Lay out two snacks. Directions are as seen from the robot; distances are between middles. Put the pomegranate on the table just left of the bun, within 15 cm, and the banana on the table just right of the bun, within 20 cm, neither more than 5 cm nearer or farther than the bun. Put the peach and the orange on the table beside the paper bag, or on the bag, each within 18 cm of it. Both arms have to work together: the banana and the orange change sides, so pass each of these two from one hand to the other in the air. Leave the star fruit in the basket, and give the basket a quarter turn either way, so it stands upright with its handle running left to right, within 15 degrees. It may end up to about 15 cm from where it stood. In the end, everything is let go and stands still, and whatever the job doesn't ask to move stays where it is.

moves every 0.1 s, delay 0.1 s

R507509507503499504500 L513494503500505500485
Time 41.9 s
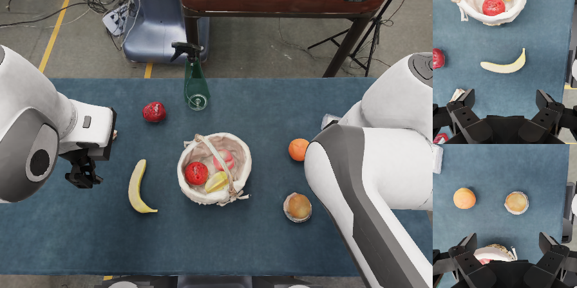C566 R556641296498600500496500400085e554555178 L432638299501600502499502400085e428555179

R514519514505497508500 L526487506500509500485
R514520513505497508500 L527487506500509500488
R516528514505496510500 L535485506499511500500
R516532517506495512500 L539485506497513500500
R518536521507494513500 L545484507496515500500
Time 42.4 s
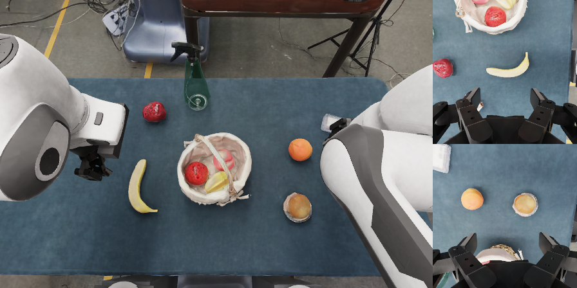C566 R561644300492599507498507400085e556554180 L439633302501600505490506401070e426555180

R520539522508494514500 L549485508496516500500
R519539523508494514500 L550487509496516500500
R519539524509494514500 L550489509495516501500
R512530518506495510500 L536493506495512500500
R512530518506495509500 L536495507495512500500
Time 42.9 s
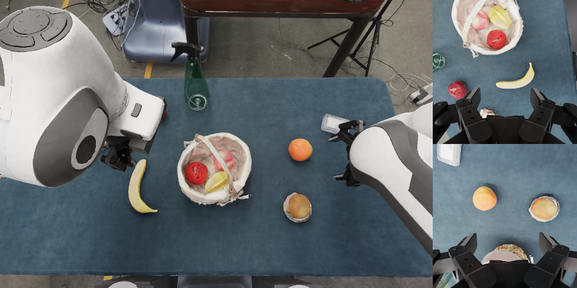C566 R569656307475595517502518402085e562550189 L456627305501600506472506404070e425552185

R513531520507495510500 L539496508495513500500
R516534523509494511500 L546496508495515500500
R520539524509494511500 L551498509495516501500
R522542524509495510500 L553499509495516501500
R523544524509495509500 L553501510495516501500
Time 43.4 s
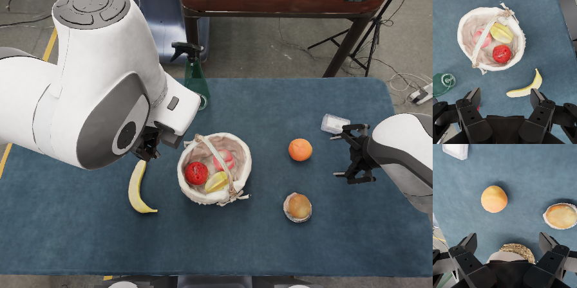C566 R574666313459588526504530405085e568548202 L470625308500600505456505410070e426549193

R518534519506496505500 L538502508496512500500
R516536519506495504500 L538506508496513500500
R512537520508494506500 L539509509496514500500
R511539520509494508500 L542511510496515500500
R509539518507494506500 L538523509497517500500
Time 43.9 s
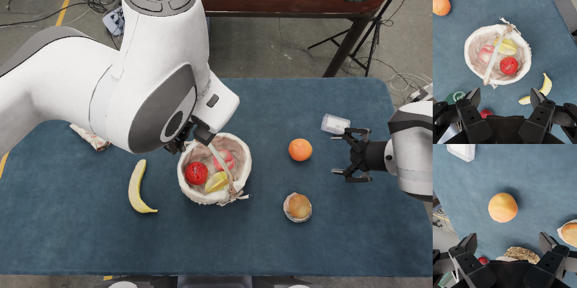C566 R578677319447577535502542409085e568548223 L484626310500600503442502419070e429547203

R504538517506495504500 L532536509497519500500
R499533516505495503500 L523541508498518500500
R499524511503496502500 L514546506498516500500
R501516507502497501500 L508549504499514500500
R503509505 L503547501499512500500
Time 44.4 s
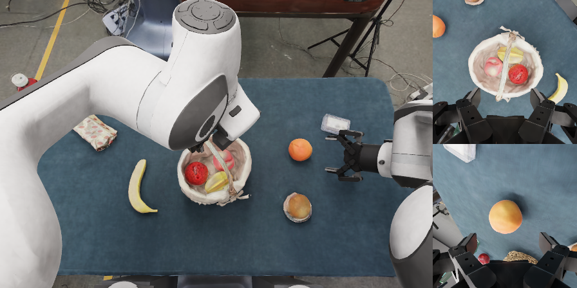C566 R578687323441572538503549413085e559552244 L494637313500600501426500432070e433546212

R502505504 L501543500499510500500
R501503503 L501537499500507500500
R501503502 L501532499500505500500
R501504502 L501527499501504501500
R501504501 L501523499501503501500
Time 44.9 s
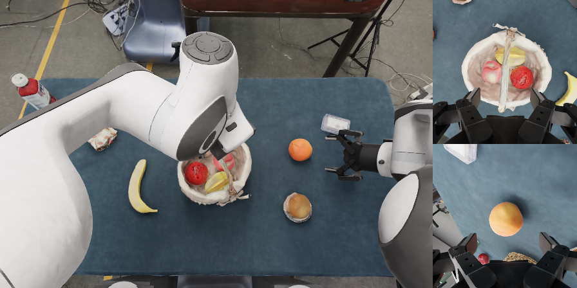C566 R578687324441571538504550414085e558553247 L494650313501600499421500439070e434546217

R500503501 L501519499
L501517499
L501517500
L501517500
L501517500
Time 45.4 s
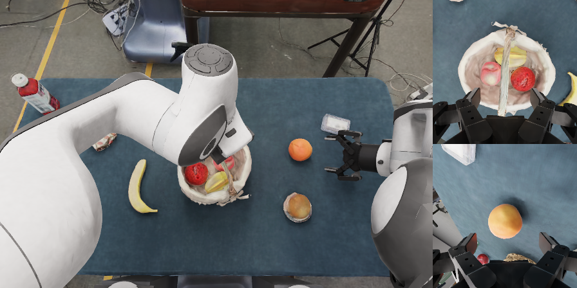C566 R579689324440571538504550413085e558554249 L494655313500600500420500440070e435546219

L501515499
L501511499
L501509499
L501507499
L501507499
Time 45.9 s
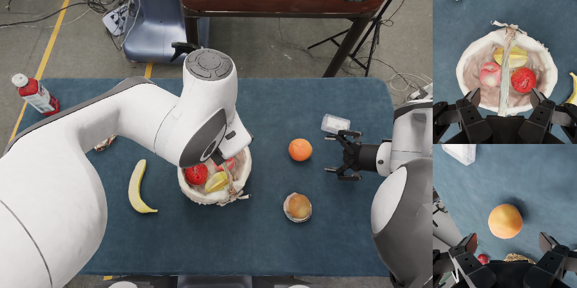C566 R579689324440571538504550413085e558554249 L494657313500600500420500440070e436546221

L501507499
L501506499
L500504499
L500502500
hold
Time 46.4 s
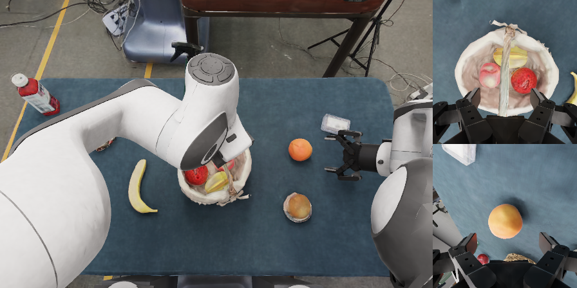C566 R579689324440571538504550413085e558554249 L494659313500600500419500441070e436546221

hold
hold
hold
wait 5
R499501498 L500499500500500500460
L500499500500500500460
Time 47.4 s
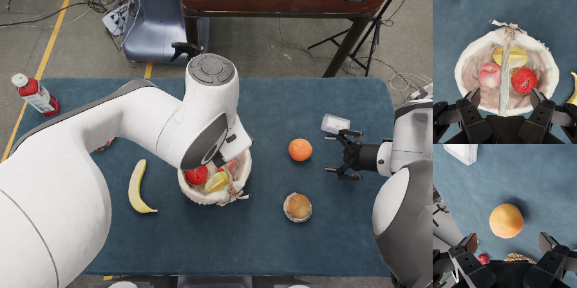C566 R579688325440571538504550414085e558554249 L494659313500600500419500441067e436546221

L500499500500500500460
L500499500500500500460
L500499500500500500460
L500499500500500500463
L500499500500500500473
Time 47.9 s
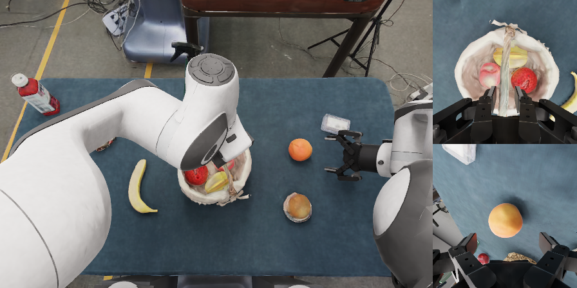C566 R578688324440570538504550414085e558554249 L494659313500600500419500441018e436546221

L500499500500500500482
L500500500499500500488
L500500500499500500488
L500500500499500500488
hold
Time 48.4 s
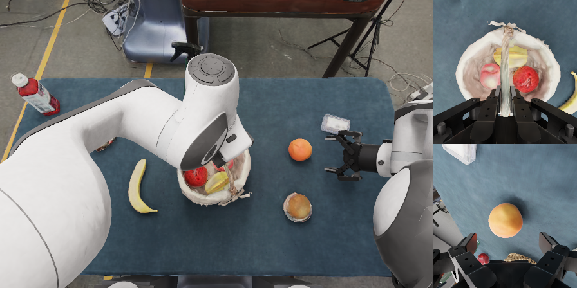C566 R578688324440570538504550414085e558554249 L494659313500600500419500441012e436546221

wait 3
R492511506 L500494500
R483521512 L500489500
R476531517 L500487500499496500490
R473540518 L500486499500492499490
R477542517498499497500 L499488498500485499490
R482540517498498497500 L499489496500479499490
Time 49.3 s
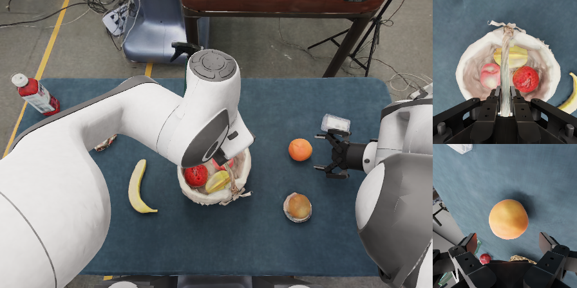C566 R571693328439569540501551414085e555556253 L494657313499600500421500438012e436546221

R491530515499498497500 L498491496500483500490
R494526515 L499491495500482499490
R495523515 L499492495500480499490
R496519513 L499493495500484499490
R498516510 L499493494500482500490
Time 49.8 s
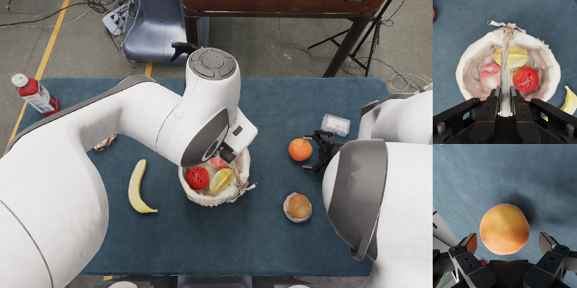C566 R565701331440571538503549413085e551561261 L494657313500600500438500421012e436546220

R500513508 L499493494500479500490
R501510507 L499493493500476500490
R501509507 L499493493500474499490
R501508506 L499493493500474499490
R501507504 L499494492500473499490
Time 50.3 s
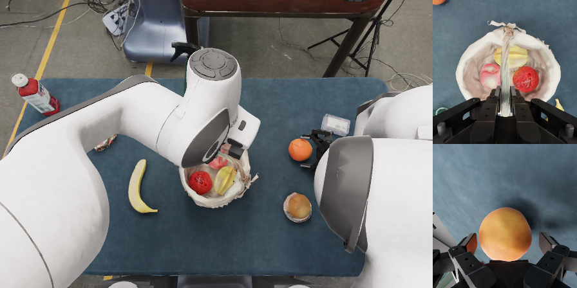C566 R565703332441571538504549413085e550562263 L495656313499600500459499409012e436546220

R501504502 L499494492500473500490
L498494492500473500490
R501498500 L498496491500473500490
R500496500 L498497492501473499490
R499496500 L498500492501477499490
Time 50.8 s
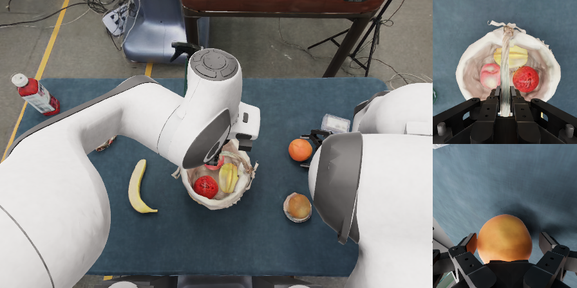C566 R566705333441572537505549413085e549564265 L495656312499600499491499400012e436546220

R498497499 L497503492501482499490
R498497499 L497504493501486499490
R498497499 L498506494501490499490
R499498499 L499507496502494499490
R499498499 L500506497502496499490
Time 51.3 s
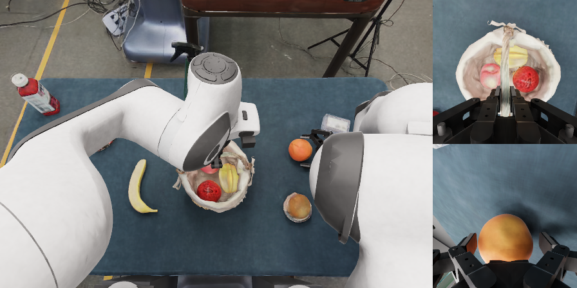C566 R566705333441571538504550413085e549564265 L494658310499600498509498400012e437546219

R499498499 L500504499502497498490
R499498499 L501502500502498498490
R499498499 L500502500502498498490
R499498499 L500502499502498498490
R499499498 L500502499502498498490
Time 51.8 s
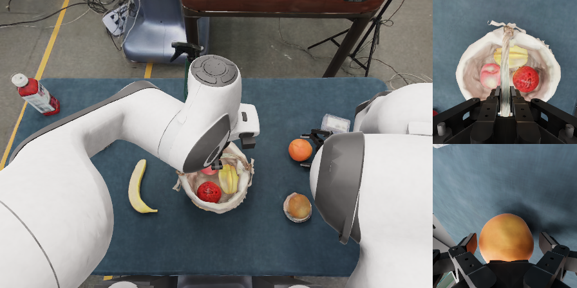C566 R565705333441571538504550413085e549564265 L494659310499600498510498401012e437546219

R499499498 L501502499502499498490
R500500498 L501502499
R500500498 L501502500
R500500498 L501502500
L500502500
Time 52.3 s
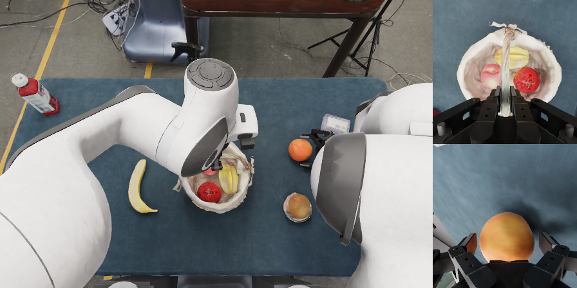C566 R565704333440571538504550413085e549564264 L494659310500600500512500401012e437546218

L500502499
L500502499
L500502499
R501501500500500499460 L500502499499500501540
R501501499500500499460 L499502499499500501540
R501501499500500499460 L499502499499500501540
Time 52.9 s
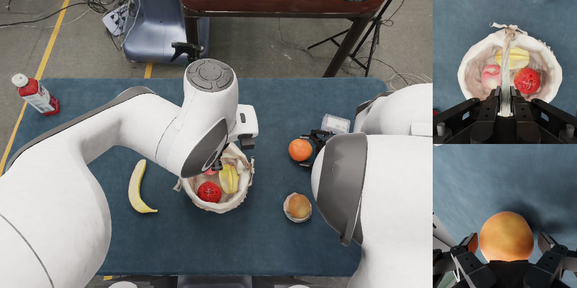C566 R565704333440571538504550413078e549564264 L494659310500600500512500401017e437546218

R501501499500500499460 L500500501500500500540
R501502499500500499460 L501498502500500500540
R501502499499500500460 L501497502501500500540
R501502500499500500460 L501497502500500500535
L501497502500500500526
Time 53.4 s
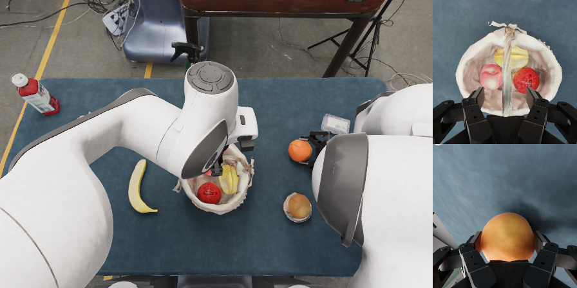C566 R565704333440571538504550414068e550563264 L494660309500600499512499401064e437546218

L500497502500500500516
L500497501500500500507
hold
hold
hold
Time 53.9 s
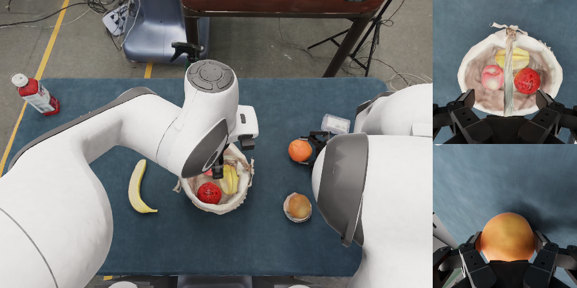C566 R565704333440571538504550414068e550563264 L495659310501600500512500401085e437546218

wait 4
R499486499 L498484499500499499500
R498470498 L496469499500497497500
R491457494500498499490 L494463498500494493500
R482446491502497500490 L491463497500492490500
R473441487503496501490 L488468495500491488500
R474453488503497503490 L489480494500493491500
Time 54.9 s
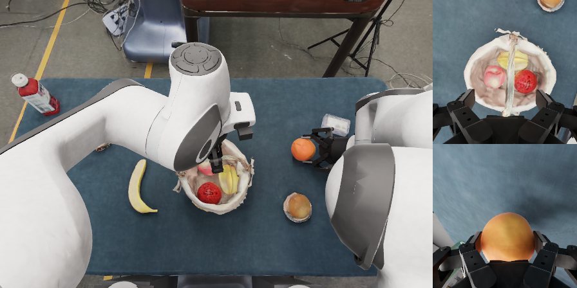C566 R565697332442574533509547412068e552558257 L494650311507600500519499402085e435546213

R471455484503497503490 L488486492499493491500
R471457481502496503490 L488490490499493490500
R468454478502495503490 L488490490499492489500
R472460483503496503490 L489493491499494491500
R470458482503496504490 L489492491499493490500
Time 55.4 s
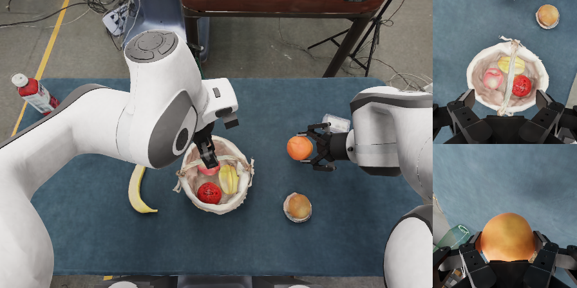C566 R558684327440575529516546413068e557550239 L491644311520598500529494404085e431547207

R469457480503495504490 L489491491499492489500
R466454478502495503490 L488489491499491488500
R470461482502496503490 L489492491499494491500
R469459481503496504490 L489491490499493490500
R470458479503495504490 L490491490498493489500
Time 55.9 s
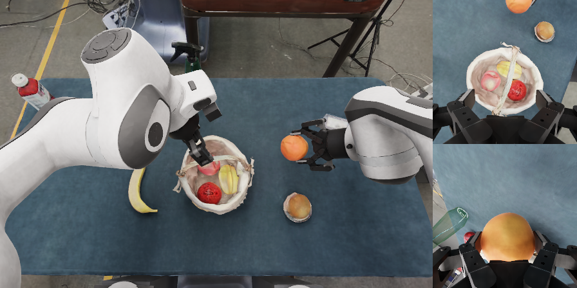C566 R550672322438575524522546414068e565547222 L488640310531595501538488408085e429547202

R470456477502494503490 L489489490497492487500
R475463480502496503490 L490492491498494490500
R473461479502496504490 L490492491498494490500
R472460476501495505490 L491491490497493489500
R469457473501493505490 L490490490496492487500
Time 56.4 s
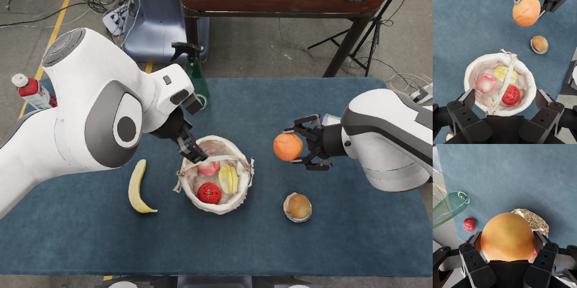C566 R542660318437575521528547416068e570548207 L485636310543590501545480413085e426548198

R474464477501494504490 L491492490497494490500
R474463476501494504490 L490492491497494490500
R473462474501494504490 L491491490497493489500
R471459472500493504490 L490490491496492487500
R476466476500494504490 L491493491497494490500
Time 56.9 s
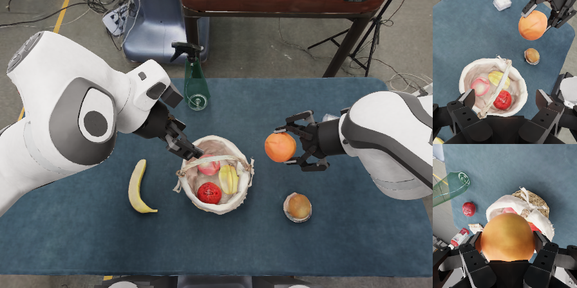C566 R534648312435574516533547418068e572550195 L482631309555584502550469419085e423549195

R471468477500493504490 L490492491496494489500
R466471478500492504490 L490491491495493488500
R460471478500491504490 L489489491494492487500
R466477482500492503490 L491493492496494490500
R461485488500492504490 L492494492496495491500
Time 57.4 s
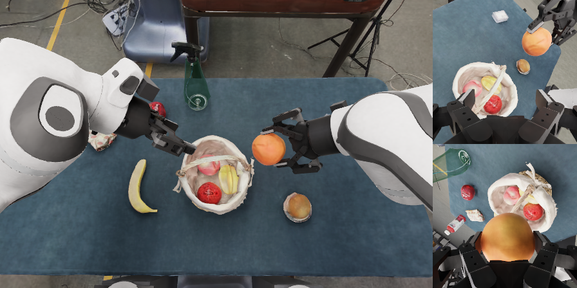C566 R523638307433573510540548422068e573552188 L478627308566575502552457426085e421550192

R456492493500492504490 L494495491496495491500
R448497496500491505490 L494494492495495491500
R456498499500493505490 L495496492496496493500
R455502504500494505490 L497498493498497495500
R457504507500494505490 L499501493499498497500
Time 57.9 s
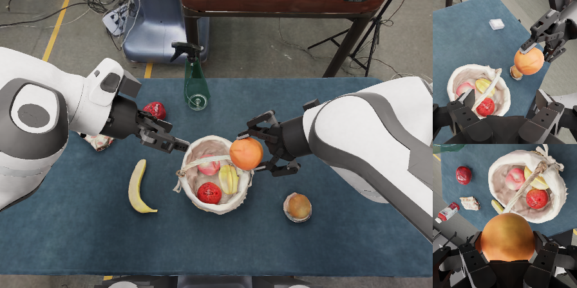C566 R510638304431573504547548426068e574552192 L477624308572569503551450430085e420551190

R457504508501494505490 L500502493
R460504508501494505490 L499502493
R468502507501495504490 L499502494
R472500506502496504490 L499502495
R475498505502496505490 L499501496
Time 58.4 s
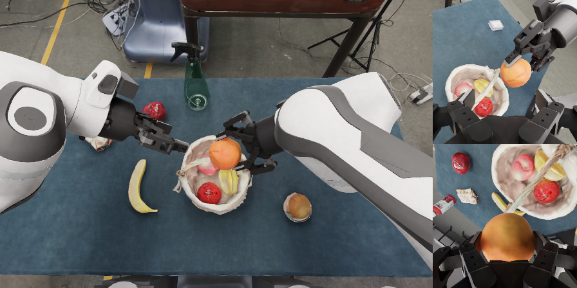C566 R500640305430572499550548428068e572549199 L477624307573568503551449431085e420551190

R476496503502497505490 L500500498
R478495503502497505490
R479495502502497505490
R480495502502497505490
R480495502502497505490
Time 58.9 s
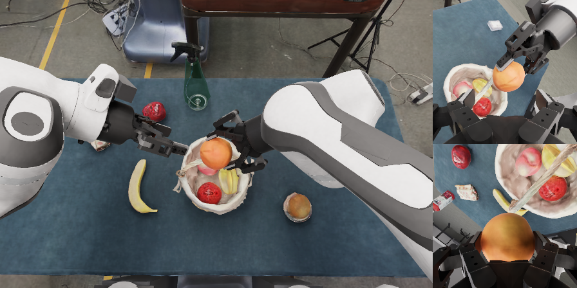C566 R495641305430571498551548429068e571548203 L476624306573568503551448431085e419552188

R481496502502498504490
R484495503502498504490
R486495502502499504490
R489495502502499504490
R490495502502499504490
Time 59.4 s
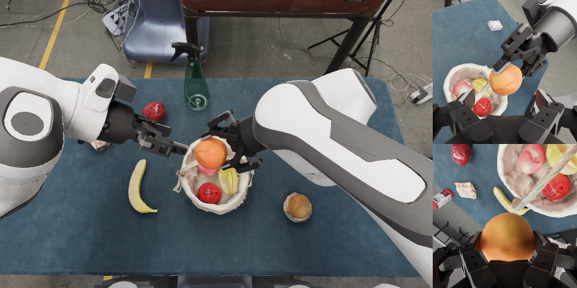C566 R492641306430571497552548430068e570548204 L476624306573568503551448431085e419552188

R490495502502499504490
R490494502502499505490
R491496501501499504490
R494497501
R497499501
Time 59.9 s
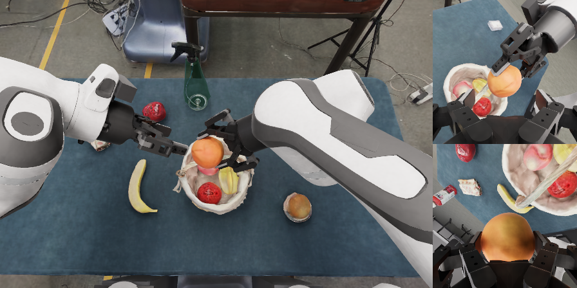C566 R490640306427569497551551431068e570548205 L476624306573568503551448431085e419551188

hold
hold
hold
hold
hold
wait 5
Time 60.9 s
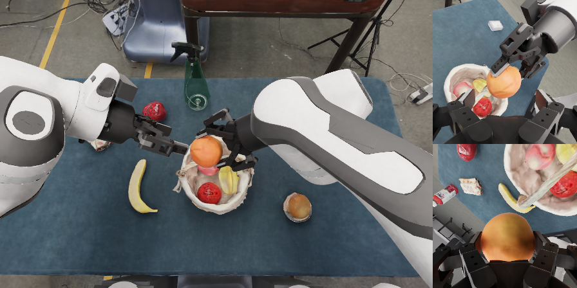C566 R490640306427568497551552431068e569548205 L477624306573568503551448431085e419551189

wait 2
L508510500
L515519500
L523527499
L525531498
L519526497
L515522497
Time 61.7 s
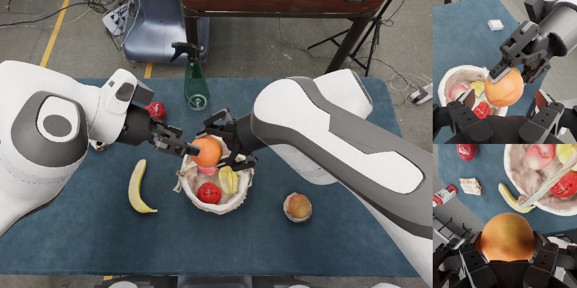C566 R490640306427568497551552431068e569548206 L483630307573568503551447432085e419550193

L511518498
L510515498
L508513498
L507512498
L506511498
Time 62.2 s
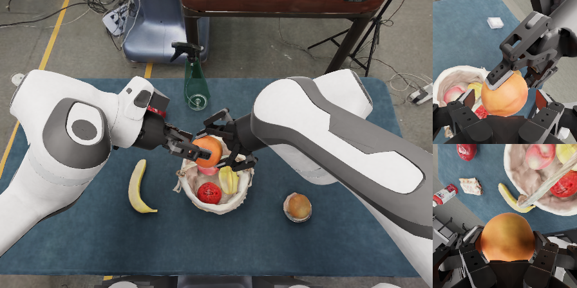C566 R490640306427568497551552431068e569548206 L488635307573568502552447433085e420549197

L506511497
L506511497
L506511497
L505510497
L503508497
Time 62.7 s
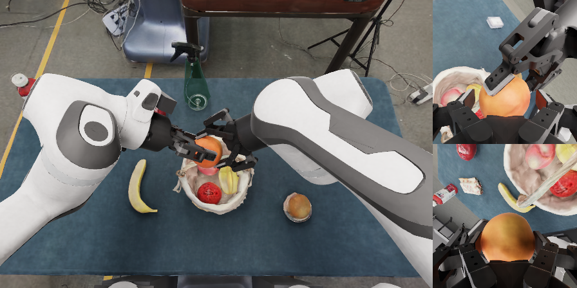C566 R490640306427568497551551431068e569548206 L490637307573568502551447433085e421548199

L501507497
L499505497
L499504497
L499504497
L499504497
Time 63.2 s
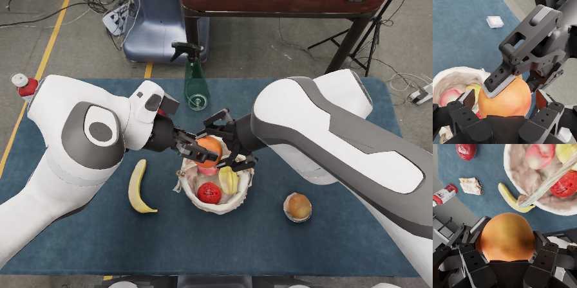C566 R490640306427568497551551431068e569548206 L491638307573568502551447432085e421548199

L499504497
L498503497
L498501498
L498499499
L498498500
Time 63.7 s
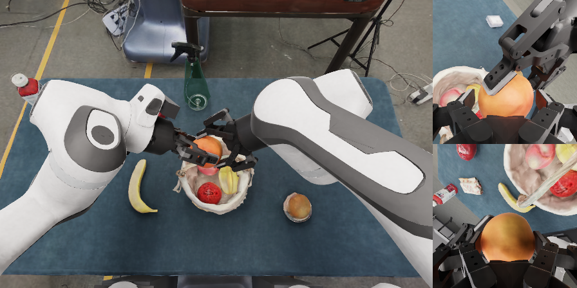C566 R490640306427568497551551431068e569548205 L491640307573568503551448431085e421548199

L499497500
L499497500
L500498499
hold
hold
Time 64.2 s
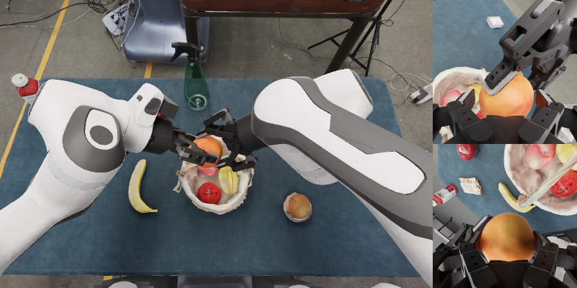C566 R490640306427568497551552431068e569548205 L491639307573568503551449431085e421548199

hold
hold
L500500499499500500460
L500500500499500500460
L500500500499500500460
L500500500499500500460
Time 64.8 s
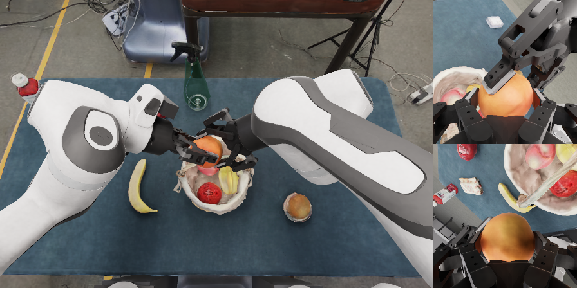C566 R490640306427568497551552431068e569548205 L491639307573568503551449431070e421548199

L500500500499500500460
L500501500499500500460
L500501500499500500460
hold
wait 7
R500500499500500499517
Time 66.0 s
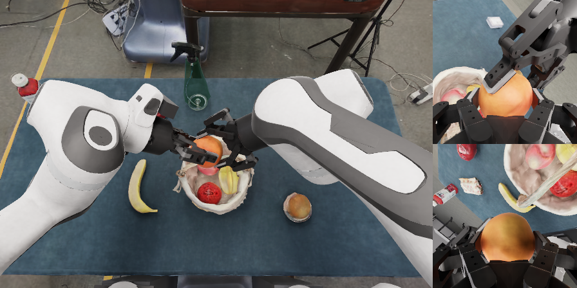C566 R490640306427568497551552431068e569548205 L491639307573568503551448431068e421548198

R500500499500500499517
R500500499500500500517
R501500500500501500512
hold
L500497501
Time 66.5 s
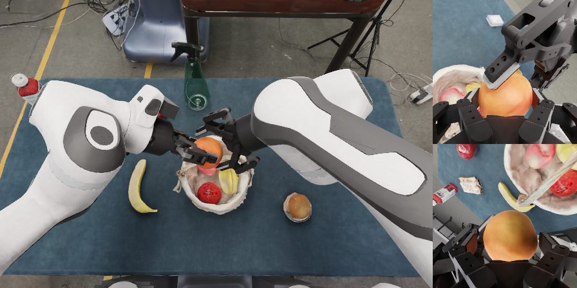C566 R489640306427568497551552432085e570548205 L491640306573568502551447432068e422548199

R501501501 L500496501
R501502501 L500496501
R501502501 L500496501
R501502501 L500497501
R501501501 L499498500
hold
R512490502
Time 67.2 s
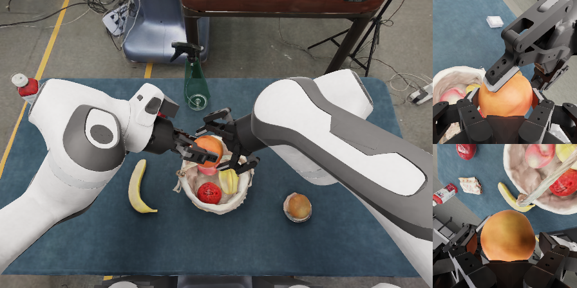C566 R490640306427568497551551431085e570548205 L491639307573568503551448432068e422548199

R523480502
R524477501
R526475497496503499500 L485501502
R527477495491507497500 L470502504
R522483494490507497500 L468502505
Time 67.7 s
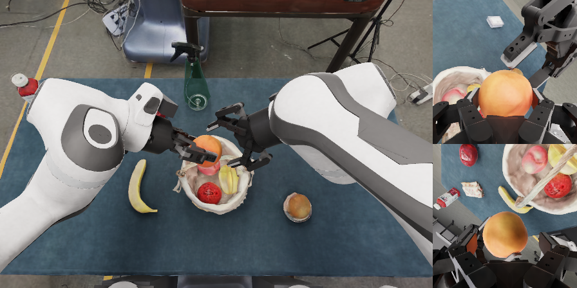C566 R497635307428569499549550428085e572549200 L489639307573568503551448431068e421548199

R516489494490508497500 L466502512
R511494494489509496500 L467503519500499500490
R508498493488509495500 L467504526
R505500493490507496500 L475505524
R505501493490507496500 L475510527
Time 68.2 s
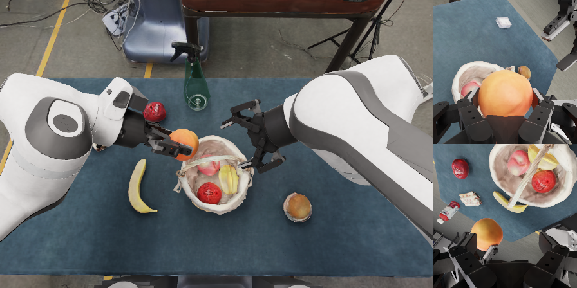C566 R503632305430572499541538417085e572550195 L475639312573568505552449431068e421548200

R506502493490508496500 L474515530498500501490
R507503492489510495500 L469518533
R505502492491507496500 L475516529
R505503491491508496500 L475519529
R505503491490509496500 L475523530
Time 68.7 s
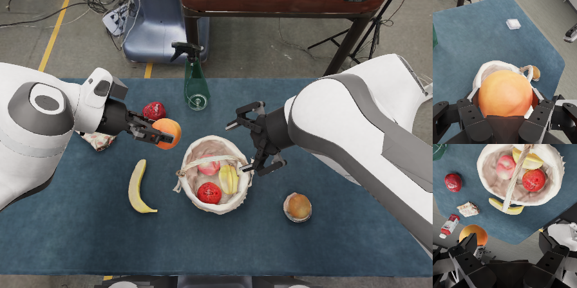C566 R505633304434575499531526409085e570550194 L464643320573568506553450432068e422547209

R506504491489510495500 L472527532498500501490
R505502491491508496500 L478524527
R505503492491508496500 L478526527
R505503491491509496500 L477527528
R505504491490510495500 L474530531
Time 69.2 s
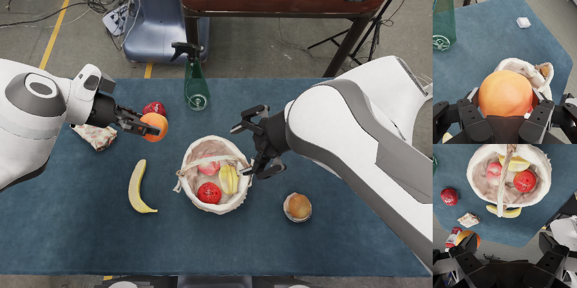C566 R506635303437577498520514403085e569550192 L455650328572569506555450433068e424546221

R504503492492508496500 L479526528498500500490
R503503492492509496500 L479527530
R503503492491510496500 L479528531499499499490
R504504492490511495500 L476530534
R503503493492508496500 L480526529
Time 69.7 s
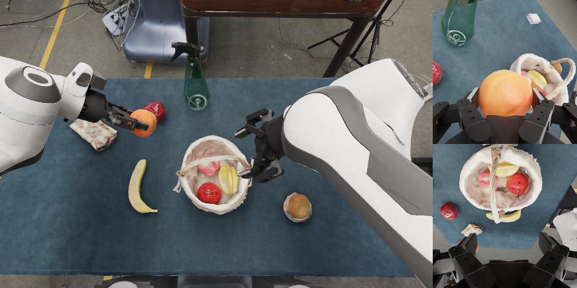C566 R508636301440580499506503400085e567551190 L444658336571571506555450433068e425548234

R503504493492509496500 L479528530
R502504493491510496500 L478529532499499499490
R502505492491511495500 L475531535
R502503493493508496500 L481527530
R502504494493509496500 L480528531500499498490
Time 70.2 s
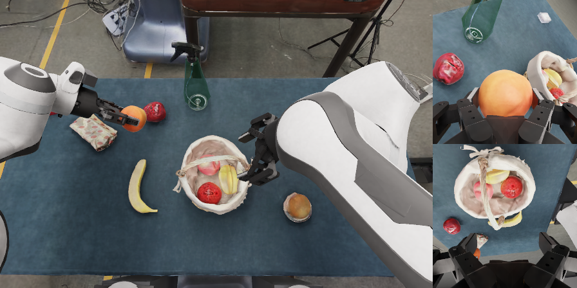C566 R508638300443582498492492401085e565551189 L435666344570571507556450434068e425552247

R501504494492510495500 L478530532500498498490
R501505494491512495500 L475532534
R501504495493509495500 L479528529
R500504495493510495500 L479529531
R500505496493511495500 L478530533500499499490
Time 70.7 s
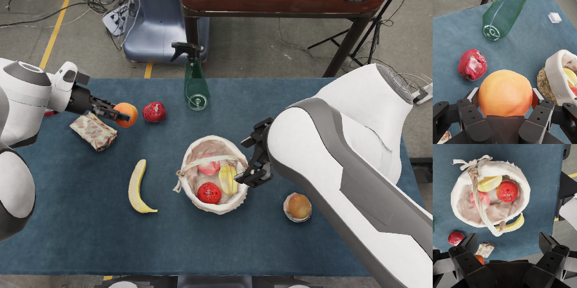C566 R508640299447585498478484404085e563551188 L425674351570571508557450435068e423559259

R500506496492512495500 L475532535
R500505497494510496500 L480529530
R500506497494511496500 L480532530
R499506498493512495500 L481536531500499499490
R498507499493514494500 L479539533
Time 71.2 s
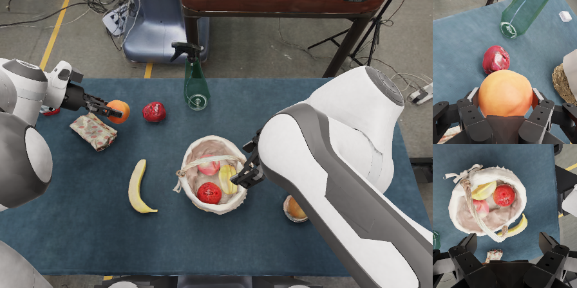C566 R508642298451587497461475411085e561551187 L414683360569572509559451435068e420568270

R496509499492516493500 L486547527
R495510500491518493500 L493553521
R496509500493515494500 L501545516
R495510501493516494500 L504540514
R495512502492519493500 L505534513
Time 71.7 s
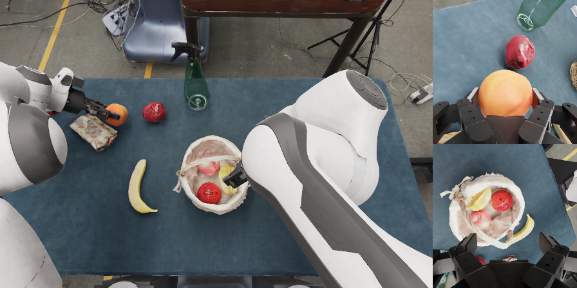C566 R506644297456590497444470423085e558551187 L409696363569572508559451436068e417576278

R493514502490522492500 L504524513
R492515502490523492500 L504517512
R492515503490523492500 L503512512
R492515503490524492500 L503510512
R492516504491524491500 L504509511
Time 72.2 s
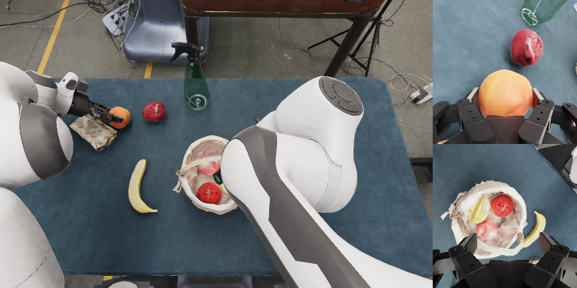C566 R504648296463593498422467447085e554551187 L410701364570571507558450436068e417580281

R491516504491524491500 L504510510
R490517504491525492500 L503510508
R490517504492525492500 L501509506
R489518505492525492500 L500505504
R488520505493525492500 L499501502
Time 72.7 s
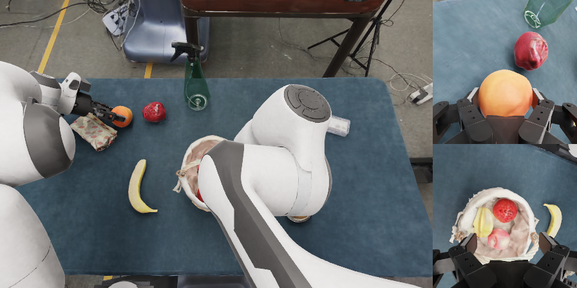C566 R501654295471596498406472479085e549550189 L411703366570571509558450436068e416582283

R487525504493524493500 L499498501
R486527504494522494500
R488525504495517495500
R490523505497511497500
R492520505498506498500
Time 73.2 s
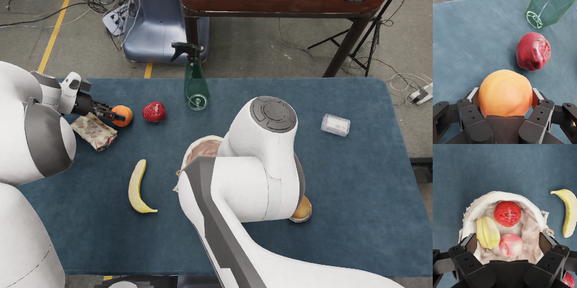C566 R498662295479598499403479509085e545549193 L410703367570571509558450436068e416582283

R494518505498504499500e490497519
R494516504e490498516
R493514503
R491512503499501501500
R489512503
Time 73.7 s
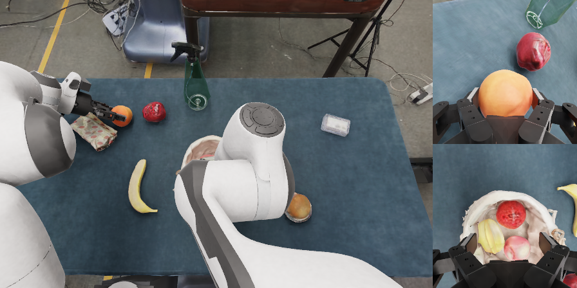C566 R498667295482598498402483514085e542549198 L410703367570571509558450436068e416582283

R489512502499502502500
R490509502
R491507502
R492504502
R492503502
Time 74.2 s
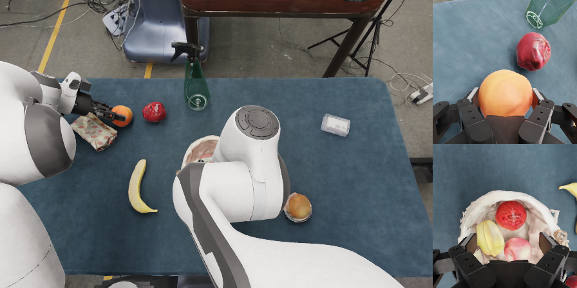C566 R497670295483598498403483515085e541548200 L410703367570571509558450436068e416582283

R492503502
R492503502
R493502502
R494502502 L501500498
R496500502
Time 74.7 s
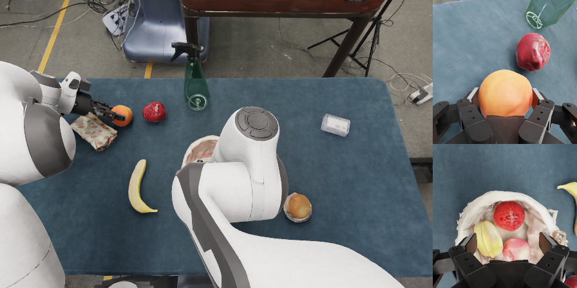C566 R496671295481598498403482516085e541548201 L410703367570571509558451436068e416582283

R497499502e497501500
R498498502
R499498501
hold
R501499498
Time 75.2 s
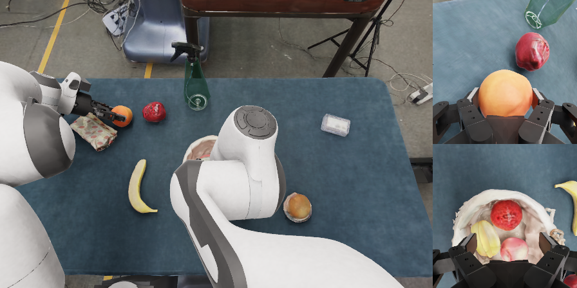C566 R495671296481598498403481516085e540548202 L411703366570571509558450436068e416582283

R501500498
R501500498
R501500498
R501500498
R501499498
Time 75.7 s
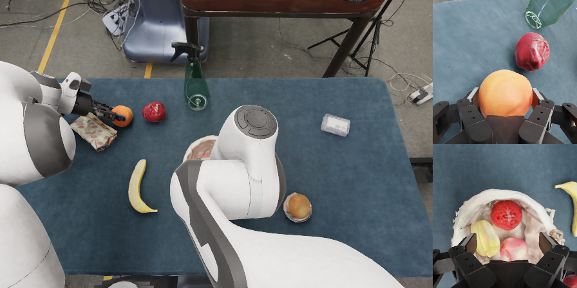C566 R495671296480598498403481516085e540548202 L411703366570571509558450436068e416582283

hold
hold
hold
hold
R501499500501500500487 L500500500499500500517
R501499500501500500487 L500500500499500500517
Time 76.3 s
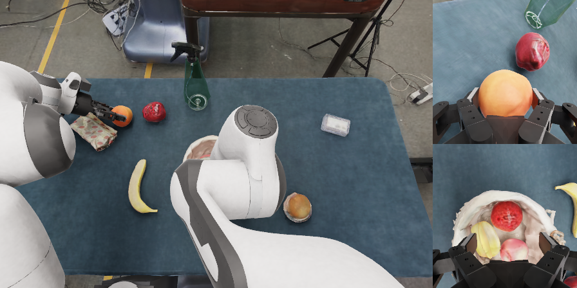C566 R495671296480598497403481516084e540548202 L411703366570571509558450436068e416582283

R501499500501500500489 L500500500499500500517
L500500500500500500511
hold
hold
R501501499
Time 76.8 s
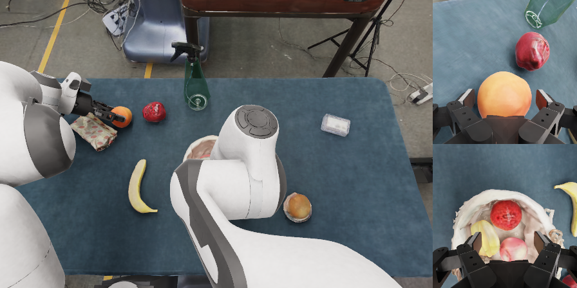C566 R495670296480598498403481515072e540548201 L411703366570571509558450436085e416582282

R501502499
R501501499
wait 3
R497512500 L489489499
R495524500 L479478498
R495524500 L479478498
R493529501 L480468497496499502500
R491531503500499500500 L485461496493498504500
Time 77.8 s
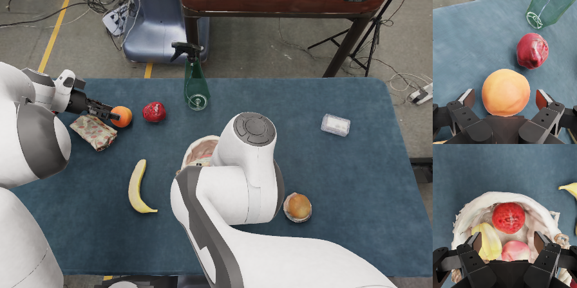C566 R495675295481598499403482515072e540548205 L405698366568573510560452436085e416579280

R490532504 L489457497492499506500
R490535504 L495451496490498509500
R490536504 L500449495488497511500
R492531505 L503458494489498510500
R492529505 L510464485487497512500
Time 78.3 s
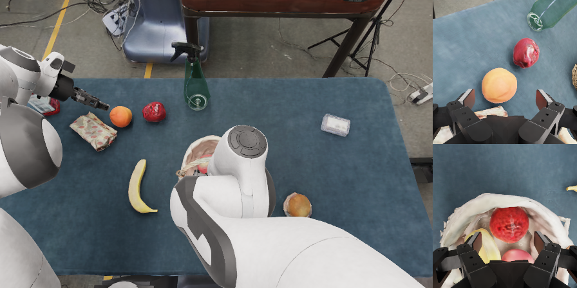C566 R493684294481598499403481514072e540547214 L402683366559581504568454443085e419572275

R492528505 L514470476486496514500
R491526505 L520480465485495515500
R491525504 L525487458486494515500
R491521504 L523494462490495513500
R492516503 L523499459491495513500
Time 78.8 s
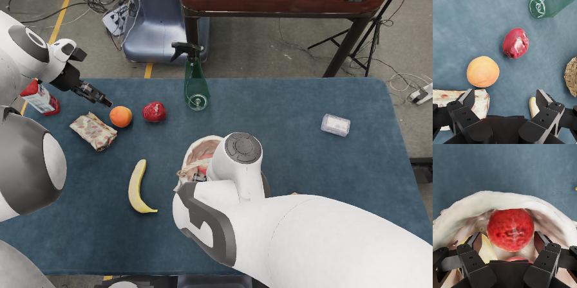C566 R492691295481598499403482513072e541548224 L409674359542590492579459454085e426563266

R493511503 L523501457491494513500
R493508503 L521501459492494512500
R494507503 L523502458492494513500
R494507503 L523503457492494514500
R495506503 L521504461493495513500
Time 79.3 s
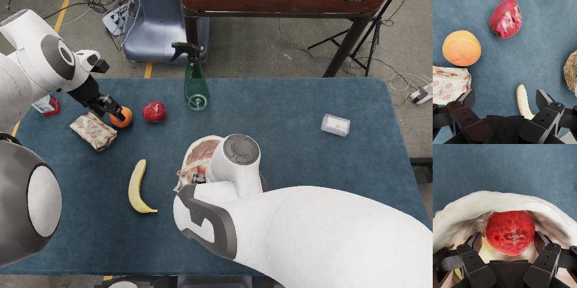C566 R491694295482598499403482514072e541548229 L419674344525595481588470464085e431556255

R496505502 L522506460493495513500
R497503502 L522509459493494514500
R498500502 L519510462493494513500
R499498502 L518512465494495513500
R499498501 L514513470495495512500
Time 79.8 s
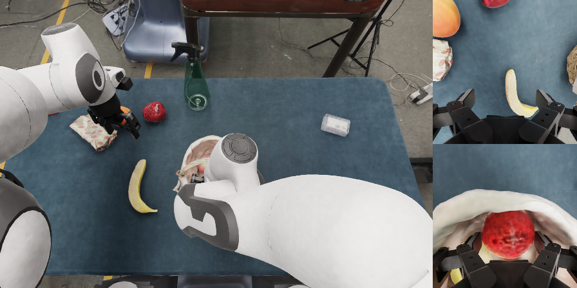C566 R490695295481598498403481515072e542549232 L427677332510596473594482471085e433553248

R500498500 L511512474495495511500
R500498500 L509511478496496509500
R500498500 L506508483497497507500
R501498500 L503508487498497506500
R501498500 L501508490498498505500
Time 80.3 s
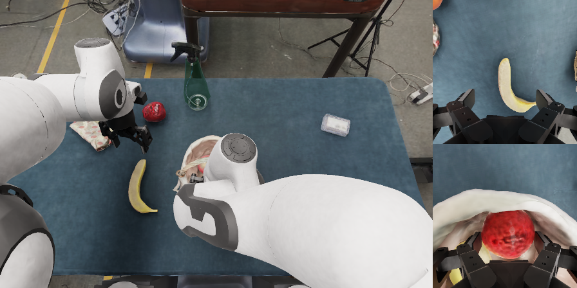C566 R490695295481598498403481515072e542549233 L432681324499595468597493475085e435552246

R501498500 L499509492498498504500
R501498500 L499510493498498504500
R501498500 L498511494498498504500
R501498500 L498512495498498505500
L498512496498499504500
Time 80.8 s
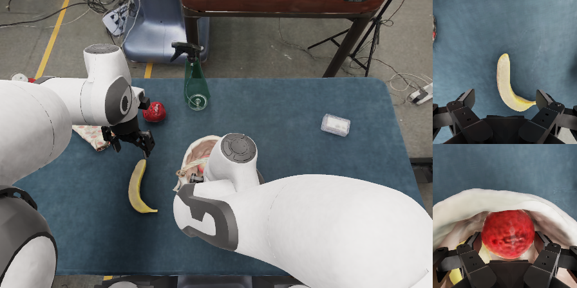C566 R490695296481598498403481515072e542549232 L432683321495594466597497477085e436552246

L498510498499499503500
L498508500
R501500498 L497507500
R501501498 L497506501
R501501498 L497506500
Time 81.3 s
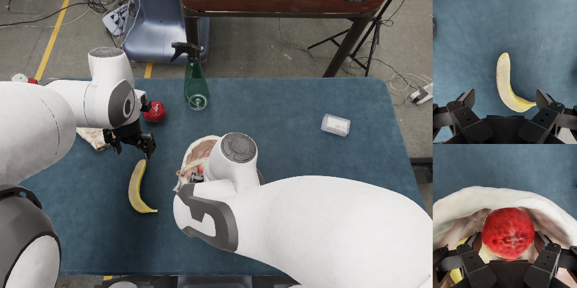C566 R490695296481598499403481514072e542549232 L432685320494594466598498478085e437552247

R501501498 L497505501
R501501498 L498504501
R501501498 L499502501
hold
L500498502
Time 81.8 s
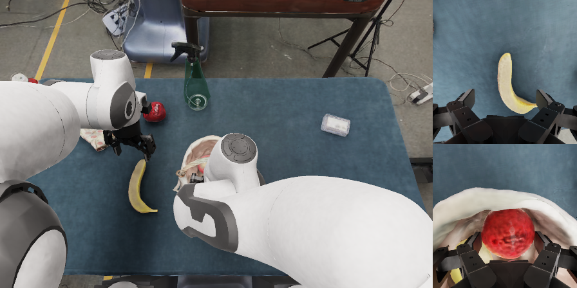C566 R490695296481598499403481514072e542549232 L432687320493593465598500478085e437553248

L500498502
L500498502
L500498501
hold
hold
hold
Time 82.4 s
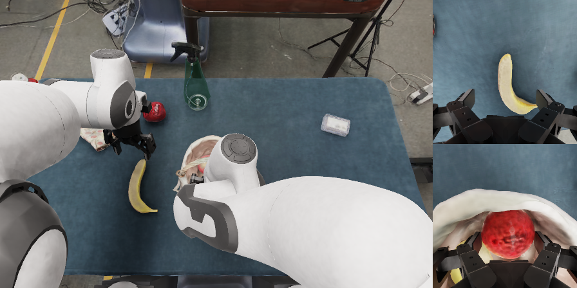C566 R490695295481598499403482514072e542549232 L432686321493594465598500478085e437553248

hold
R500499500500500500460 L500499499499500500481
R500499500500500500460 L500499499499500500481
R500500500500500500460 L500499499499500500484
R500500500500500500460 L500499499499500500494
R500500500499500500460
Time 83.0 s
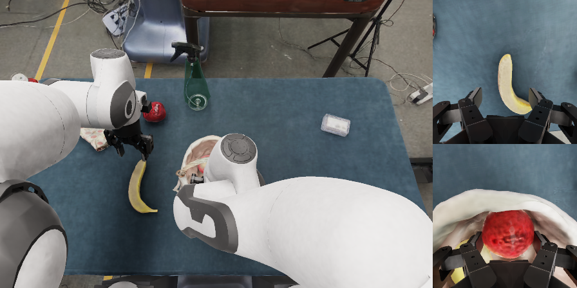C566 R490695295481598499403482514066e542549232 L432686321493594465598500478066e437553248

R500500500499500500460
hold
hold
hold
hold
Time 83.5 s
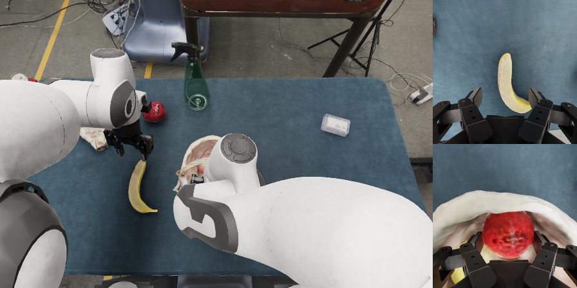C566 R491695295481598498403482514066e542549231 L432686320493593465598500479066e437553248

hold
R501486502 L498515495
R504472502 L496528490500499500500
R507459503 L495540485
R510450503 L496548484
R509461502503499500490 L499537488
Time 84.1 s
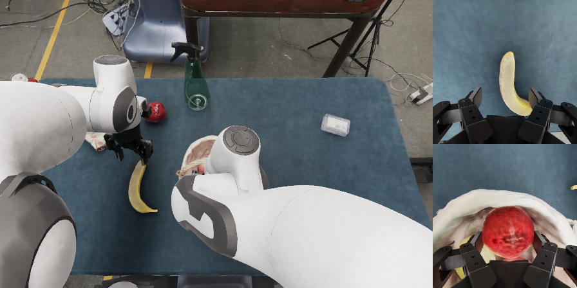C566 R491689296481598496403481515066e541548224 L430692318491592463598501479066e439554251

R510461501503499500490 L501530491502500498500
R511461499 L502524494503500498500
R512460499 L502522495503500497500
R512455500e493508448 L502521494503500497500
R511453501e492510450 L501521494503500497500
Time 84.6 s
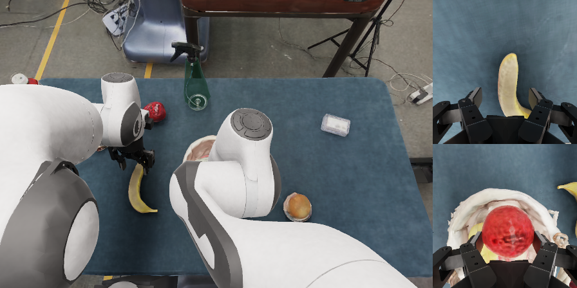C566 R494673296481598497403481515066e540548205 L429702314490592462598502480066e441557256

R512453501 L501520494503500497500
R514453502 L501515496503500497500
R516453503 L502510498503500497500
R517455504 L502507500504500497500
R526460501501497498490 L502505501504501497500
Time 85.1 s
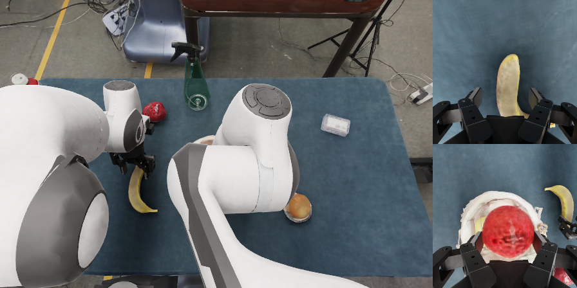C566 R496654296479598497403479514066e539551190 L429706312490592461598502480066e443559258

R535464498501494497490 L502504500504501497500
R541468496501493496490 L502504500503500497500
R548478493501490496490 L502503499502500497500
R552486491501488496490 L502501499
R555493489501487496490
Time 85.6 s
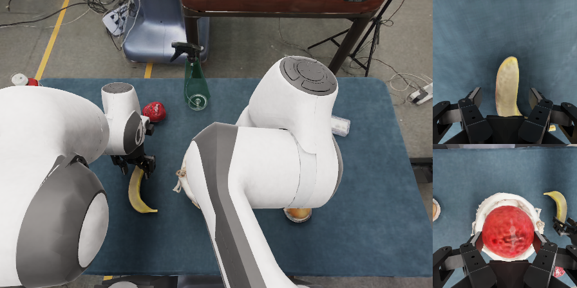C566 R505640294478598496403478506066e540555180 L429707312492593464598501480066e443559258

R546499491501490496490
R547506489501489495490
R549511487501487495490
R554515485501486495490
R545514488500489496490
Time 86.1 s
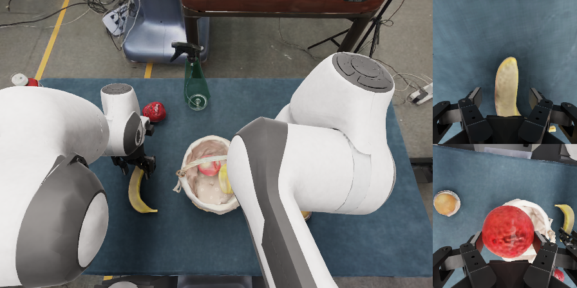C566 R522638290480598494403480488066e542557175 L430708313493593464598500479066e443559258

R537525491500488496490
R529537493500487496490
R526548495500484496490
R521541499501489496490
R517544502501489496490e499490519
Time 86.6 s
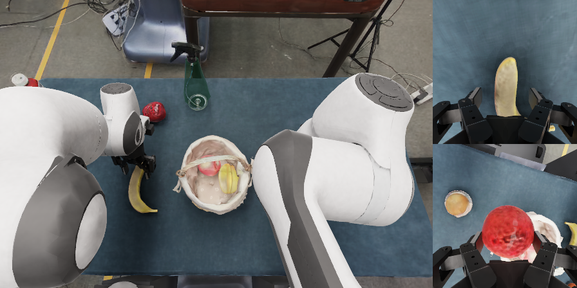C566 R529646286481598491405480474066e543557174 L430707313493593465598500480066e442559258

R512547504501488497490
R510553505501486497490
R507547504500489497490
R505550504500489497490
R504552504500488497490
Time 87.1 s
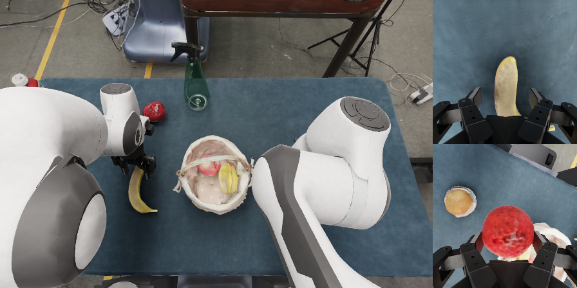C566 R532660285483598489410480462066e544554181 L430707313493593464598500480066e442559257

R503556504500486498490
R502548503500488498490
R502550503499489499490
R501552503500489499490
R501554503500489499490
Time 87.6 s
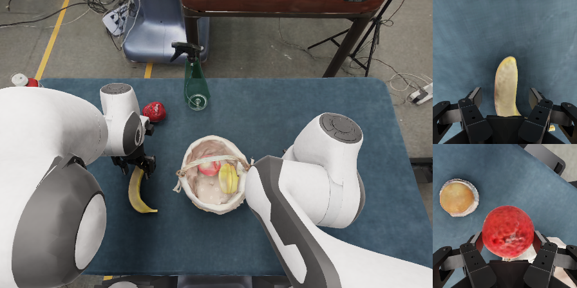C566 R533676286486598487417481448066e546549195 L430707313493593464598500480066e442559257

R500546502499491499490
R500542501499494500490
R499538503500496500490
R499535503
R499532502
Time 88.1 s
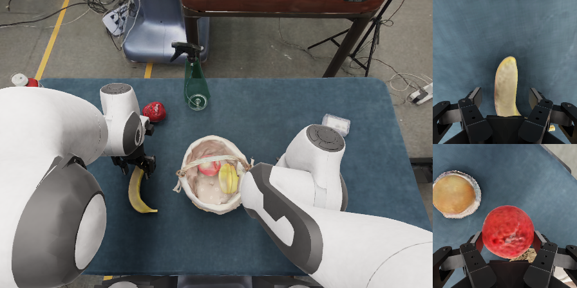C566 R533688286487598485420481443066e547547208 L430707313493593464598500480066e442559257

R499529501
R499522500
R498519500
R498518501
R498518501
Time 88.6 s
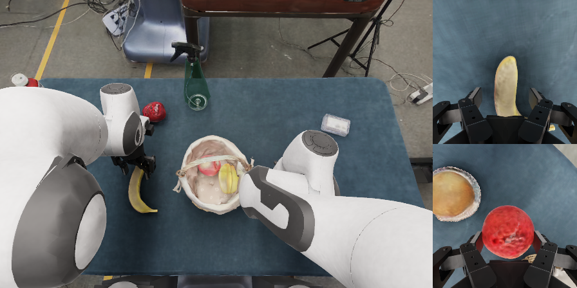C566 R533694286487598485421481442066e548546217 L430707312493593464598500480066e442559257

R499519501
R499519501
R499517500
R498514500
R498511501
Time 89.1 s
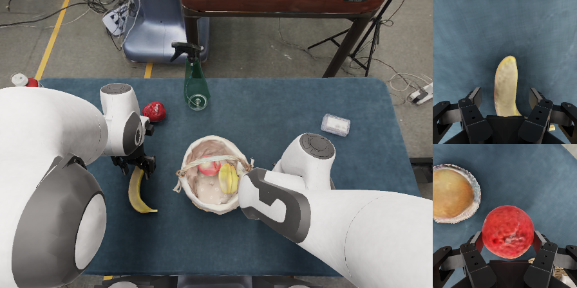C566 R533697286487598485421481442066e548547221 L430707312493593464598500480066e442559257

R498509501
R498508502
R498508502
R499507501
R500506500
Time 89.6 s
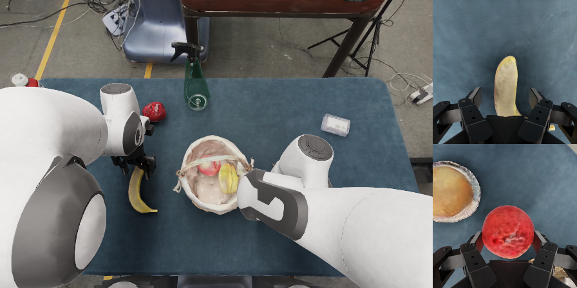C566 R533699286487598486421481442066e548547223 L430707312493593464598500480066e442558257

R501503499
hold
hold
R502498501
R502498501
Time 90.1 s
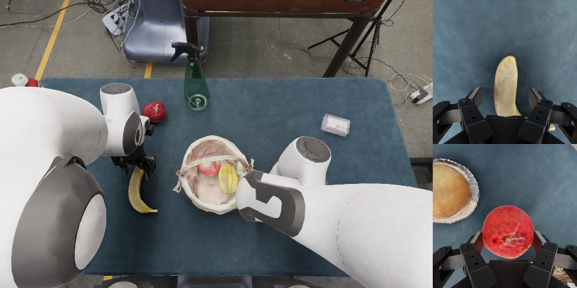C566 R532700286487598485421481441066e548547225 L430707312493593464598500480066e442558257

R502498501
R501498500
hold
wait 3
R500499500500500500514 L499501500500500500460
R500499500500500500514 L499501500500500500460
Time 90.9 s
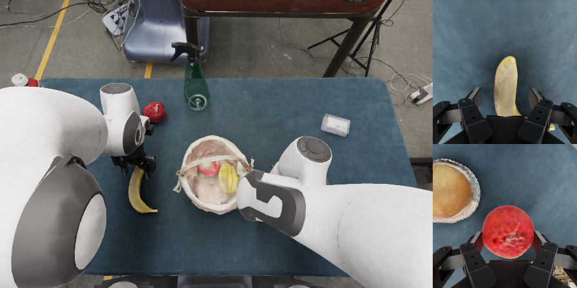C566 R533700286487598486421481441066e548547225 L430707312493593464598500480064e442558257

R500500499500500500514 L499501500500500500460
R500500499500500500508 L499501500500500500460
L499501500500500500460
L499501500500500500467
L499501500500500500473
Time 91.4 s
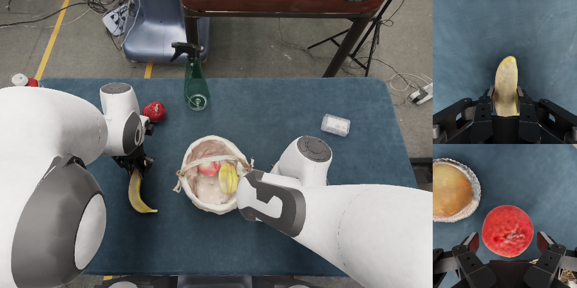C566 R533700287487598486421482441080e548547224 L430707312493593464598500480027e442558257

L499501500500500500473
L499501500500500500474
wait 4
R502483502 L501484500501499500490
R504467504 L501468500501498501490
R503448507500495501500 L504448499503491501490
R502434510502491502500 L508432499504484501490
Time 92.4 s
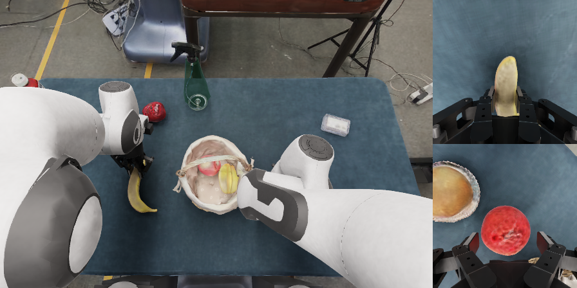C566 R532695286486598485422480441080e547547217 L430703313493593464598500482026e439556253

R500426511503487504500 L511424498506478501490
R500424510504484504500 L514423495506475501490
R499424508504482504500 L515426493506473501490
R498426507504480504500 L515429491506473500490
R496427506504480504500 L515432490505472500490
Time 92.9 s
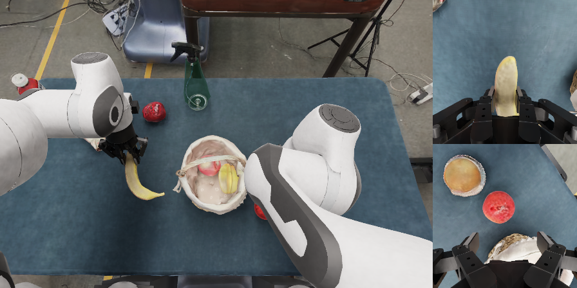C566 R530671290482597487434478428080e546548196 L433679315501595469600502509026e430549237

R496428507504480505500 L514433490504472500490
R497429507504480504500 L513434490503472500490
R498429508503480504500 L512433492503472500490
R498430508503480504500 L514435493503472499490
R498430509503480504500 L517436494502472499490
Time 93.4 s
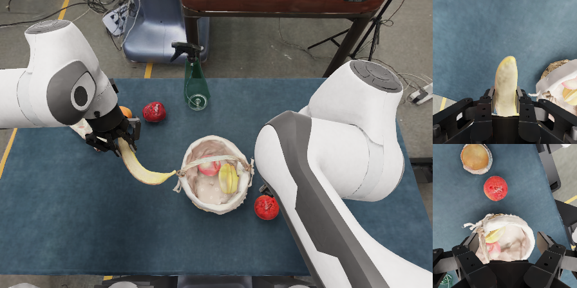C566 R526644292476597489456479413080e549552184 L437655314511596475590501543026e420547219

R499437509503482503500 L523449493501474498490
R501443509503484502500 L529462493500476497490
R502451508502486501500 L531474493499479497490
R500455511502485501500 L538485493498479497490
R498457513502485501500 L544491492498478497490
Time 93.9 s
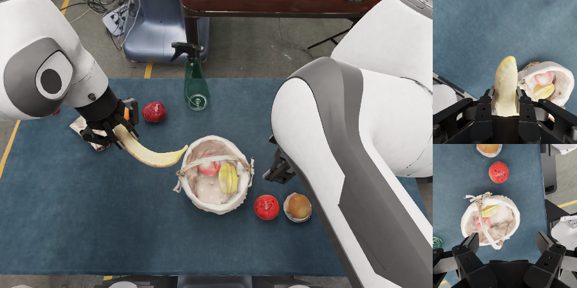C566 R522622295471595490478484404080e552553182 L445638313519596482573498568026e417547209

R498463515501486501500 L542495493498480498490
R491471522501486501500 L544500493499480497490
R485479528501485502500 L546504494500479497490
R483485529501486502500 L543506494500480496490
R479497532501486502500 L545508494500480496490
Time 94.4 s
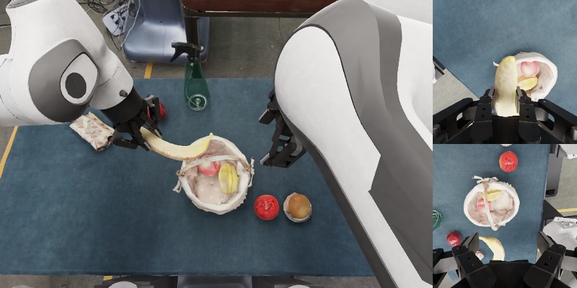C566 R517609299469595492497490401080e554551185 L461636311525595483555500584026e418547208

R475506535501486503500 L546508495500479496490
R476510534502488504500 L543508495500480496490
R481524530502488504500 L539506496500482496490
R488535524503488504500 L536504498499484496490
R493538519503489503500 L530503499500486496490
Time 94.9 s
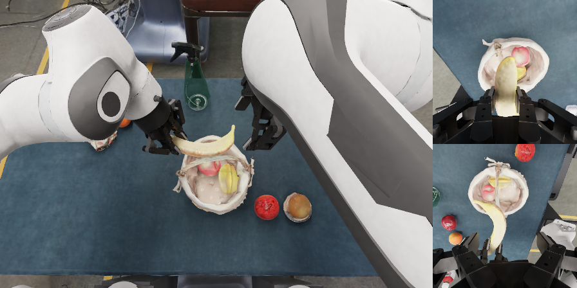C566 R508611306467594490516495401080e554548195 L476639310532594488535501594026e420547207

R495545512503491503500 L521502500500490497490
R495546507503493502500 L513503500501494498490
R496541505502495502500 L508503500501496499490
R495537503 L507503500501497499490
R494532503 L507503500501497499490
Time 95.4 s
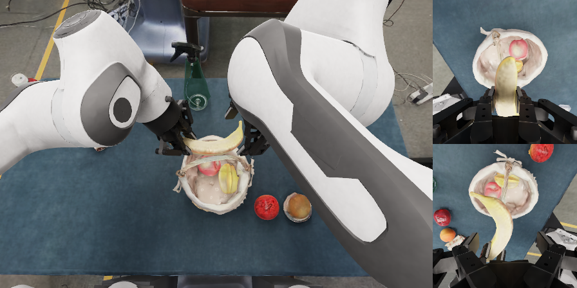C566 R505625308465593489528499404080e554547200 L480638310534593489527501596026e421547207

R494528504 L507503500501497499490
R495523504 L506503500
R496520505 L504502499
R496518505
R496517505
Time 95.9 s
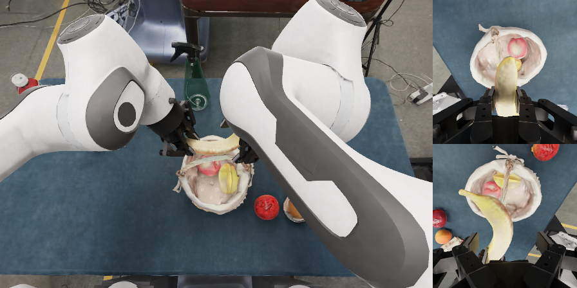C566 R503633307464593489529500404080e554547201 L482639310535593491525500597026e421547207

R496516505
R496516505
R496516506
R497515506
R498512506
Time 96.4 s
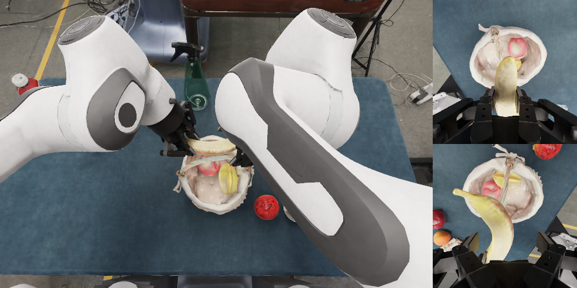C566 R501637307464593489528500404080e554547202 L482640310535593491524500597026e421547207

R499509506
R499507506
R499507506
R499506505
R500505504
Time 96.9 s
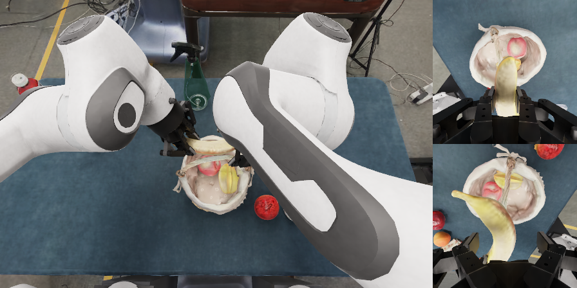C566 R501638308464593489528500404080e554547203 L482639310535593491524500597026e421547207

R501502503
R501500502
R501498501
R501497501
R500497501
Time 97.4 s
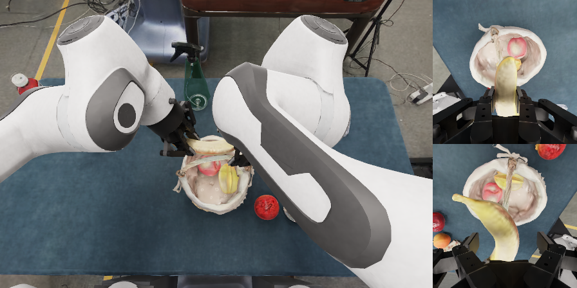C566 R501640308464593489528500404080e554547204 L482639310535593491524500597026e421547207

R500497500
R500498500
hold
hold
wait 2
R501499499500500499460
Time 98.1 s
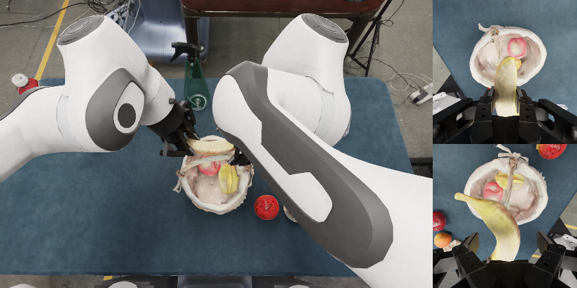C566 R500639309464593489528500404080e554547204 L482639310535593491524500597026e421547207

R501500499500500499460
R501500499500500499460
R501500499500500499460
R501500499500500499460
R501500499500500499460
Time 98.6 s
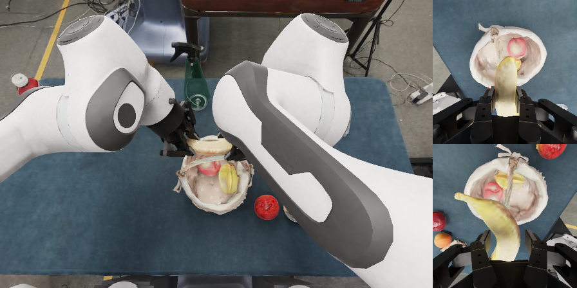C566 R500639309464593489528500404043e554547204 L482639310535593491524500597026e421547207

R501500499500500500462
R501500499500500500469
R501500499500500500470
R501500499500500500470
R501500499500500500470
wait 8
L500500501500500500540
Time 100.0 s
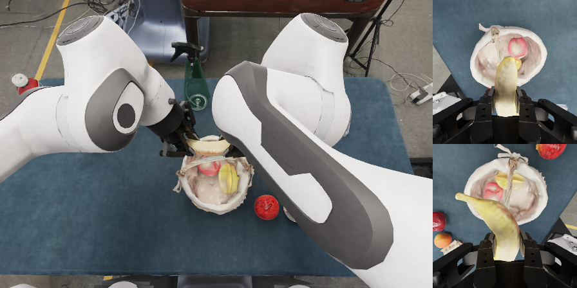C566 R500639309464593490528500404030e554547204 L482639310535593491524500597026e421547207

L500500501500500500540
L500500501500500500540
L500500500500501500536
L500500500500501500527
L500500500500501500517
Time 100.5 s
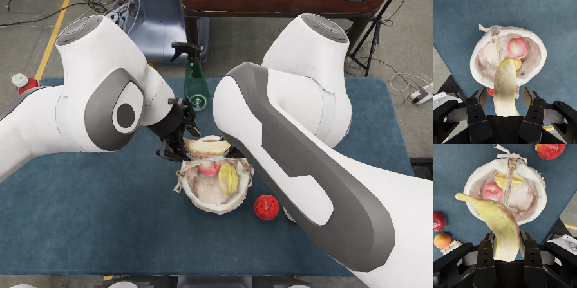C566 R501639308464593489528500404030e554547204 L482639310535593491524500597062e421547207

L500500500500501500508
hold
hold
hold
hold
hold
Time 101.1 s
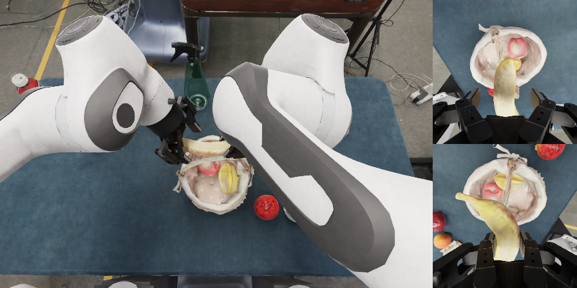C566 R501639308464593489528500404030e554547204 L482639310535593491525500597071e421547207

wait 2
L495486503
L489472505500501500500
L488471506
R514501500500498500490 L486478515503507503500
R529503500501496499490 L486489522505513505500
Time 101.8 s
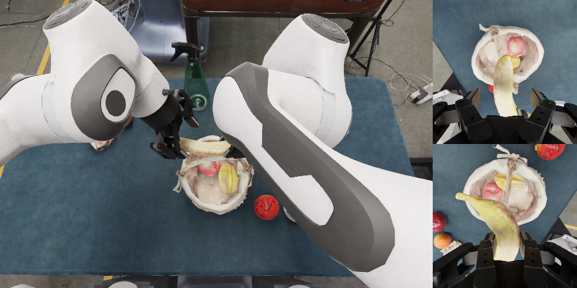C566 R501639308464593489527500404030e554547204 L480633311536593491526500596071e420547207

R534503499501495499490 L489497522505514505500
R541506495502490498490 L492506525504515506500
R544509491502485498490 L495512526503515506500
R546512489503481497490 L496515527503516507500
R548513488503480497490 L499517525503517507500
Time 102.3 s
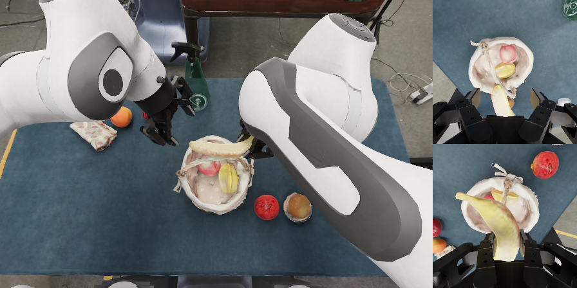C566 R515642308467594487537500407030e555547203 L477633319529595491545494589071e423546212

R548514487502479497490 L501517524503518507500
R547513487502479498490 L503517522503517506500
R546515488502478498490 L506519518503518506500
R546516488502478498490 L508521515504518506500
R544517488501479498490 L509521512504518506500
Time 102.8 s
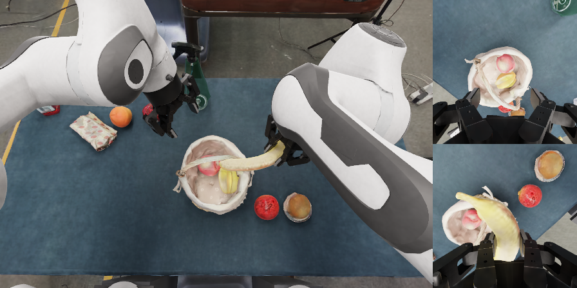C566 R531647305473595483556501417030e556547203 L477638324522597489562495578071e427546220

R543520489501478498490 L512523510504518506500
R543523490500478499490 L514525508505518506500
R540524491500478499490 L516525506505517506500
R540528492499478499490 L517527505504517506500
R539531494499478499490 L517529503504518505500
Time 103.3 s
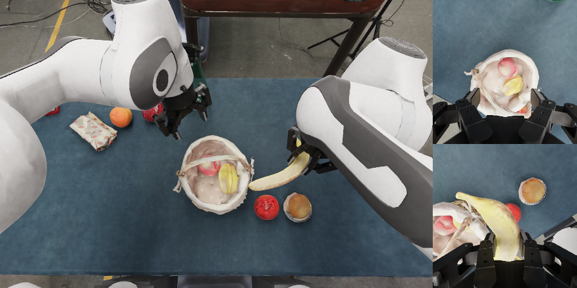C566 R548654300480595477576500435030e558547204 L481646324512598487579498561071e431547226

R538533495499479499490 L516529503504518505500
R537536497500479499490 L516535501504517505500
R537539498500478499490 L516541499504516505500
R536539498500478499490 L516546497503516504500
R536541498499478500490 L512545496503512503500
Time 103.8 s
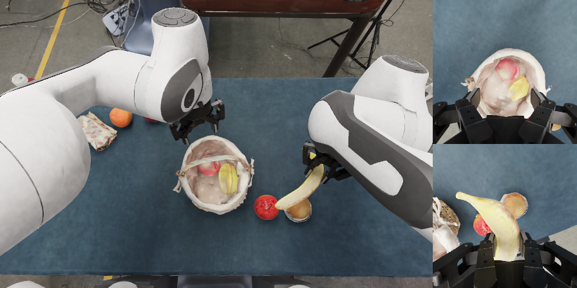C566 R560664297486595472588499453030e559546210 L486656323505599486590501544071e435548231

R536541498498478500490 L508542497503507502500
R536541499498479500490 L505537497503504501500
R537542499498479500490 L503525499503503501500
R538542499498478500490 L503515500503502500500
R537541498497478500490 L503507501503501500500
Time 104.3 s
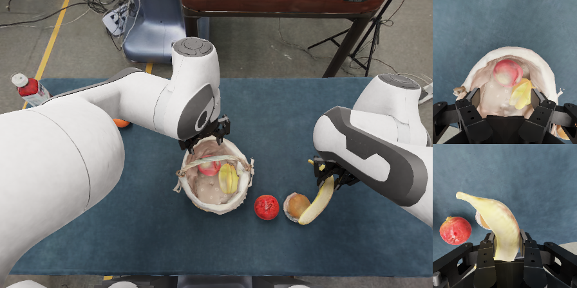C566 R572677295493594467597499476030e559546220 L488669321502599486593504537071e439549236

R536543498497479501490 L503504502503501500500
R535544499497480501490 L503504502503501500500
R533544499497481501490 L503504502503501500500
R525533501498486500490 L503504501
R517532504498490500490 L501503500
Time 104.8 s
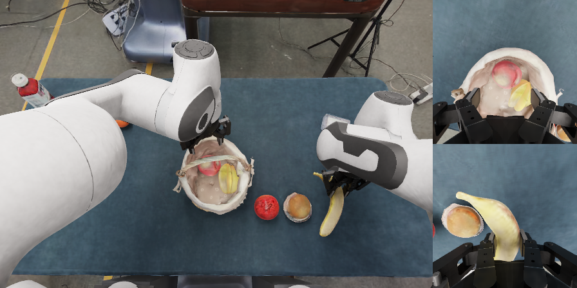C566 R584691291499593463600501499029e560549233 L489670321502599487593503536071e440549236

R511529506499493499490 L500502499
R509528508500494499490
R508527508500495499490
R507524508500496500490
R506518508500496500490
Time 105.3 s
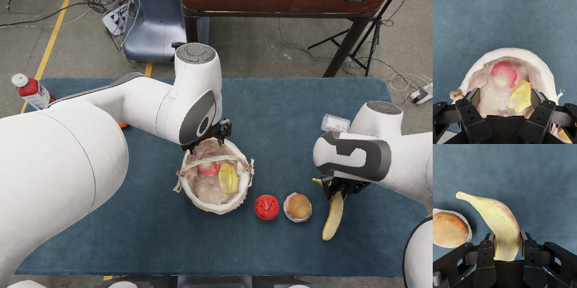C566 R586699291501592462600500502029e560551241 L489670321502599488593503536071e440549236

R505516508501497500490
R504515508501497500490
R503515508
R503516507
R503517507
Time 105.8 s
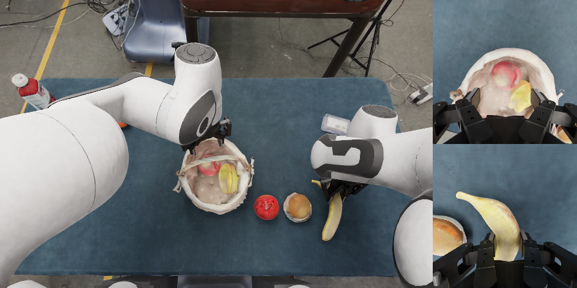C566 R587703291502592461600499503029e560552245 L489670321502599488593503536071e440549236

R502515508
R502512508
R501509508
R501507509
R501507509
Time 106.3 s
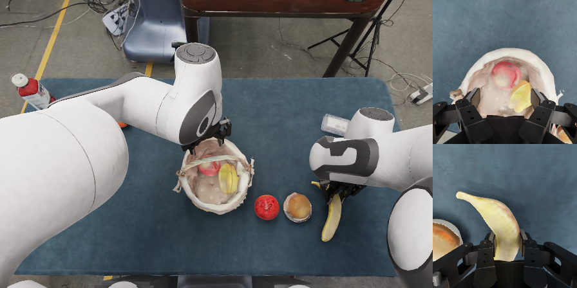C566 R587705291502592461600499504029e560553247 L489670321502599488593503536071e440549236

R500506507
R500505504
R500503502
hold
hold
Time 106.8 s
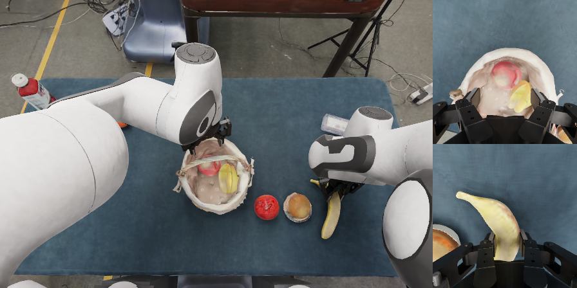C566 R587706293502593462600500506029e560554249 L489670321502599488593503536071e440549236

hold
hold
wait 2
R499501500500500500537
R499501500500500500537
R499501500500500500537
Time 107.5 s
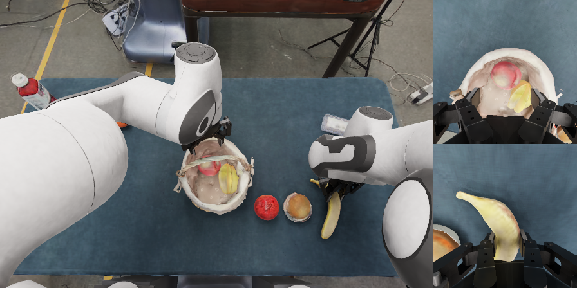C566 R587707293502593462600500506033e560554250 L489670321502599488593503536071e440549236

R500500499500500500529
R500498500500500500520
R501497500500500500511
R501497500
R500497500
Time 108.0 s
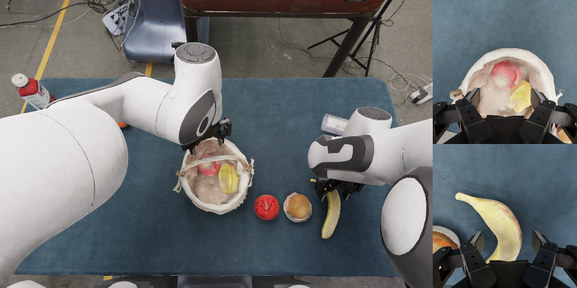C566 R587707293502593462600500506066e560555250 L489670321502599488593503536071e440549236

R500498499
R500498499
R500498499
R500498499
R500498499
R500498499
R500484504 L501511498
R500470509 L501522496
R500467511 L502525496
R504460511 L503529497501500499500
R508456508 L504531499
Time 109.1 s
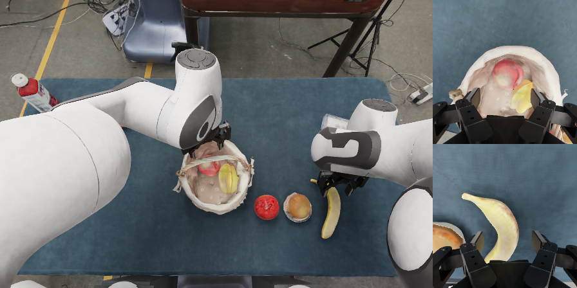C566 R587701296501592462600501505066e560553246 L488674319501599487593504536071e440549236

R511453506 L505532499
R512463504 L505527500
R519464504 L506526500
R524466504 L506525501
R528466505 L506525500
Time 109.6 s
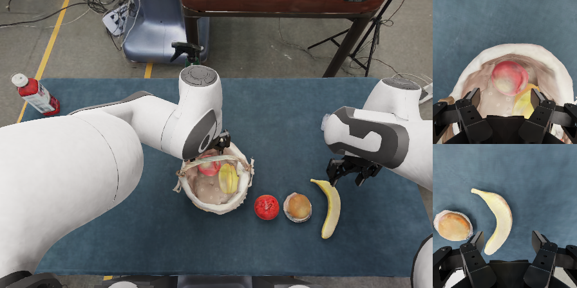C566 R590686300500593463600502504066e561550237 L488682318500599488593504535071e443551240

R526471505 L506523500
R524475504 L506521501
R521479503 L506519501
R519483502499498498500 L506517502
R517486502499499498500 L506515502
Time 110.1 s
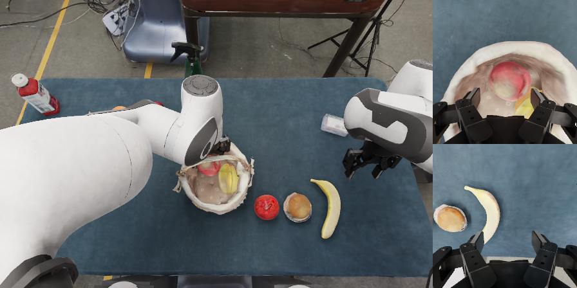C566 R597676302500593463600502504066e562549234 L488688317500599488593504536071e444552242

R516488501498499498500 L506514502
R513491500498498497500 L506512502
R510494499498498497500 L506513502
R508497498498498497500 L506514502
R507499497498498498500 L505516501
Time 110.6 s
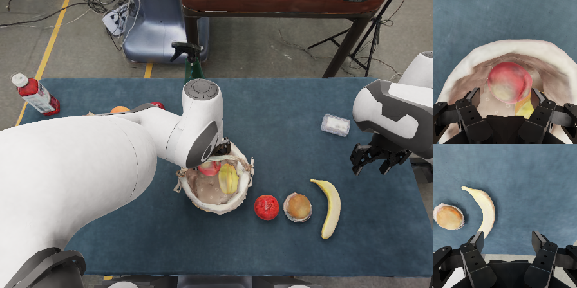C566 R600673304500593463600502504066e562549233 L489690316500599488593504536071e445553244

R507499497498498498500 L505517501
R507499497498499498500 L505514501
R506499498 L505511502
R504500499 L505508503
L505507503
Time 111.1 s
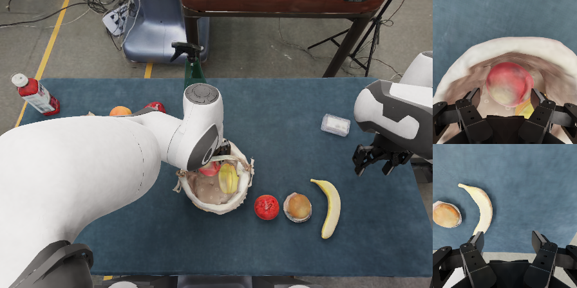C566 R602672303501593462600501505066e562549233 L489693316500599488593504536071e446553245

L505507503
R499501501 L504506503
R499501501 L503505502
R499501501 L502503501
R499501501 L502500501
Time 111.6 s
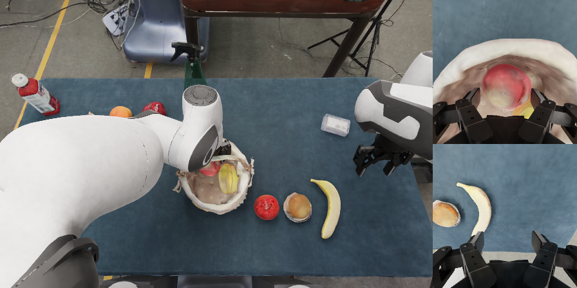C566 R602672303501592462600501505066e562549233 L490695316502599489593502536071e447554246

L501499501
L501498501
L500498502
L500498502
L500498501
L499499501
hold
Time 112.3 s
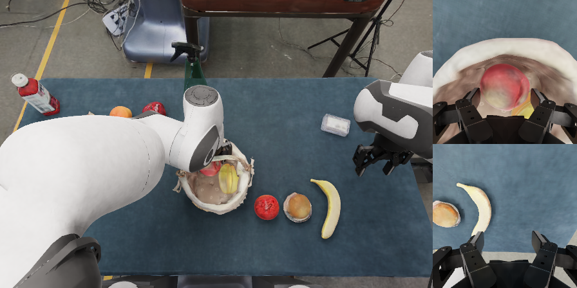C566 R602672303502592462600500505066e562549234 L490695316502599489593502536071e447554246

hold
L499500500500501500460
L499500499500501500460
L500500499500501500460
L500500498500500501460
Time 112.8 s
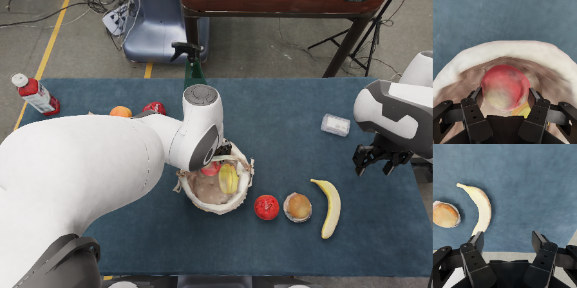C566 R602672303502592462600500505066e562549234 L490694317503599489593501536061e447554246

L499501498500500501460
L499501499500500501460
L498501499
L498500499
L498500499
L498500499
L499487501
L499474503
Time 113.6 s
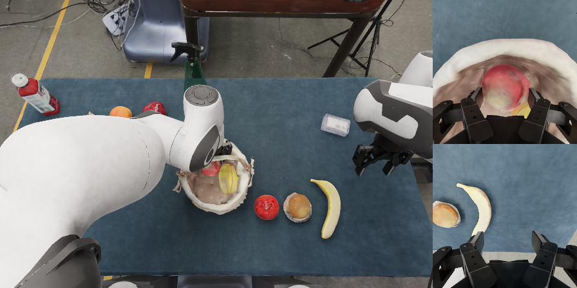C566 R602672303502592462600500505066e562549234 L490694317502599489594502535061e447553245

L500460505
L502448506
L503437507
L503431507
L503426508
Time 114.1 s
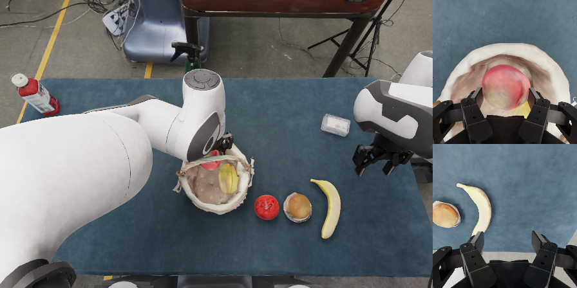C566 R602672303502592462600500505066e562549234 L491680319502599489594502535061e443551240

L502424508
L497424509
L492425509
L477444508
L464463507
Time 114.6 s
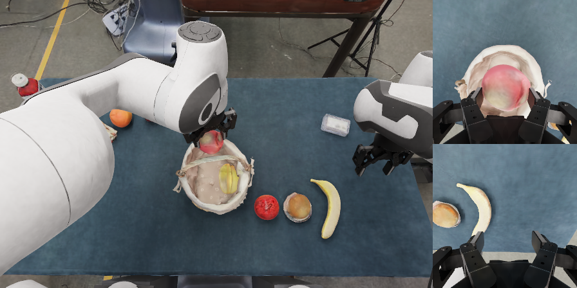C566 R602672303502592462600500505066e562549234 L491656322502599489594502535061e437548231

L454479505
L449490502
L448496499
L449498496
L462497494
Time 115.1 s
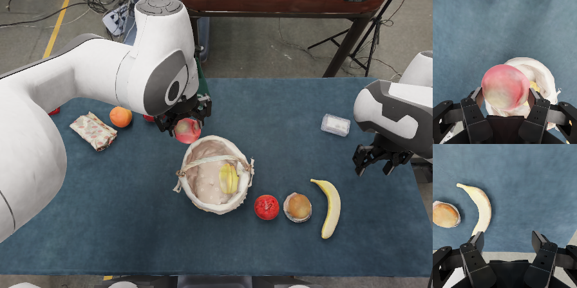C566 R602672303502592462600500505066e562549234 L475650326501599489593503537061e432547227

L463497494
L461497495
L455498496
L463497496
L462497496
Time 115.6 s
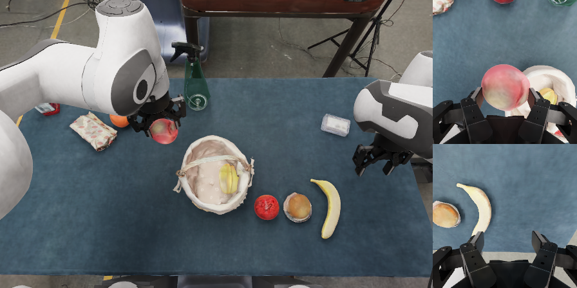C566 R602672303502592462600500505066e562549234 L458651326501599488593503537061e429546224

L461498497
L456498497
L465498497
L463498498
L462498498
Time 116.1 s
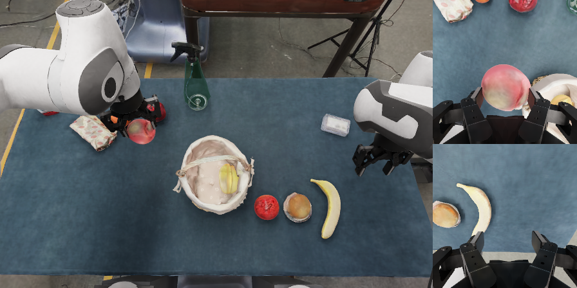C566 R602672303502592462600500505066e562549234 L445652326501599488593503537061e426546223

L456499499
L465498499
L464499499
L463500499
L457501500502502499490
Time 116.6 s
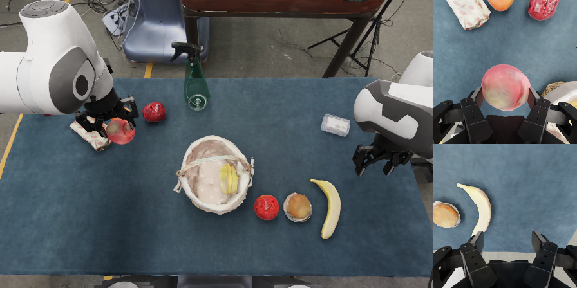C566 R602672303502592462600500505066e562549234 L430653326501599487593504537061e425546223

L466500500
L464504502
L463508503502502499490
L458512504502502500490
L466511505
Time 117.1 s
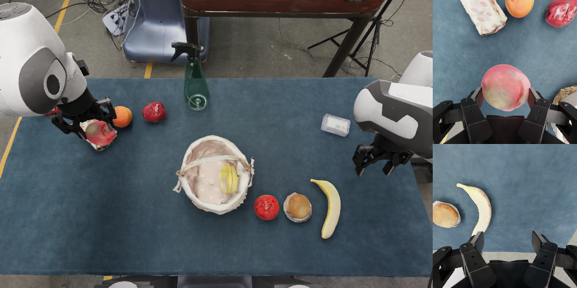C566 R602672303502592462600500505066e562549234 L416654326503599487593502537061e423546223

L466515506
L466519507502502500490
L461523507502502500490
L468519506
L469523507
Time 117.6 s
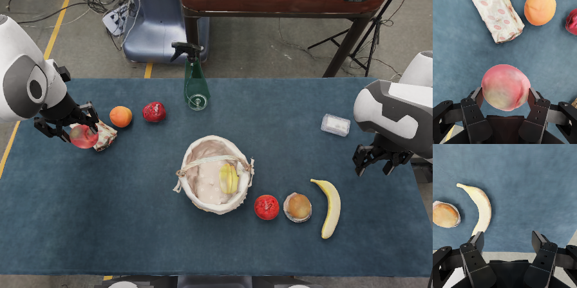C566 R602672303502592462600500505066e562549234 L403660326502599487593503537061e422547227

L470526508
L468530509502502499490
L475525508
L474527508
L473529510
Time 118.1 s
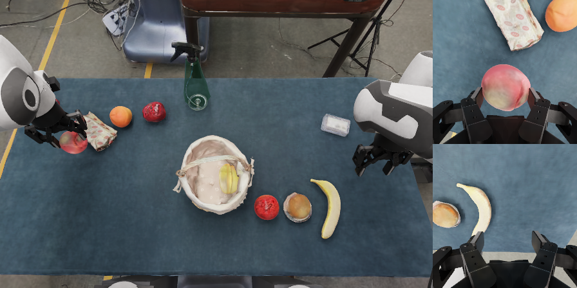C566 R602672303502592462600500505066e562549234 L391669326502599487593503537061e422548235

L470533511
L475527510
L475530511
L475533512
L475535512
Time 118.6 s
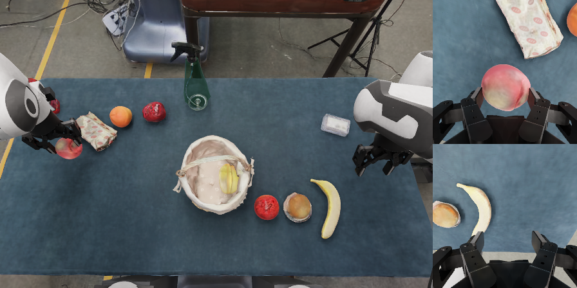C566 R602672303502592462600500505066e562549234 L382681326502599487593503537061e422552245

L480527511
L486527510
L492524511
L496523511
L497522510
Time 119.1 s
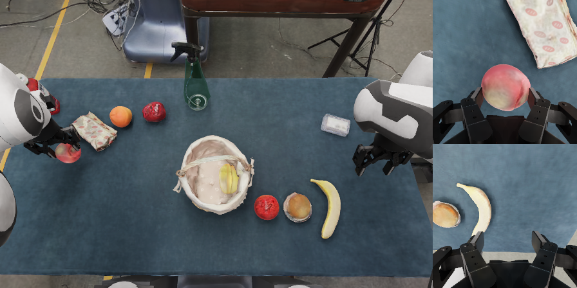C566 R602672303502592462600500505066e562549234 L377691326502599486593503537061e422555253

L498519510
L498514510
L499511510503501499490
L499510510503501499490
L499511510503500499490
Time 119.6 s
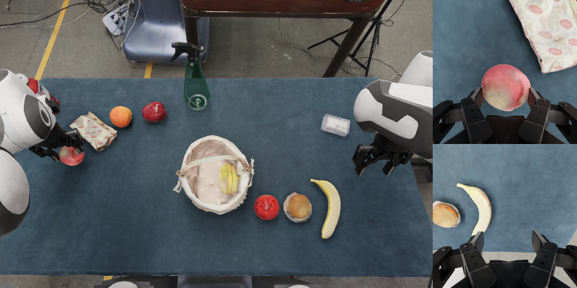C566 R602672303502592462600500505066e562549234 L377696326502599486593504536061e422558257

L499512510503500499490
L499512509503501499490
L499510509503501499490
L499507509503501499490
L499504509503501498490
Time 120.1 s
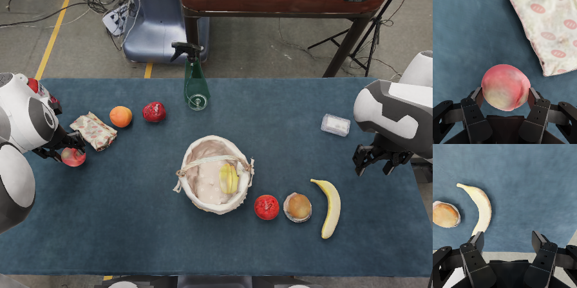C566 R602672303502592462600500505066e562549234 L377699326501599486593504536061e422559259

L500502509503501498490
L500502509503500498490
L499502508
L499502505
L500501503
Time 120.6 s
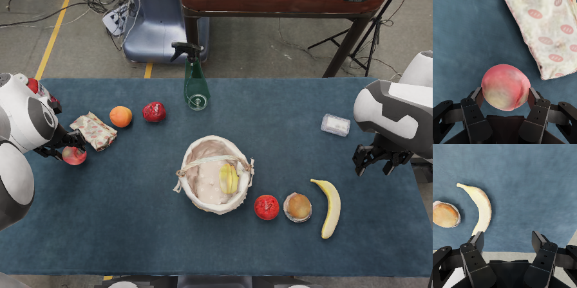C566 R602672303502592462600500505066e562549234 L377699328503599489593501536061e422559260

hold
hold
hold
hold
hold
L500500499500500501519
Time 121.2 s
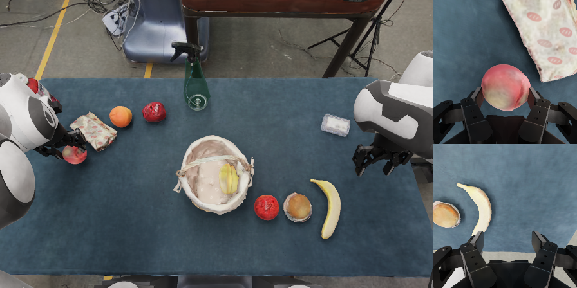C566 R602672303502592462600500505066e562549234 L377700329503599489593501536061e422559260

L500500499500500501519
L500500499499500500519
L500500499499500500512
hold
hold
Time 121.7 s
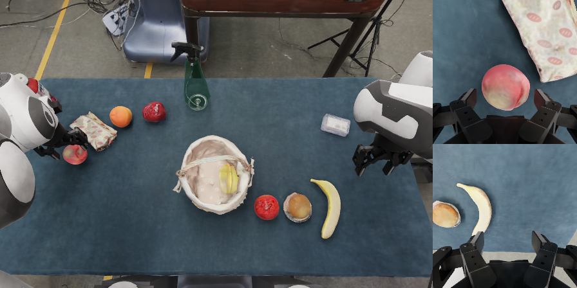C566 R602672303502592462600500505066e562549234 L376700329503599489593501536080e422559260

hold
hold
hold
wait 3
L500484501
L499470502
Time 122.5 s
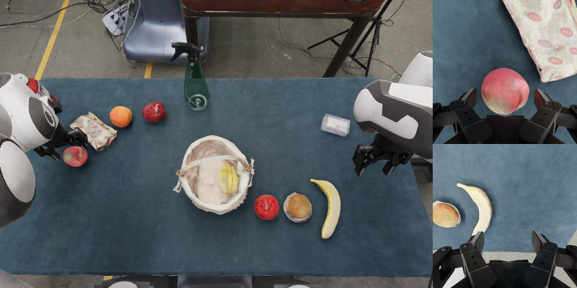C566 R602672303502592462600500505066e562549234 L377700329503599489593501536080e422559260

L499449503
L500433502
L502423500
L503419497
L504429495
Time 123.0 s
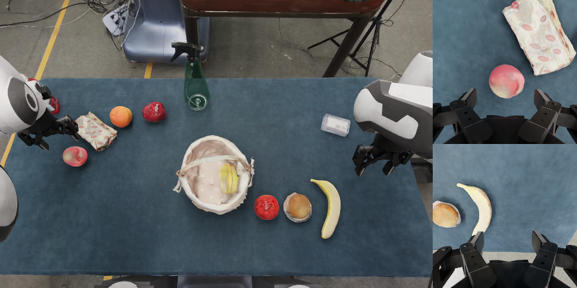C566 R602672303502592462600500505066e562549234 L375683331502599487594503535080e422555252

L504440494
L504463493
L504481493
L504493494
L503498494
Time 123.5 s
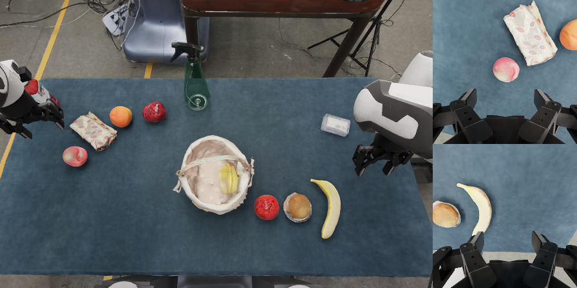C566 R602672303502592462600500505066e562549234 L376665331503599489593501536080e421550241

L503499495
L502499495
L502498496
L502498496
L502498497
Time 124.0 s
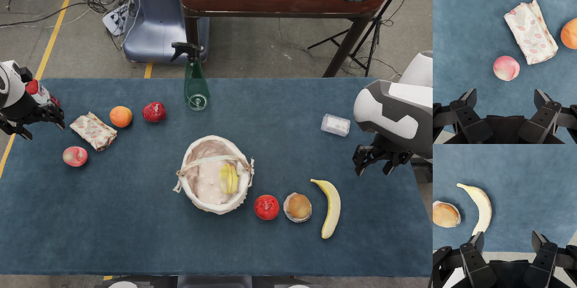C566 R602672303502592462600500505066e562549234 L376665330503599488593502536080e421550241

L501498498
hold
hold
hold
L500501501
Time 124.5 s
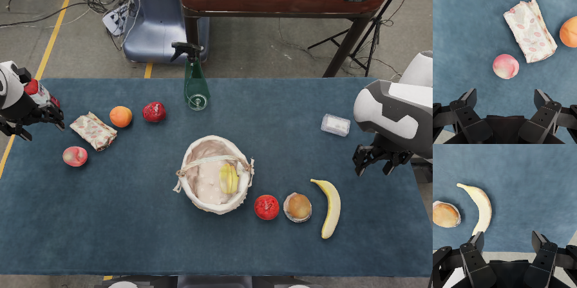C566 R602672303502592462600500505066e562549234 L376664329503599488593501536080e421550239

L500501501
L499501502
L499501502
L499501502
L499501502
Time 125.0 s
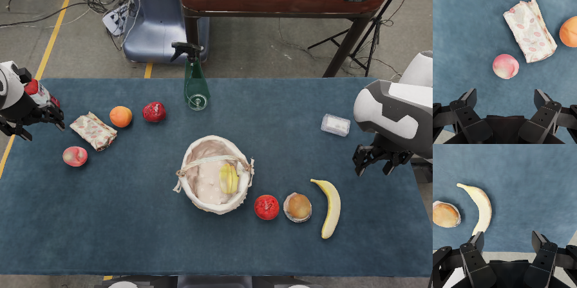C566 R602672303502592462600500505066e562549234 L376664329503599488593501536080e421550239

L499501502
L499501502
L499501501
L499501502
L499501502
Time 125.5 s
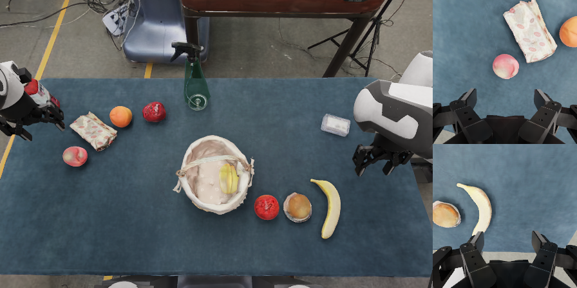C566 R602672303502592462600500505066e562549234 L376664329503599488593501536080e421550239

L499501502
L499501502
L499501502
L499501502
L499501502
done
